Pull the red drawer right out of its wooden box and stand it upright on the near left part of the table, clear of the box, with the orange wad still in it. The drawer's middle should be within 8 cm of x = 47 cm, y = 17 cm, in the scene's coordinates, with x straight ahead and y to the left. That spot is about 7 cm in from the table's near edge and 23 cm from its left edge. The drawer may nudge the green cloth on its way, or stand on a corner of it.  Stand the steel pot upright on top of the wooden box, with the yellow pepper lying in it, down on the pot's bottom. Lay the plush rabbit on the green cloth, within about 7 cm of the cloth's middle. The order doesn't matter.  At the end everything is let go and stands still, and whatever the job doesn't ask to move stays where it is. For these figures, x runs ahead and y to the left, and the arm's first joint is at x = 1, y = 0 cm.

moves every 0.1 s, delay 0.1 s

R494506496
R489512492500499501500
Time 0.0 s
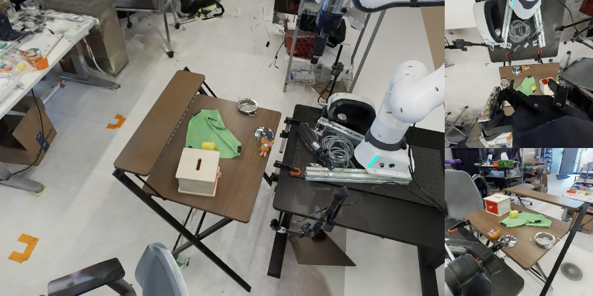C550 R579664487491599495466492406088e694599438

R474526483500498502495
R462538475500498503495
R450551467499497504493
R443559463499498503500
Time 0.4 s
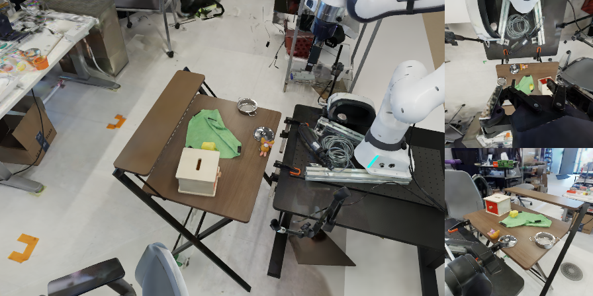C550 R573670482488599495469491405083e692598440

R440563461499498503493
R439565461499498503495
R438565461498497503492
R438565462498497503500
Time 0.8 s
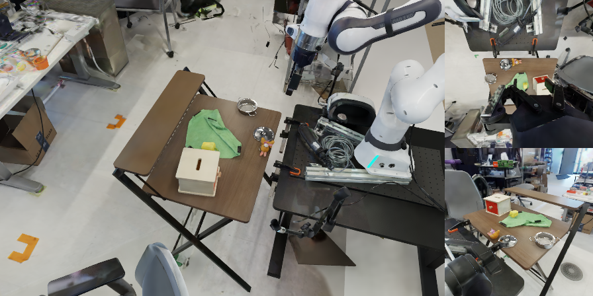C550 R557688471483598494474490404074e680592445

R437565462498498503493
R436566461498498503500
R434566460498498503492
R432566460498498503500
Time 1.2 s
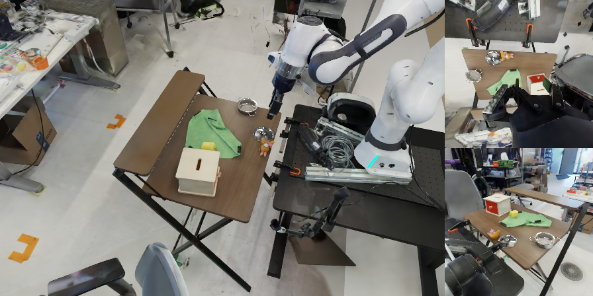C550 R543704461479598493478488403066e661586450

R430567460498498503493
R429568460498498503500
R431566462498498503493
R434564463498498504500
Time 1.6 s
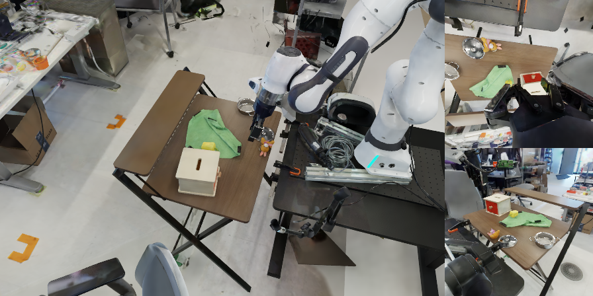C550 R525723448475597491484487402058e630588452

R442555468498499504495
R449547473498500503500
R460534480498501503500
R468523485
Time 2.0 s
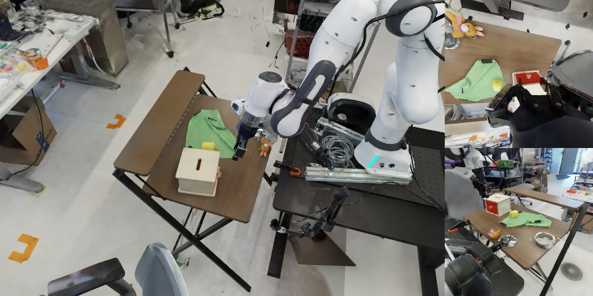C550 R511739439473596490487486402053e609597452

R476514490
R482508492
R487504494
R490502496
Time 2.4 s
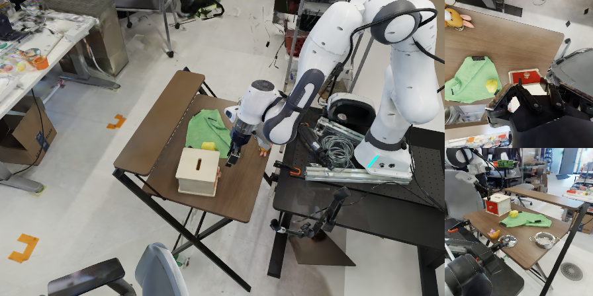C550 R507744437473596489488485402053e602601451

R492502497
R492501498
R493501498
R494502498
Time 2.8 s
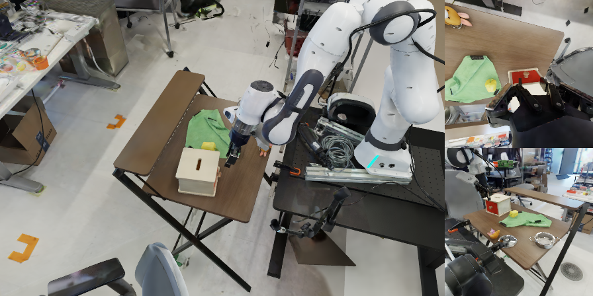C550 R505744436472595489487485402053e601602451

R496502498
R498502499
hold
hold
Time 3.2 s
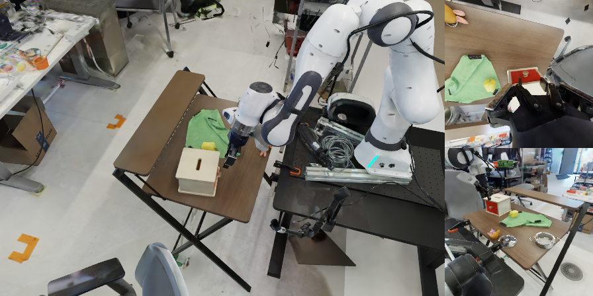C550 R504744435471595489486484402053e600603451

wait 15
R499510500500498500500
R497522499
R494534498
R490545497500498500500
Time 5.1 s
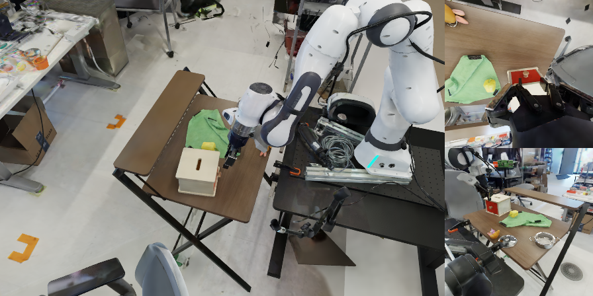C550 R504746436471595489486484402053e599604451

R486548496
R482547494
R481540494
R481532493
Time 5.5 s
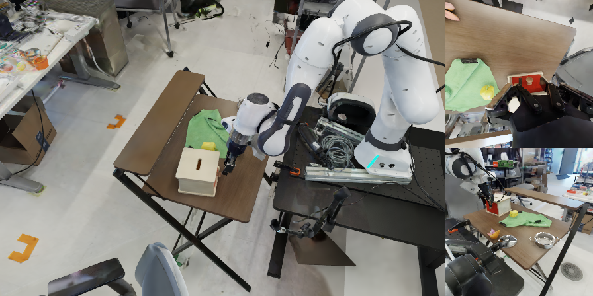C550 R503757436472595489486485402053e591610451

R482525493
R483521494
R487515495
R490511496
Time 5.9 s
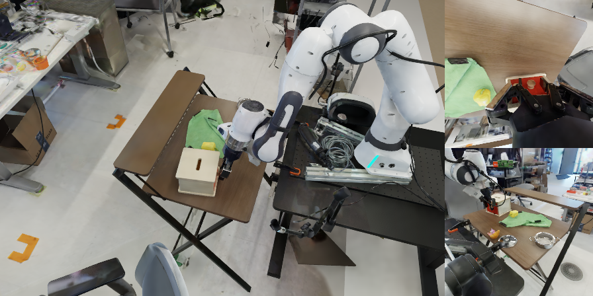C550 R500764435472595489486485402053e586616450

R493508497
R494506497
R495505497
R496505497
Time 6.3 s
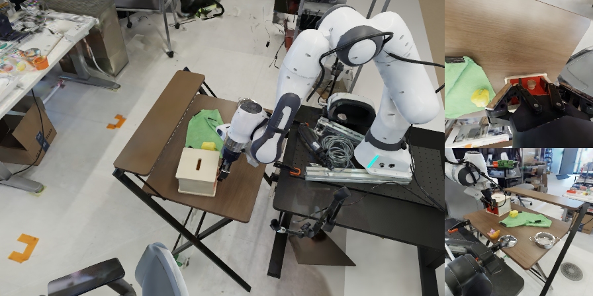C550 R498765435472595489487485402053e585618450

R497504497
R499503498
R499501500
hold
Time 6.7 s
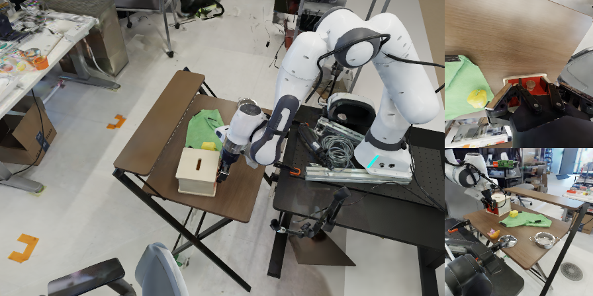C550 R498766434471595489488485402053e584619450

R500498501
R501498501
R501499500
R502499500
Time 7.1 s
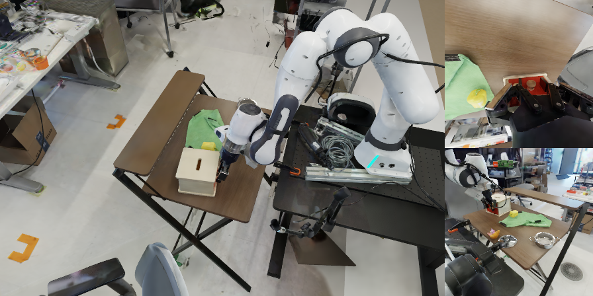C550 R497766434471595488488484402053e584619451

R502499500
R502499500
R502499500
R502499500
R502499500
R502499500
R502499500
R502499500
R502499500
R502499500
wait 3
R500498500500500500460
R500498500500500500460
R500499500500500500460
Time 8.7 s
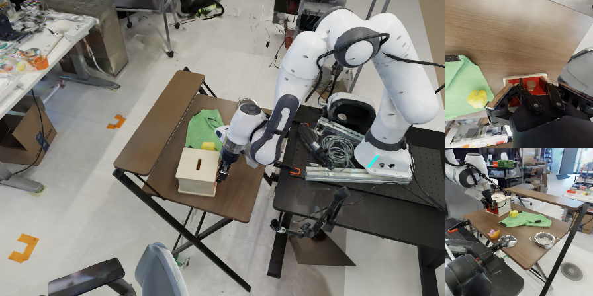C550 R498766434471595488488484402045e584619451

R500500500500500500460
R500500500500500500468
R500500500500500500477
R500500500500500500477
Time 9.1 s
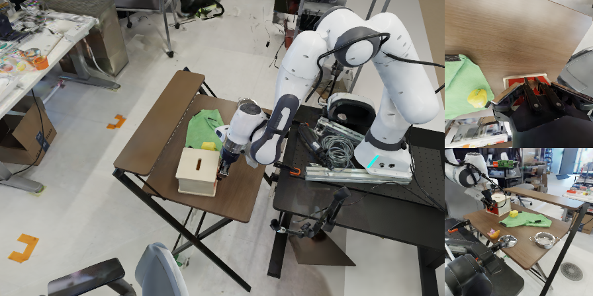C550 R498766434471595488488484402023e584619451

R500500500500500500477
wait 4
R513500498
R525500497
R539499495
R549499495500500499490
R555495494500500496490
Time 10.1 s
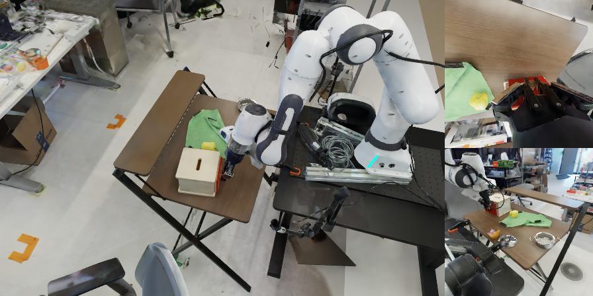C550 R503766433471595488489484402023e586617451

R557491495499501494490
R556485495499501490490
R554479495498502487490
R552478496498502489490
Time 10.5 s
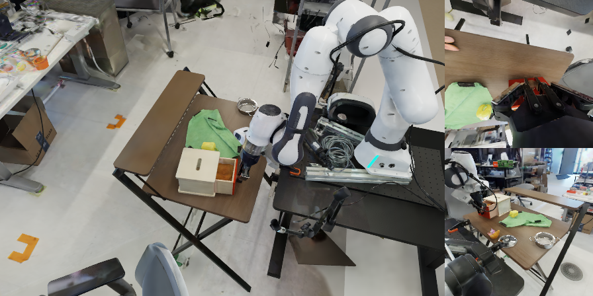C550 R520766431478597487489485402023e591611452

R552479496499502493490
R546486510499498499490
R540494525499494502490
R525500543500488507490
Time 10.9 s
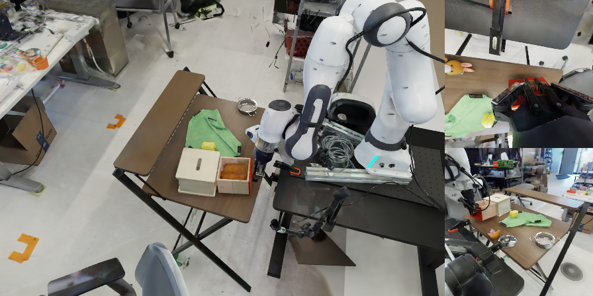C550 R535762430486598486490484402023e598605454

R514505556500483510490
R506508555500481511490
R502511549499482511490
R498513533499486509490
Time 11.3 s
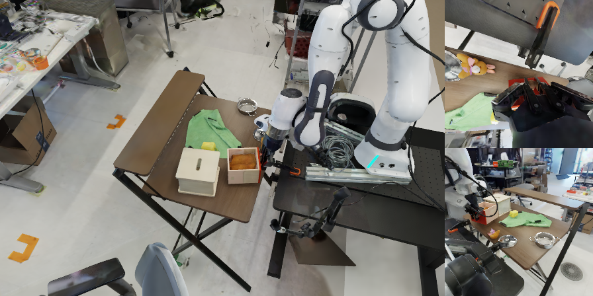C550 R542762446481597484506485401023e601604469

R495515520499491507490
R492515507499495505490
R490516499499497504490
R488512498499498504490
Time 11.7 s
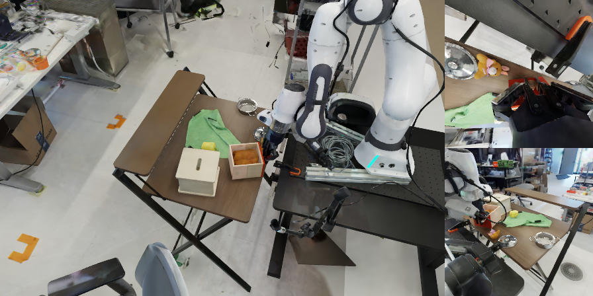C550 R544766454479596481516485402023e601608479

R487510500499498503490
R487507502500499503520
R487505504500499503520
R488505504500500503521
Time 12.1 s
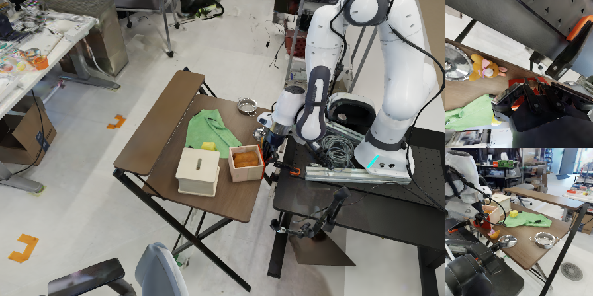C550 R544767453478596480517484403026e600610481

R490505504500500502513
R492506503
R495506503
R497504502
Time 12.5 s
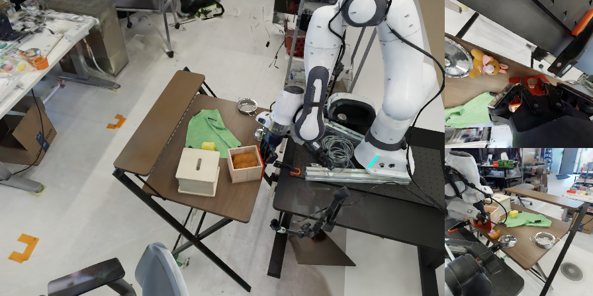C550 R542768453477595480518484403044e599611481

R499503501
hold
hold
R501498500
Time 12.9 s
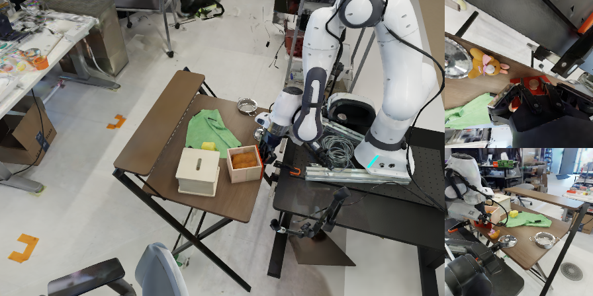C550 R541769454476595480517484403044e598612482

R501498500
R501498500
R501498500
R501498500
R501498500
R501498500
R501498500
R501498500
R501498500
R501498500
R501498500
R501499499
R501499499
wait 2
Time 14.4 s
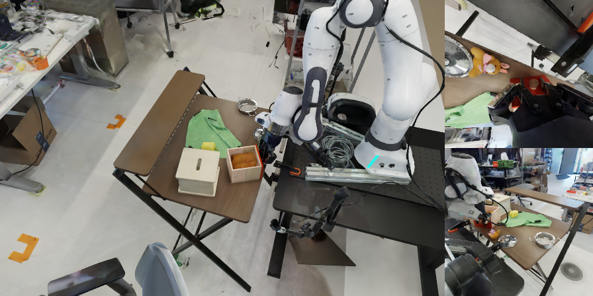C550 R541769454476595480518484403044e598612482

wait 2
R505491502500500500505
R509480504500500500505
R516465509500500500513
R522452512500500499509
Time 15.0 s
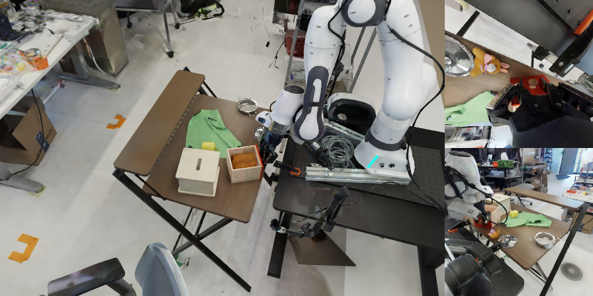C550 R542766454475595480518485403050e601610482

R524455522501498498512
R523462531502496498505
R519477532505487497506
R513488527507478496500
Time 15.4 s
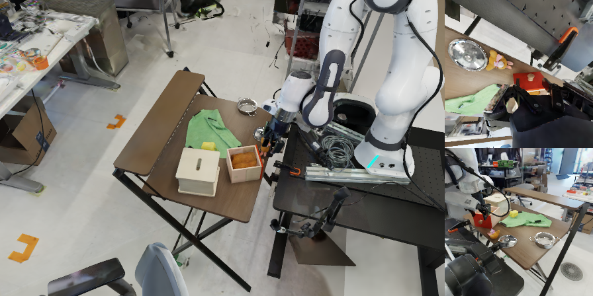C550 R546754459476595480522485403064e615601483

R506496522509470496505
R500498520510466496500
R495499521510464497506
R494501523510463497500
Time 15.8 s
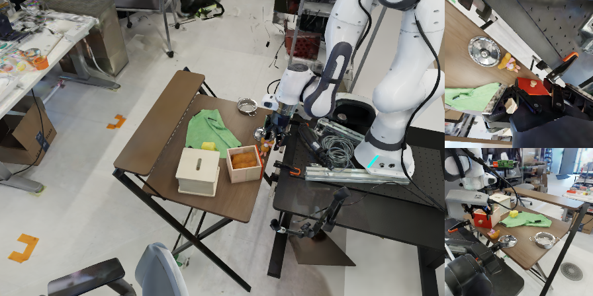C550 R550753466485597483547492412069e621598483

R494503526510462497505
R494505527510462496500
R493505525510464496505
R492506522509465496500
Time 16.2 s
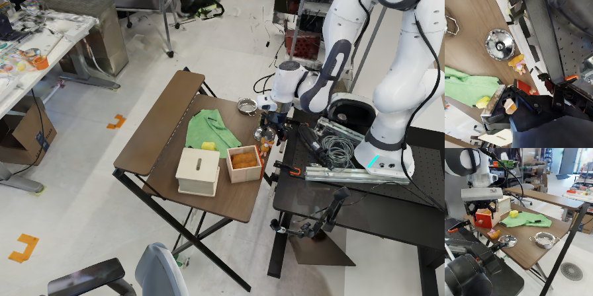C550 R551753472494599490575498434075e621598483

R492506519507469497500
R492506516506473497500
R493507513504479498500
R493507510503484498500
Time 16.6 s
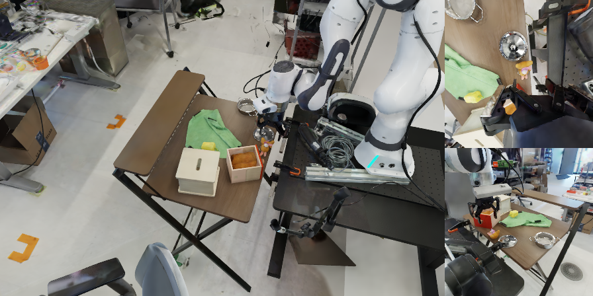C550 R550754477498600498591501459077e620598482

R493507507501489498500
R493507505500492499500
R492506504499494499500
R493506503499496499500
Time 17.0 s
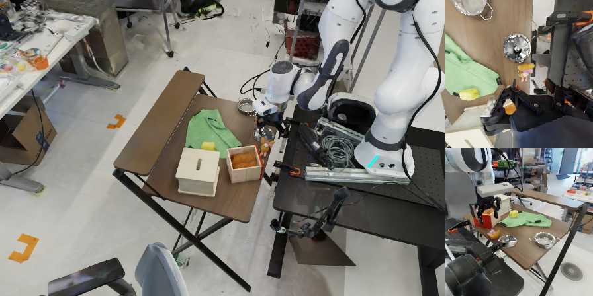C550 R550754479499600501595501469077e619598482

R493506503499497499500
R493506502
R494506501
R495505500
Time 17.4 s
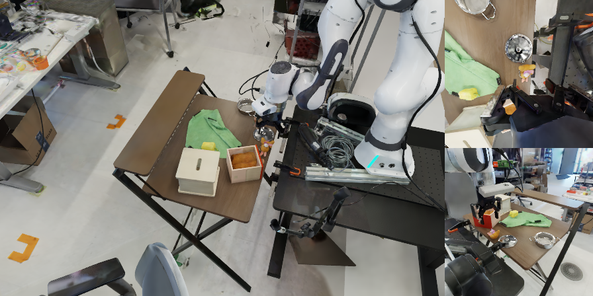C550 R550755479500600501596500471077e619599483

R497503500
hold
hold
R501498500
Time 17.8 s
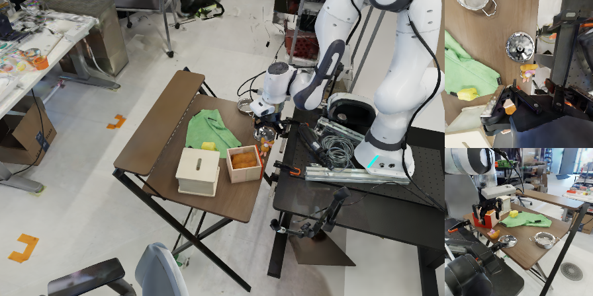C550 R548756479500600500596500472077e618600485

R502498501
R502498501
R502498501
R502498501
R502498501
R502498501
R502498501
R502498501
R502499500
R502499500
hold
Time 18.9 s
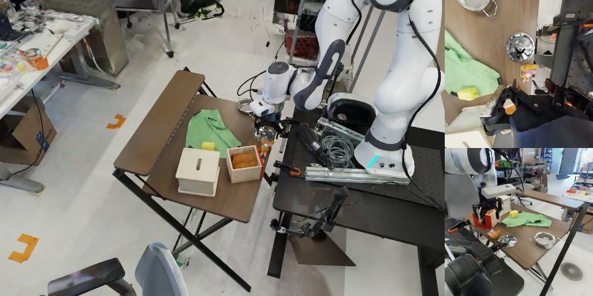C550 R548756480500600500596500472077e618600485

hold
hold
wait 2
R498513501499502500500
R496527502
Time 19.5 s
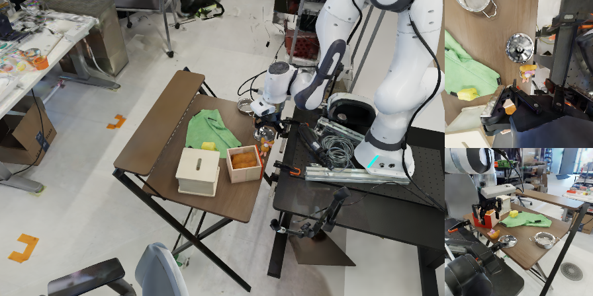C550 R549756480501600501596500472077e617600485

R494541501499503501500
R489553498498504502500
R488553495496504501500
R488549494496503501500
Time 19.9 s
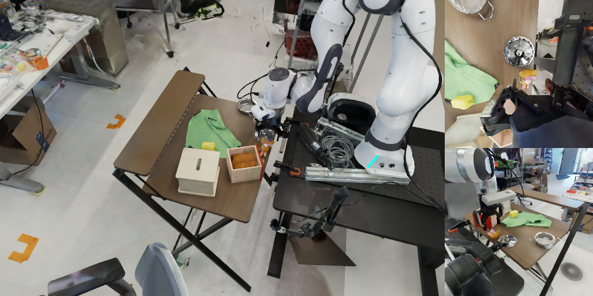C550 R550763482501600504596500471077e612604486

R488540494496502501500
R488532495497502502500
R493523495497502502500
R497516494497502502500
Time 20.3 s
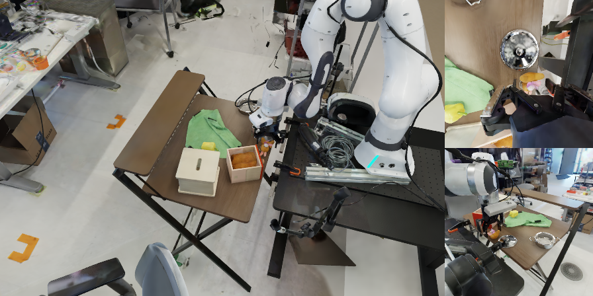C550 R550773482502600502595499470077e605611490

R497511494498502502460
R496508495498502502460
R495507494498502502460
R495506494497502502460
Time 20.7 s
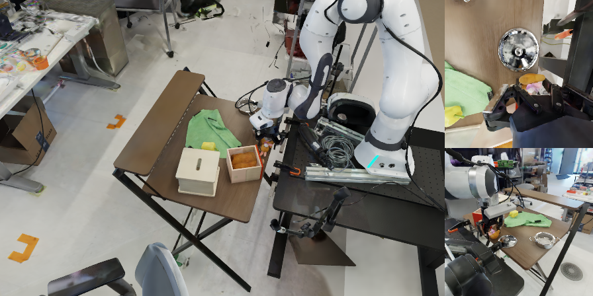C550 R550775481502600502595499470060e603612490

R495506495497502502460
R496506495497502502460
R497507496498501501460
R497506497498501501460
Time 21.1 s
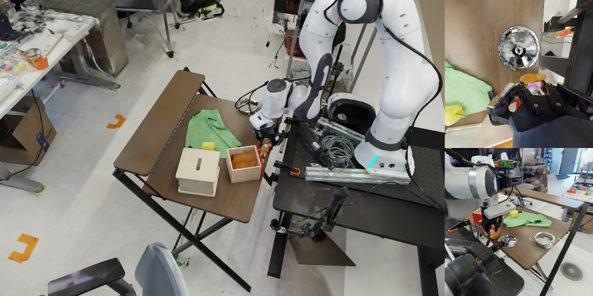C550 R550775481500600501595500469044e603613490

R497505498499500500460
R498505498
R499505498
R499505498
R499505498
R499505498
R499505498
R499505498
R499505498
R499505498
R499505498
R499505498
R499505498
R499492498499503500490
R499479498499505500490
R487463503499509500490
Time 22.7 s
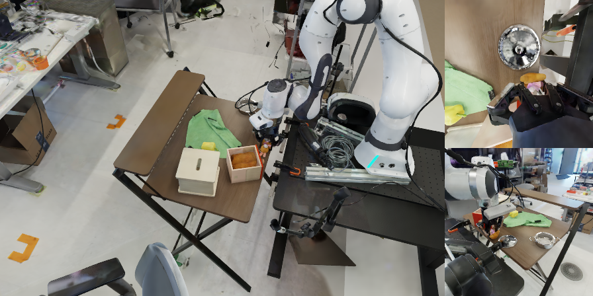C550 R549775480500600500595501468044e604613490

R478449509500511499490
R459450521502513498490
R443457529503514497490
R430473533502515497490
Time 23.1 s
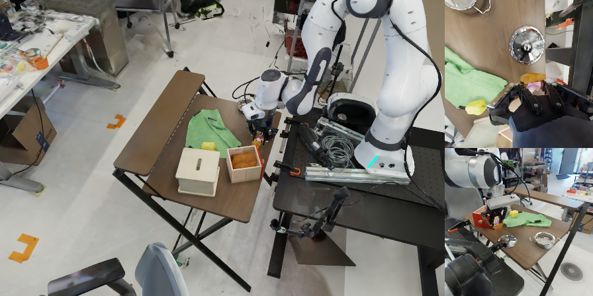C550 R538765483497600499589502454044e607609490

R421486532500515497490
R417499530498516496490
R414507527497517496490
R419516524497516496490
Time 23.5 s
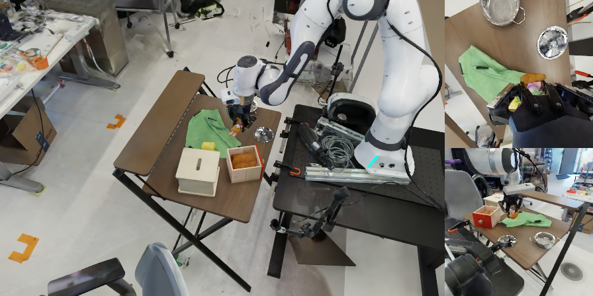C550 R516757494497600503580504440044e603613491

R425520522497515497490
R440527517497511497490
R452531513497507497490
R469532507497504497490
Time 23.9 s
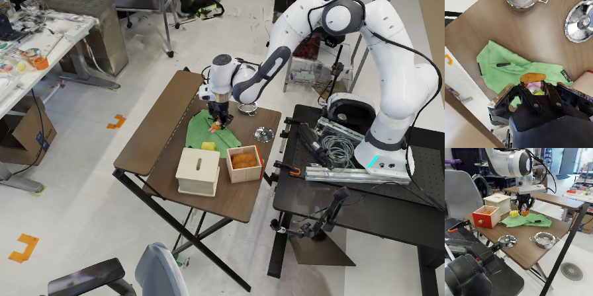C550 R495762501497600502571503430044e592627493

R481530503498503497490
R489523500498502497490
R494516499498501497490
R497508499499500497490
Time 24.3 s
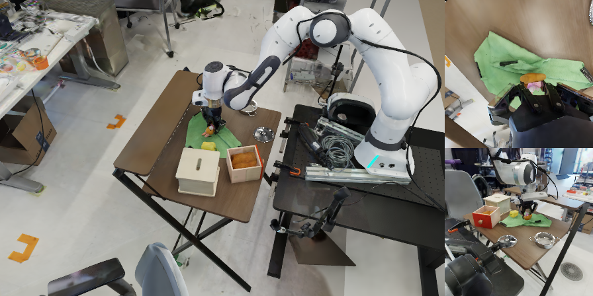C550 R489771503497600501570503428044e587637494

R502507499499500497490
R504506499499500496524
R505505499499500496524
R505505499499500496524
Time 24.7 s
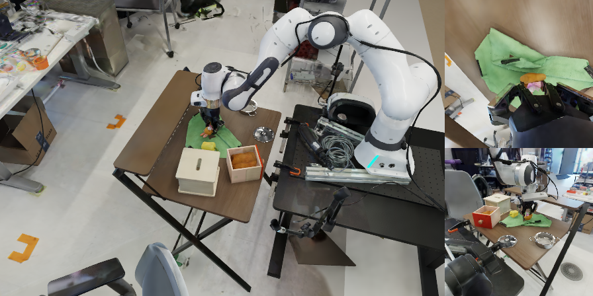C550 R488772503497600501570503428047e586639493

R504504498498500497517
R502500497498500497509
R501498497
R500497497
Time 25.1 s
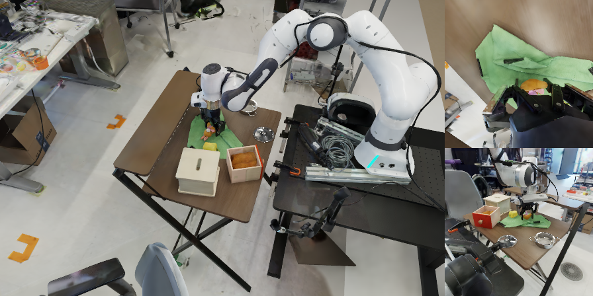C550 R489774503500600501569501427068e586640493

R499498498
R499498499
R499498500
R499498501
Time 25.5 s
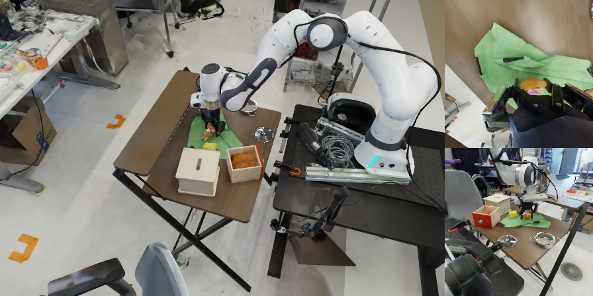C550 R489774502501600500569499428068e585640493

R499498501
R499498501
hold
hold
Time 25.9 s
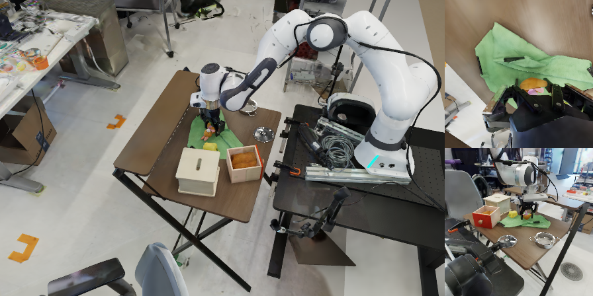C550 R489774502501600500570500428068e585640493

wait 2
R503488499
R505477499
R506457499500500500493
R508440500500500500493
R519439506501504500492
R530445513501508499500
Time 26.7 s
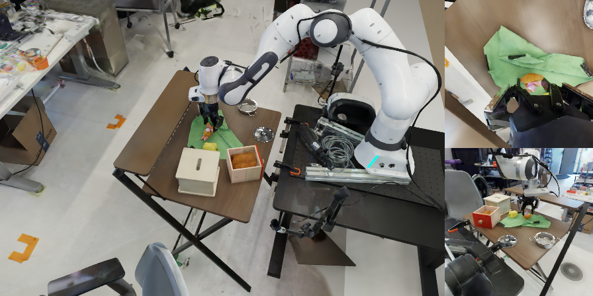C550 R487764503499600499569500427060e588635493

R541464520501518499495
R548479523501528498500
R551492525501535498495
R549498526501539499500
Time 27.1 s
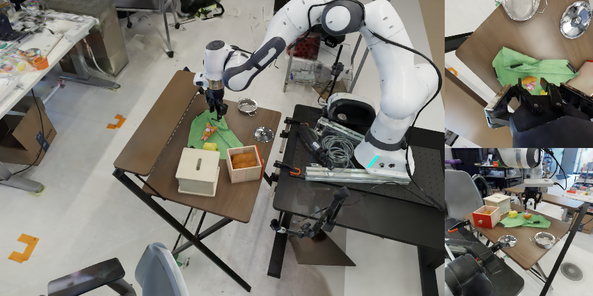C550 R494753510501600499556499417054e594625493

R546501527502540501494
R545501528502541501500
R545500528503541501494
R544499528503541501500
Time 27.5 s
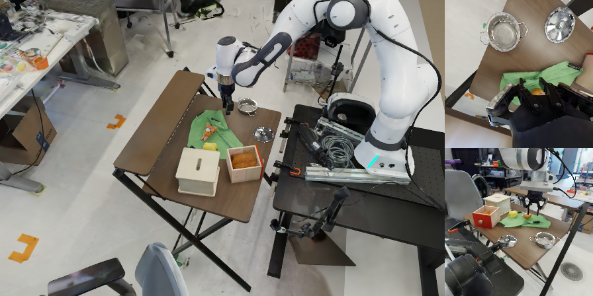C550 R506755519502600498521498402047e598621494

R542498526503540502495
R541498525503539502500
R537497521502535502495
R534497518502531501500
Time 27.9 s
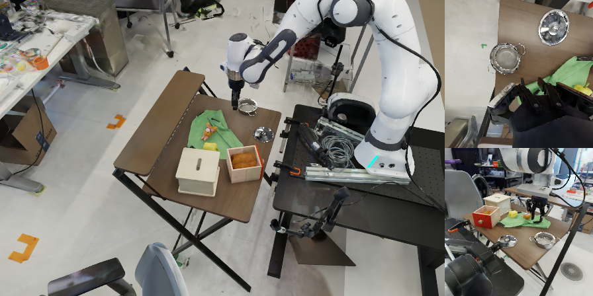C550 R517756528502600498483499401042e601617494

R527496513502525501500
R521496509502520501500
R515496505502514502500
R512496502502511502500
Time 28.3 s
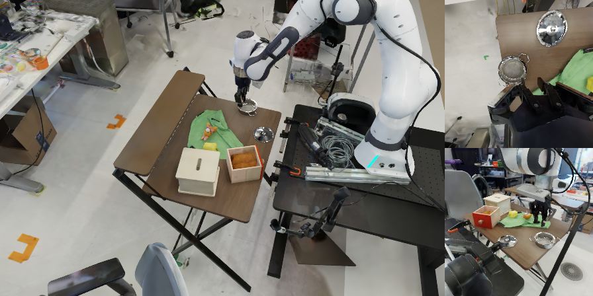C550 R523757533502600498462499408040e603616494

R510496501503507502500
R508496500503506501500
R508496499502504501500
R507496499502504501500
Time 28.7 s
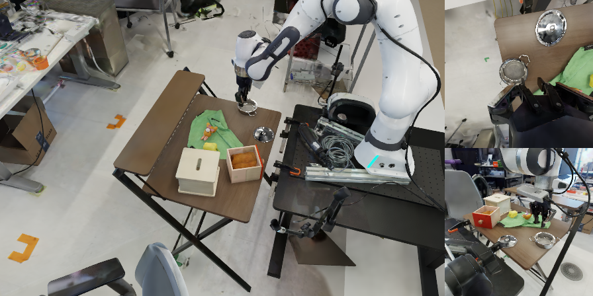C550 R524757533501600498457499410040e604615494

R507496499502504501500
R506496500502503501500
R505497500
R503498500
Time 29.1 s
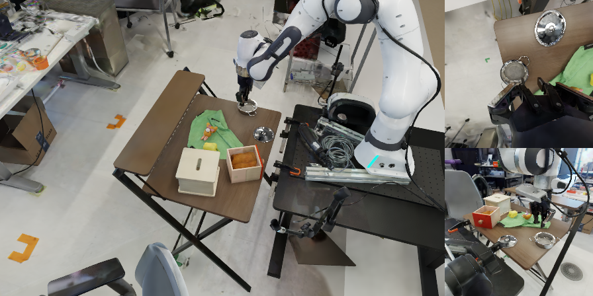C550 R525756533500600499455499411040e604614493

hold
hold
R498501500
R498501501
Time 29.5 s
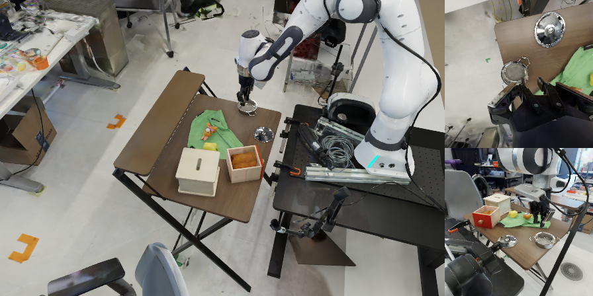C550 R526755533500600500454500411040e605613492

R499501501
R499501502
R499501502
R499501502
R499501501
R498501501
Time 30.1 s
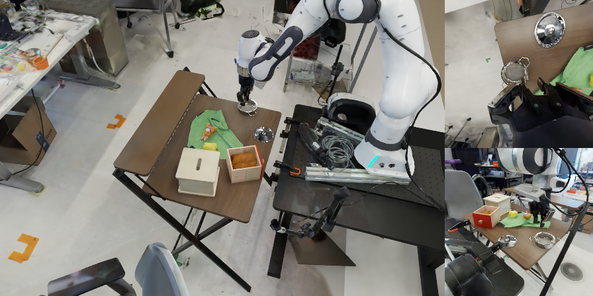C550 R526755533500600500454500411040e604613493

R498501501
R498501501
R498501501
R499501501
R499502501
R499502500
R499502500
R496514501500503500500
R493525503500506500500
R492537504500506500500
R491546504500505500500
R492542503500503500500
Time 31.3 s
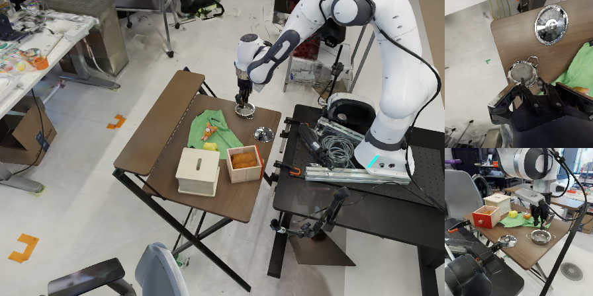C550 R525761534501600500450500413040e602617494

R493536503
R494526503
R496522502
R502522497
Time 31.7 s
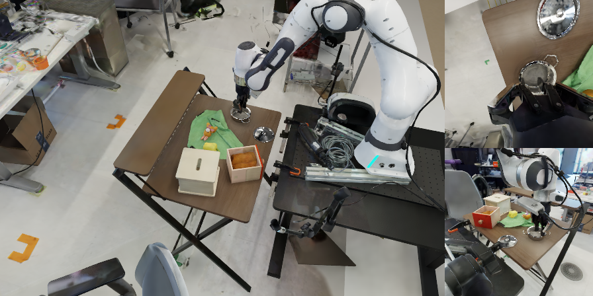C550 R523769535501600500448500414041e598622496

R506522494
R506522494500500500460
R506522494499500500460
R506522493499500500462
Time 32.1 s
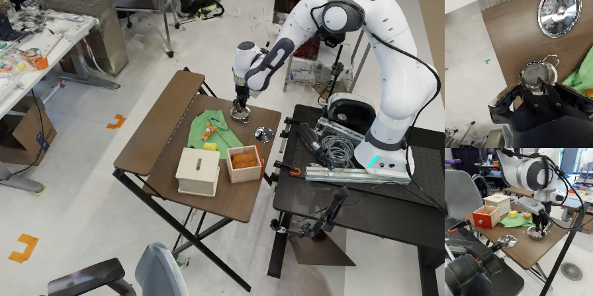C550 R523769535501600501448501414038e598623496

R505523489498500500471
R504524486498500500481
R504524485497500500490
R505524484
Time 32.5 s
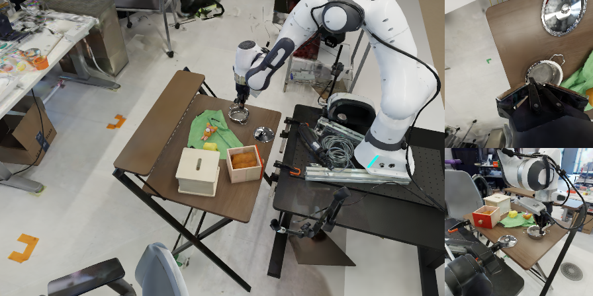C550 R523768537500600502448502415001e598623496

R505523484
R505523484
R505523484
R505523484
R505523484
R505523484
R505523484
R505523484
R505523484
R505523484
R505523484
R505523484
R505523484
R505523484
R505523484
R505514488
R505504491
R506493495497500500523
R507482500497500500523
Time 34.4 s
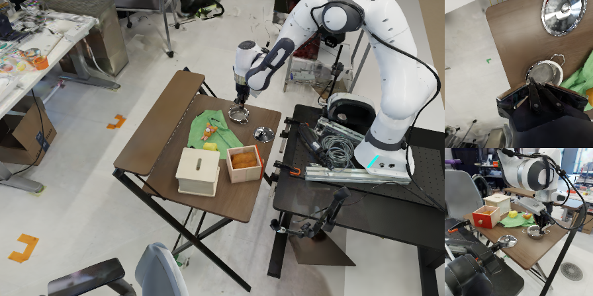C550 R523768537500600502448502415000e598623496

R508478502497500500537
R509474503497499500528
R509478499497499499519
R508483494496498499511
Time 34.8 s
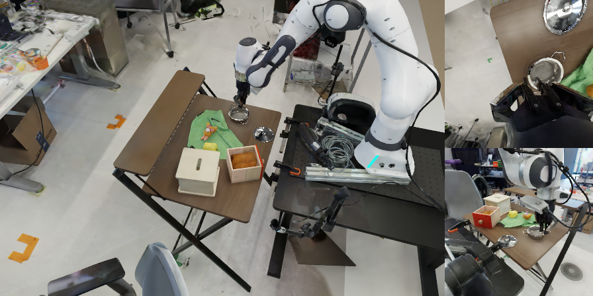C550 R524765540499600503447502415033e599621496

R507488490496498499500
R507491489496498499500
R508492490496498499500
R508492490496498499500
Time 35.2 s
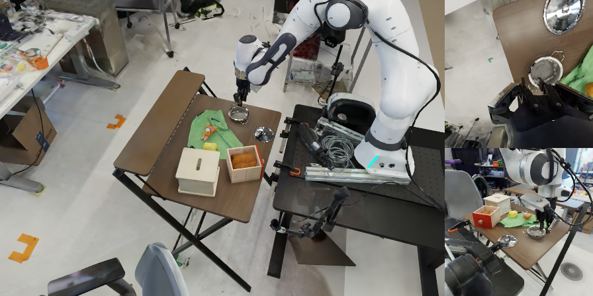C550 R524764541500600503447502415040e600620496

R507492492497499499500
R505493495
R504495497
R502498498
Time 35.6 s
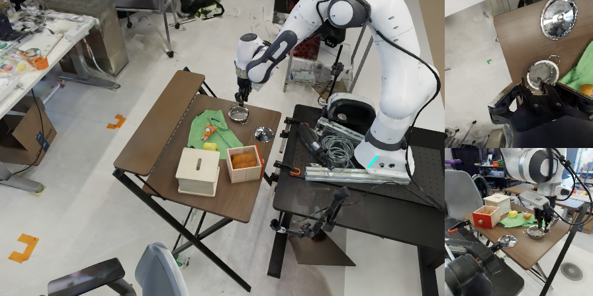C550 R525762539501600500448500415040e601618495

hold
R499502500
R498502501
R498502502
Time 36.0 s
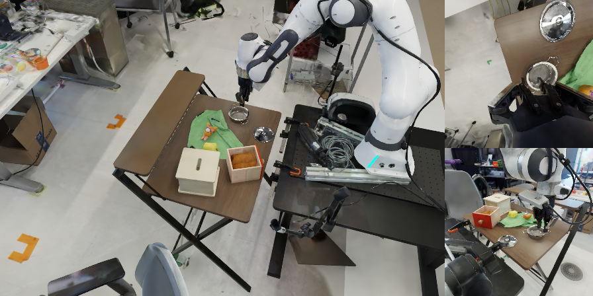C550 R526761538501600500448500414040e602618495

R498502502
R498502502
R498502502
R498502502
R498502502
R498502502
R498502502
R498502502
R498502502
R498502501
R499502501
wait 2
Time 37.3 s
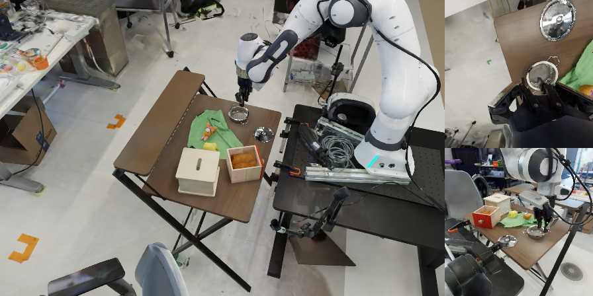C550 R526762538501600500448500414040e602618495

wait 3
R497511503
R495523507
R495530507
R495534506
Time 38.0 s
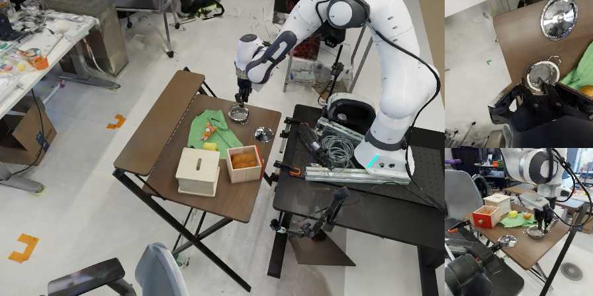C550 R525764539501600499448500415040e601620496

R495531504
R495526503
R498515501
R501507499
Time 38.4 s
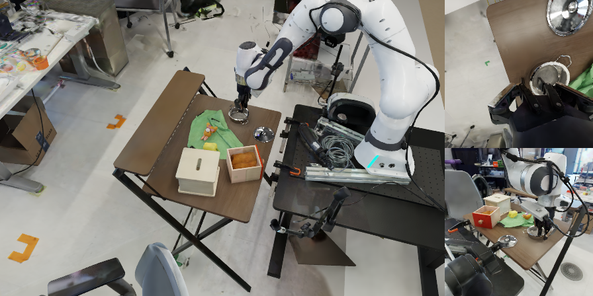C550 R525773539501600498447499415040e598626499

R502502500502498501460
R501499500502498501460
R502499500502498501463
R502499500502498500473
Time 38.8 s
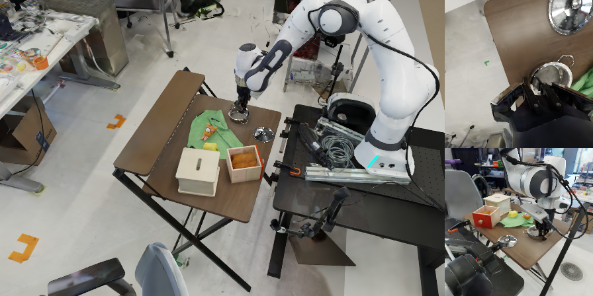C550 R525774539500600498447499415022e597627499

R503499499502498500482
R503499499502498500491
R504499499501499500492
R504499499501499500492
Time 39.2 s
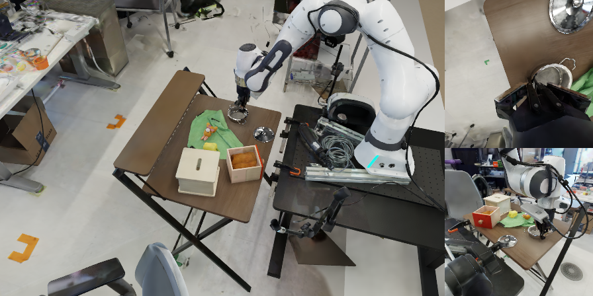C550 R525774539500600499448499415008e597627499

R504499499501499499492
R504499499
R504500499
R503500499
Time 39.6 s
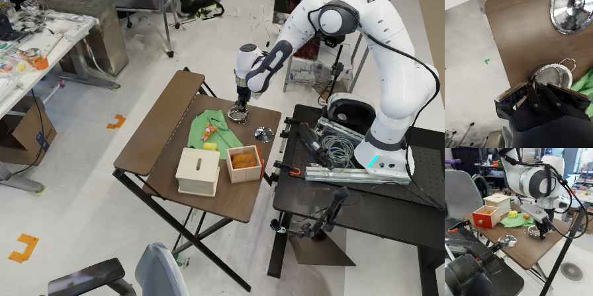C550 R525774539500600500449500414008e597627499

R502500499
hold
hold
hold
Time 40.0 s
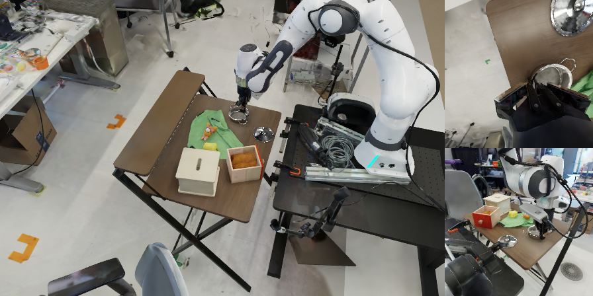C550 R526774539500600500449500414008e597626498

hold
R500488500
R500477500
R499453497
R497430493
R490415478
R484408463
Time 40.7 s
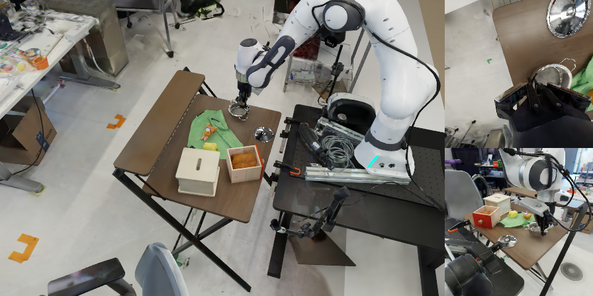C550 R525765540501600502449502414008e600620495

R477418442
R473430429497502500492
R470449419497502500492
R467463415497502500492
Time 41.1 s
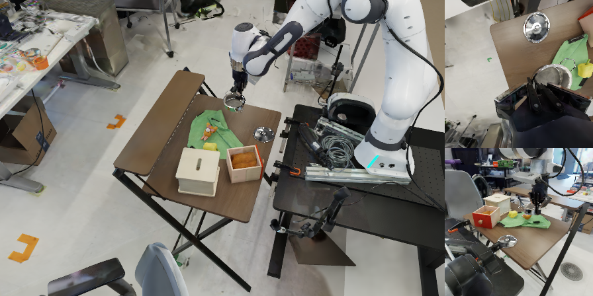C550 R518742526501600502450502414008e605608485

R465476414497502500492
R464484415497502500492
R462489416497502500492
R461492417498502500492
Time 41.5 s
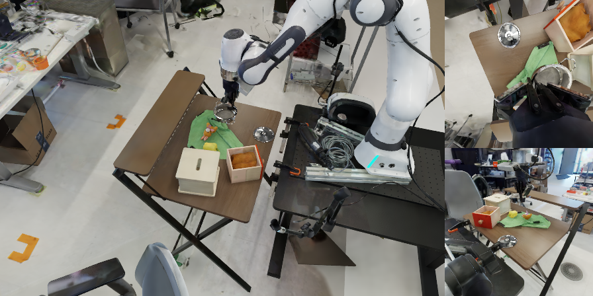C550 R508736500500600502450502413008e603604475

R458493419498502500492
R454494419
R452497422
R451500424
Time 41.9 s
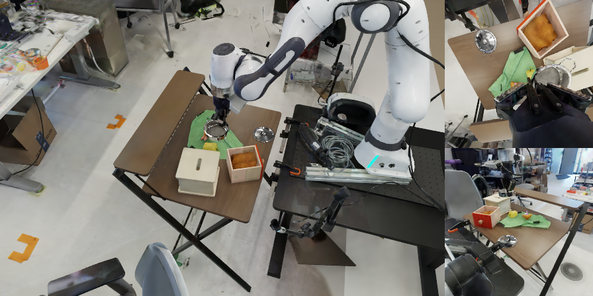C550 R499735474500600501450501413008e599605467

R455506433
R458511441
R465519457
R470526469
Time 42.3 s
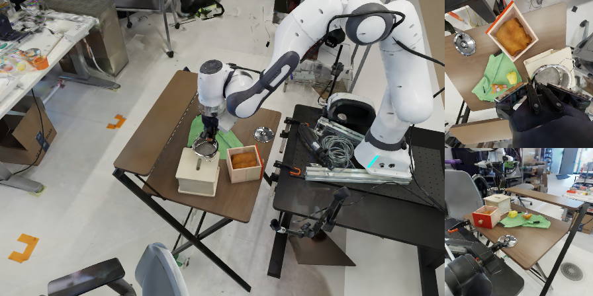C550 R489736453500600501450501413008e593610461

R477526484
R481524493
R483519498
R484515499
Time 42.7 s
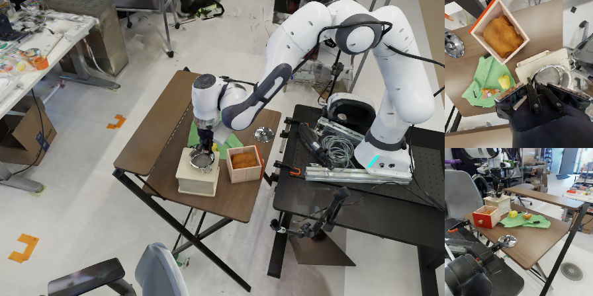C550 R487744447502600501450502413008e587616459

R484508498
R485504497499502502492
R486505497499502502524
R486505497499502502524
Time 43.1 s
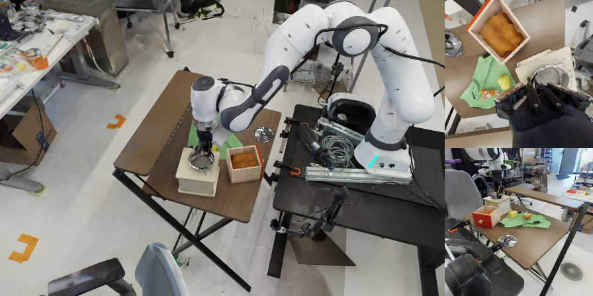C550 R486746447502600501450502414008e586617459

R486505497499502502522
R486503497499501502514
R488501498499501502505
R491500498
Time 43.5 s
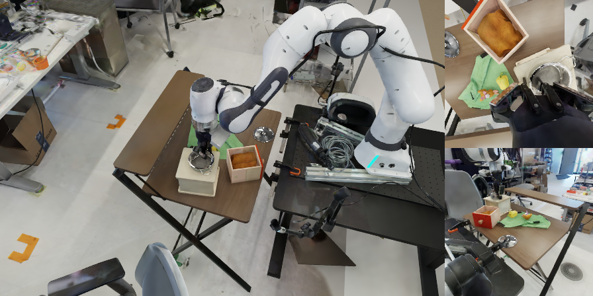C550 R485747447501600501449501414032e585619459

R495500499
R498499499
hold
R502499499
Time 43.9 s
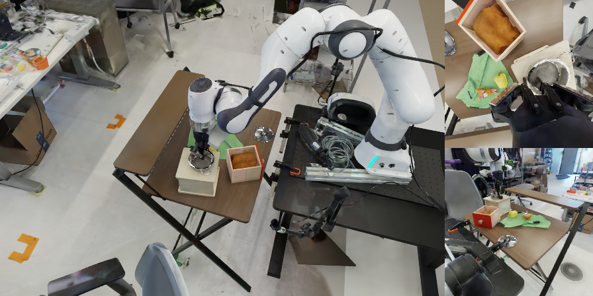C550 R482748447500600500448500414032e584620459

R502499499
R502499499
R502499499
R502499499
R502499499
R502499499
R502499500
R502499500
R502499500
R502499500
R502499500
R502499500
R502499500
R502499500
R502499500
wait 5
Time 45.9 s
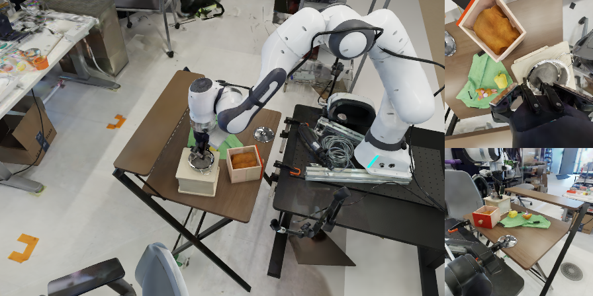C550 R483747446500600500448500414032e584619459

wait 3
R503489500
R507478500
R508459503500500499509
R508444506500500499509
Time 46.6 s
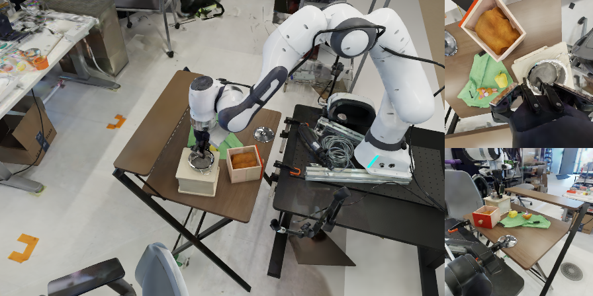C550 R483745446499600500448500415033e586618459

R510448521499496499512
R512459534498492499505
R515494549496488499511
R515524557495485499507
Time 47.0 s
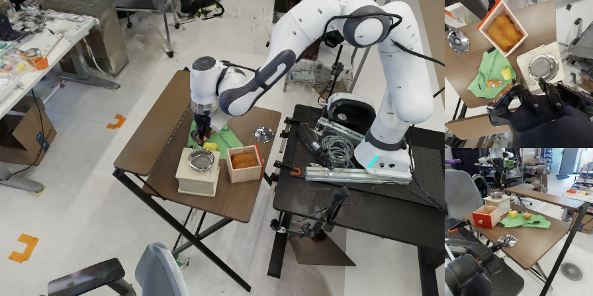C550 R484730452497600499450498414047e592611461

R513550555494483500512
R507563548494482501506
R501563535494483502508
R497557525494485502500
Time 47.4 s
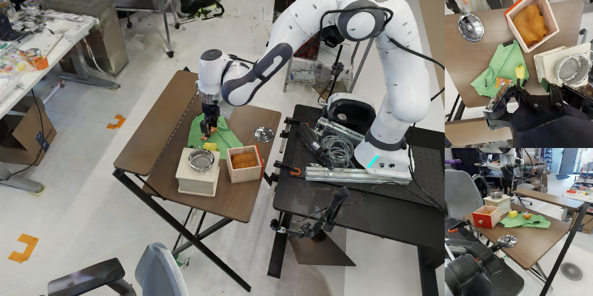C550 R490741471499600495462495408060e592612469

R493542514495488502505
R490529509496490502500
R487516504497493502500
R487509501498495502500
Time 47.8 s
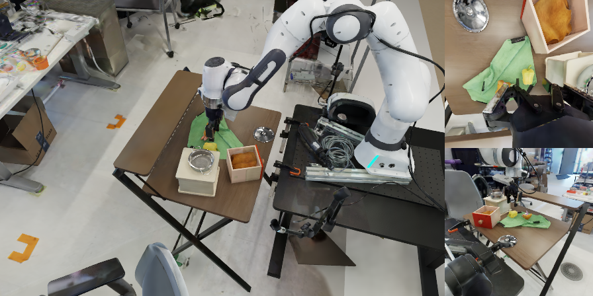C550 R492753476499600492471492405065e589618475

R487505500498496502500
R488505499499497502500
R489505500499497502500
R490506501499497501500
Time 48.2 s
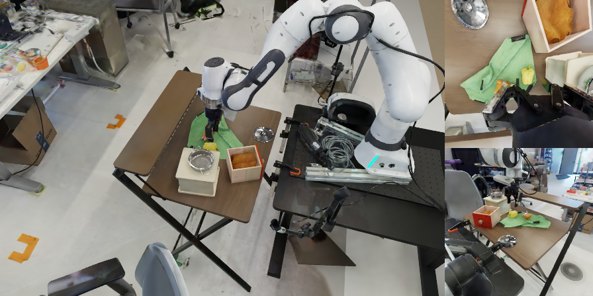C550 R491753476498600491473491404065e588619476

R491506501
R493505501
R496504500
R498501500
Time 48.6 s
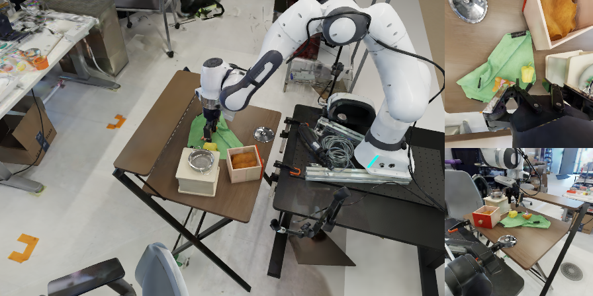C550 R488754477498599490475490404065e587621476

R500499499
R501498499
R502498499
R503498499
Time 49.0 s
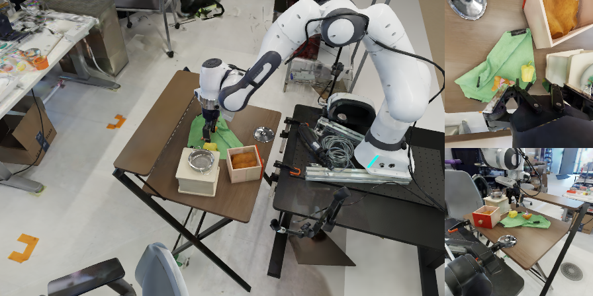C550 R488755477497599490475489404065e587622476

R503498500
R503498500
R504498501
R503498501
R503498501
R502498501
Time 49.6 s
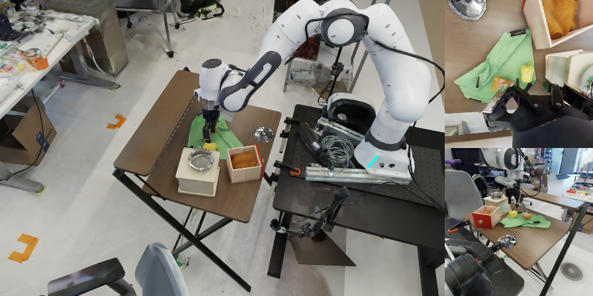C550 R488755476498599490475490404065e587622476

R502498501
R502498501
R502499501
hold
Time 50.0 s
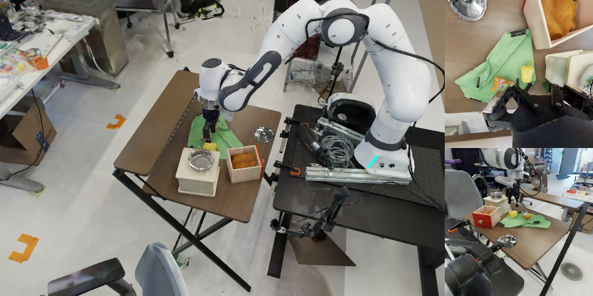C550 R488755476498599490475490404065e587622476

hold
hold
hold
hold
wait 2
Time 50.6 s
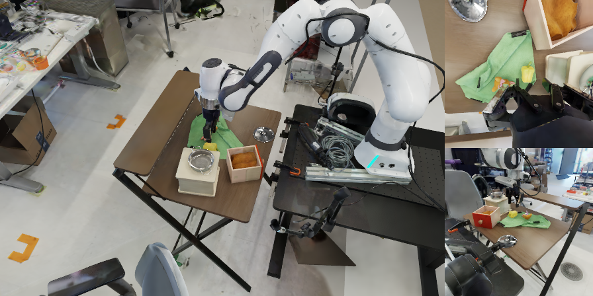C550 R488755477498599490475490404065e587622476

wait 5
R496511499500502501500
R494523498
R492535496500503501500
R489545495499503501500
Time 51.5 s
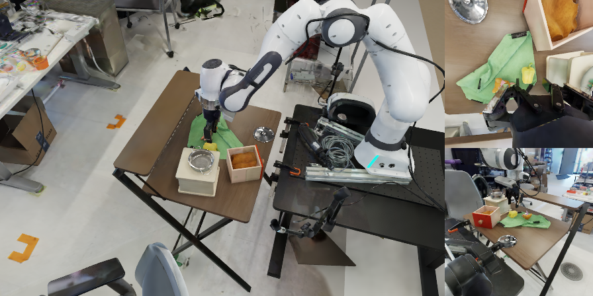C550 R489756476499600491474491404065e586622476

R488545496
R486540498
R485532499
R485526500
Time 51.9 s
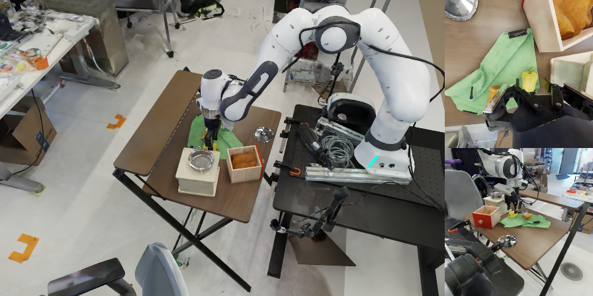C550 R490765475500599490473490404065e583627476

R489518500
R493513499
R493510500
R493508500
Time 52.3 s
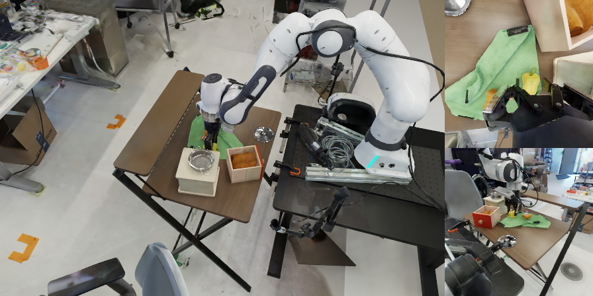C550 R490770475499599490473490404065e582630476

R493508500
R493508500
R493508500
R493508500
R494507500
R495506500
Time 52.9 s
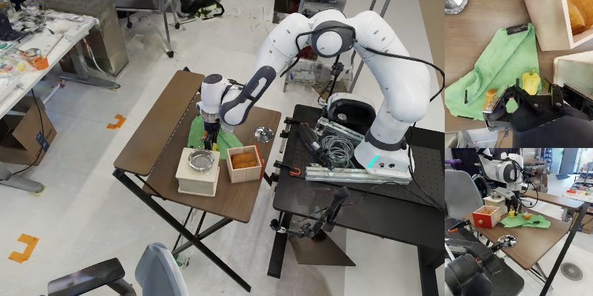C550 R489771475498599490472489405065e581631476

R495503500
R496501501
R497499501
hold
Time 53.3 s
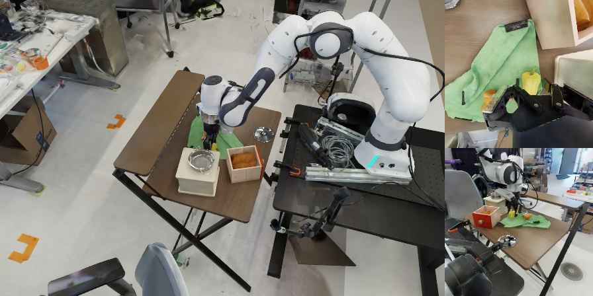C550 R488772475497599489472489405065e581632476

hold
hold
R502500499
R502500499
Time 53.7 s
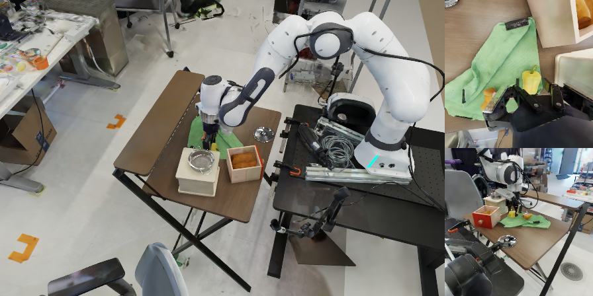C550 R488772475497599490472489405065e581632476

R502500499
R502500499
R502500499
R502500499
R502499499
R502499499
R502499499
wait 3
R502499500500500500460
R502499500500500500460
R501499500500500500460
R501499500500500500460
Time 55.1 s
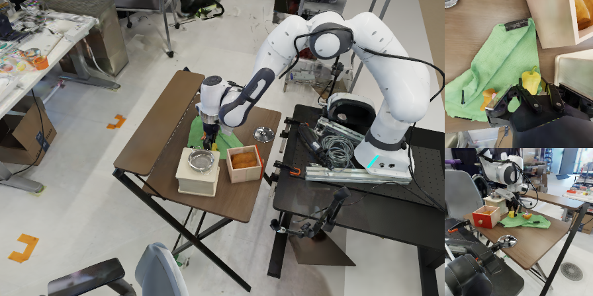C550 R488772474498599490472489405048e581632476

R500499501500500500460
R500499501500500500460
R500499501500500500460
R500499501500500500460
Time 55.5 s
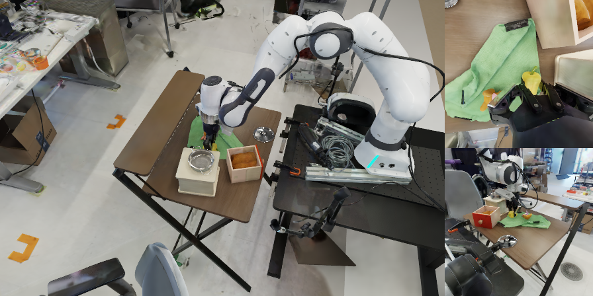C550 R488772474498599490472489405040e581632476

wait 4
R500487500
R500475500501500500490
R501450499502500499490
R502430499503500499490
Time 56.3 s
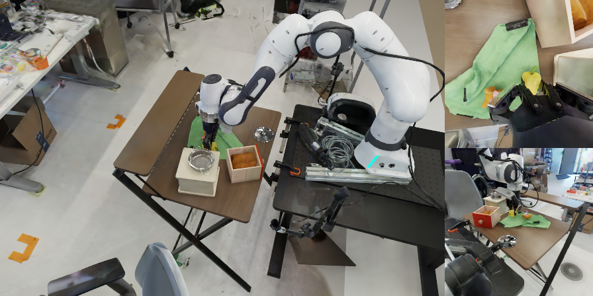C550 R487769475497599490472490405040e582630476

R504415496503500499490
R505408494504500499490
R507417490503500499490
R507428487502500498490
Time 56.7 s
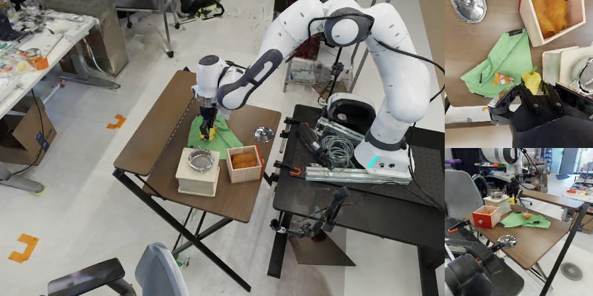C550 R486746475498600494473493404040e588618473

R504453479501501499490
R500473472500501499490
R494492454500501499490
R489503440500501499490
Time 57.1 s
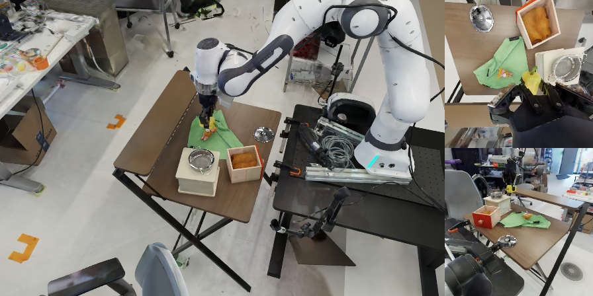C550 R486729471499600497473497404040e594610468

R483508429501501499490
R479509426502500499490
R477510436
R476511448502501499490
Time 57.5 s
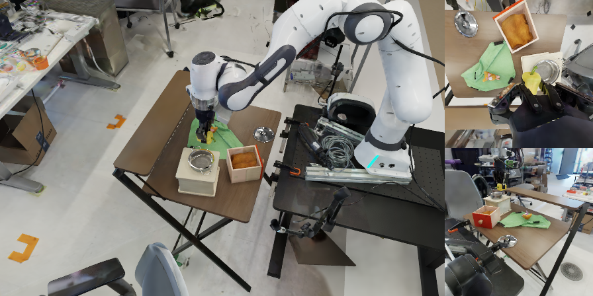C550 R484729450500600498473498404040e592610461

R479510467
R481509480
R484508492
R487507498
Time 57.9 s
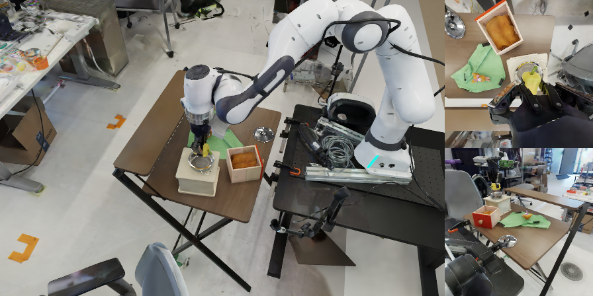C550 R482730438500600499472499404040e589613457

R489506500
R490506500
R491505498
R491505498
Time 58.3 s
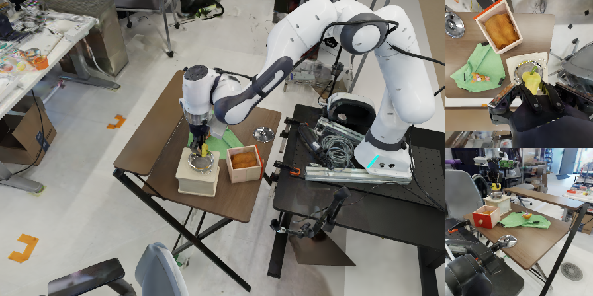C550 R481730438500600499472499404040e588614456

R492505498
R494504498
R497503499
hold
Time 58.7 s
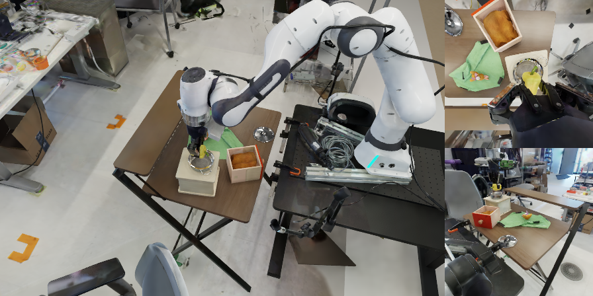C550 R479732438500600500472500404040e587616456

hold
R501498500
R501498500
R502498499
R502499499
R502499499
R502499499
R502499499
R502499499
R502499499
R502499499
R502499499
R502499499
R502499500
R502499500
R502506500
R502513499
R501518499
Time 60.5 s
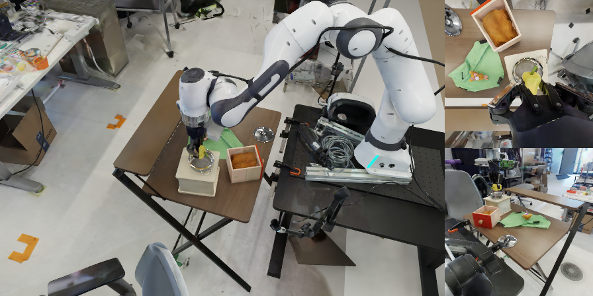C550 R478732437501600500472500404040e586617455

R499522499
R495523500
R492523500
R491519502
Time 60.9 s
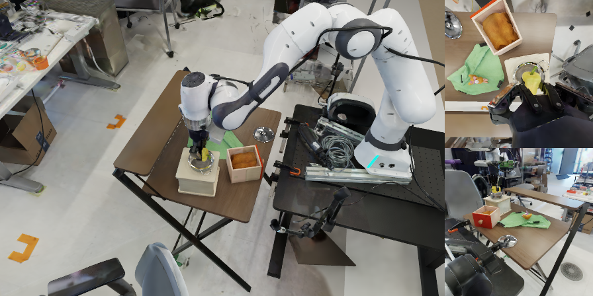C550 R481736437503600500472500404040e586617455

R491514503501500503490
R490510502501500503490
R490508502501500503490
R490507501501499503490
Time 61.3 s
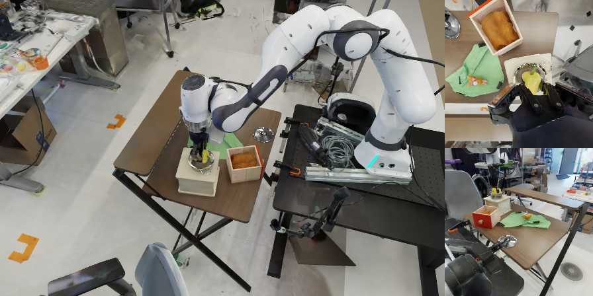C550 R481739437503600499472500404040e585618455

R490507501501499503490
R490507502501500503490
R491507502501500503490
R493506502
R495503501
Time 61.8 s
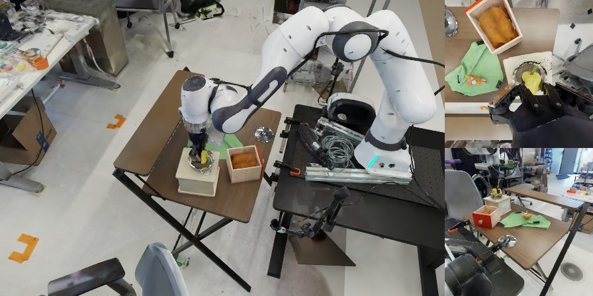C550 R480740437501600500472500404040e584619455

R497501501
R497499500
R498498500
hold
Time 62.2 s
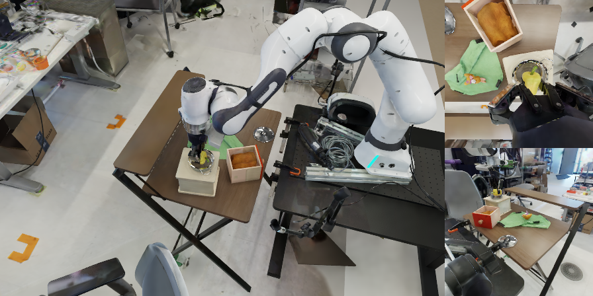C550 R479741438500600500472500404040e584620455

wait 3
R501505500
R500509500
R499512500
R498514500
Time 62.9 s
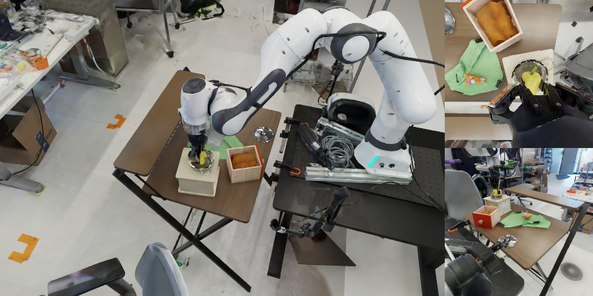C550 R479742438501600500472501404040e583620455

R497510500
R497506500
R497502500500500501514
R497500500500500501512
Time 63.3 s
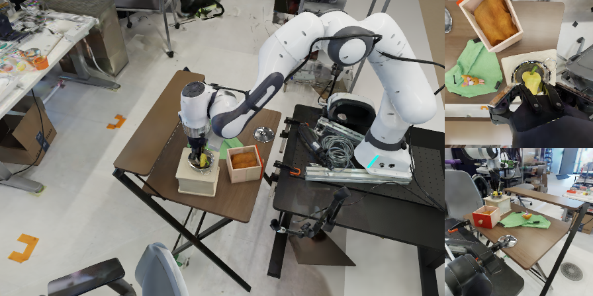C550 R479745438501600500472501404040e582622455

R498499500500500501512
R499500500500500500506
hold
hold
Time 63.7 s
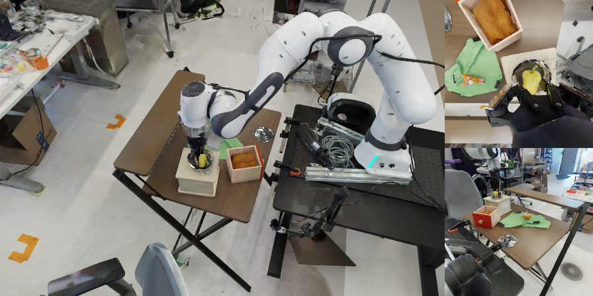C550 R478745438500600501472501404052e582622455

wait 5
R505490500
R509480500
R511461500
R514443500
R526433499499500499514
R538430498499500498514
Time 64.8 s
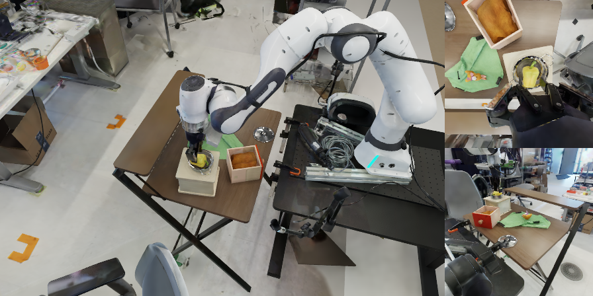C550 R476737438498600501472501404053e585619455

R547441497498499497527
R552451497498499497518
R548467498498499497523
R542477499498498497516
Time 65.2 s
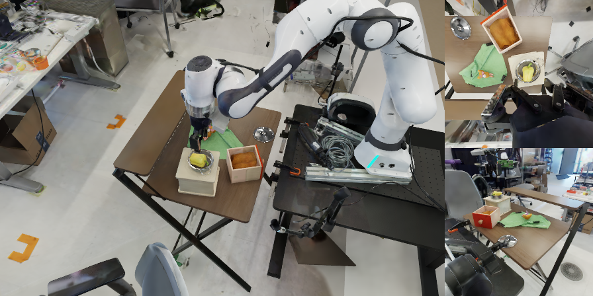C550 R482719438498600502471501404076e594608454

R534487499498498497507
R527493499497498497500
R521497499497498497500
R518498499497498497500
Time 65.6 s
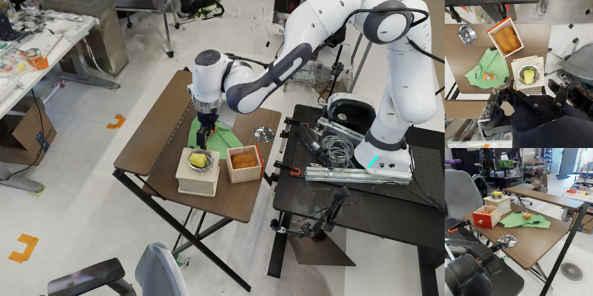C550 R488716438498600502471502404088e599604454

R516497498497498497500
R515496498497498498500
R514496498498498498500
R511496500
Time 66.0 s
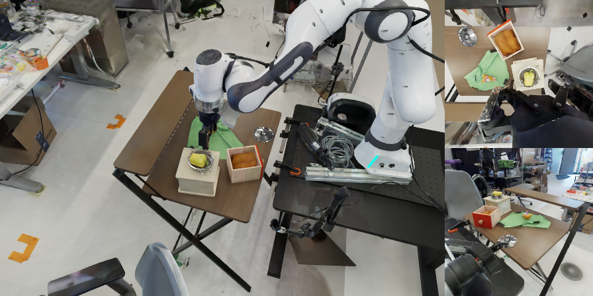C550 R490716438499600501471500404088e600603454

R507497500
R503499500
hold
R498501500
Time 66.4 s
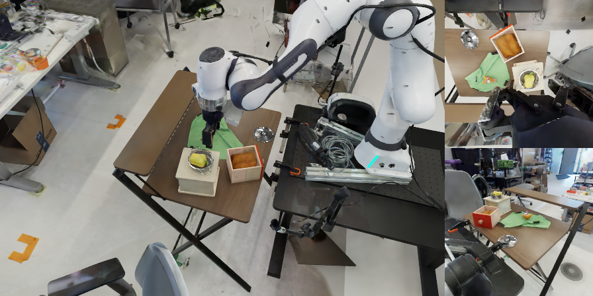C550 R492715438500600500473500404088e602601455

R498501500
R497501500
R497501500
R497501500
R497501500
R497501500
R497501500
R497501500
R497501500
R497501500
R498501500
R498501500
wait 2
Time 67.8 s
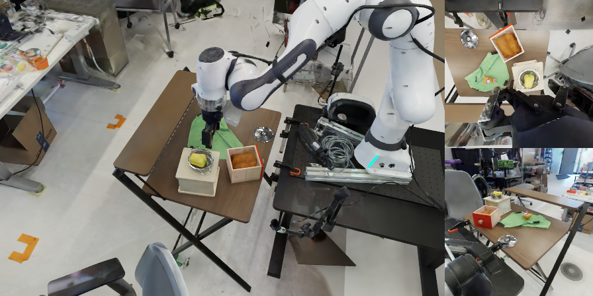C550 R492715438500600500472500404088e601602455

hold
hold
hold
hold
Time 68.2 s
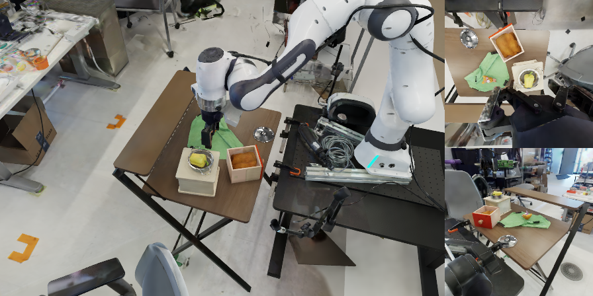C550 R492715438500600500472500404088e601602455

hold
hold
hold
hold
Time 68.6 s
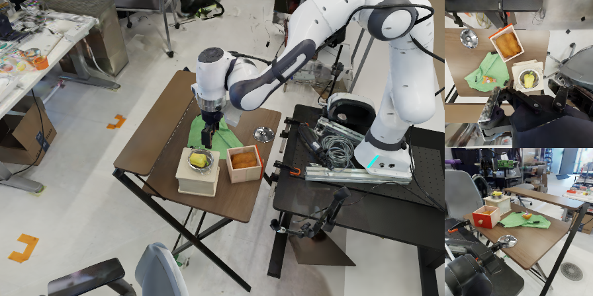C550 R492715438500600500472500404088e601602455

hold
hold
hold
hold
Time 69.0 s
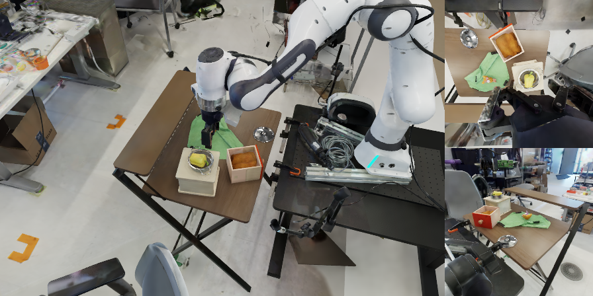C550 R492715438500600500472500404088e601602455

done
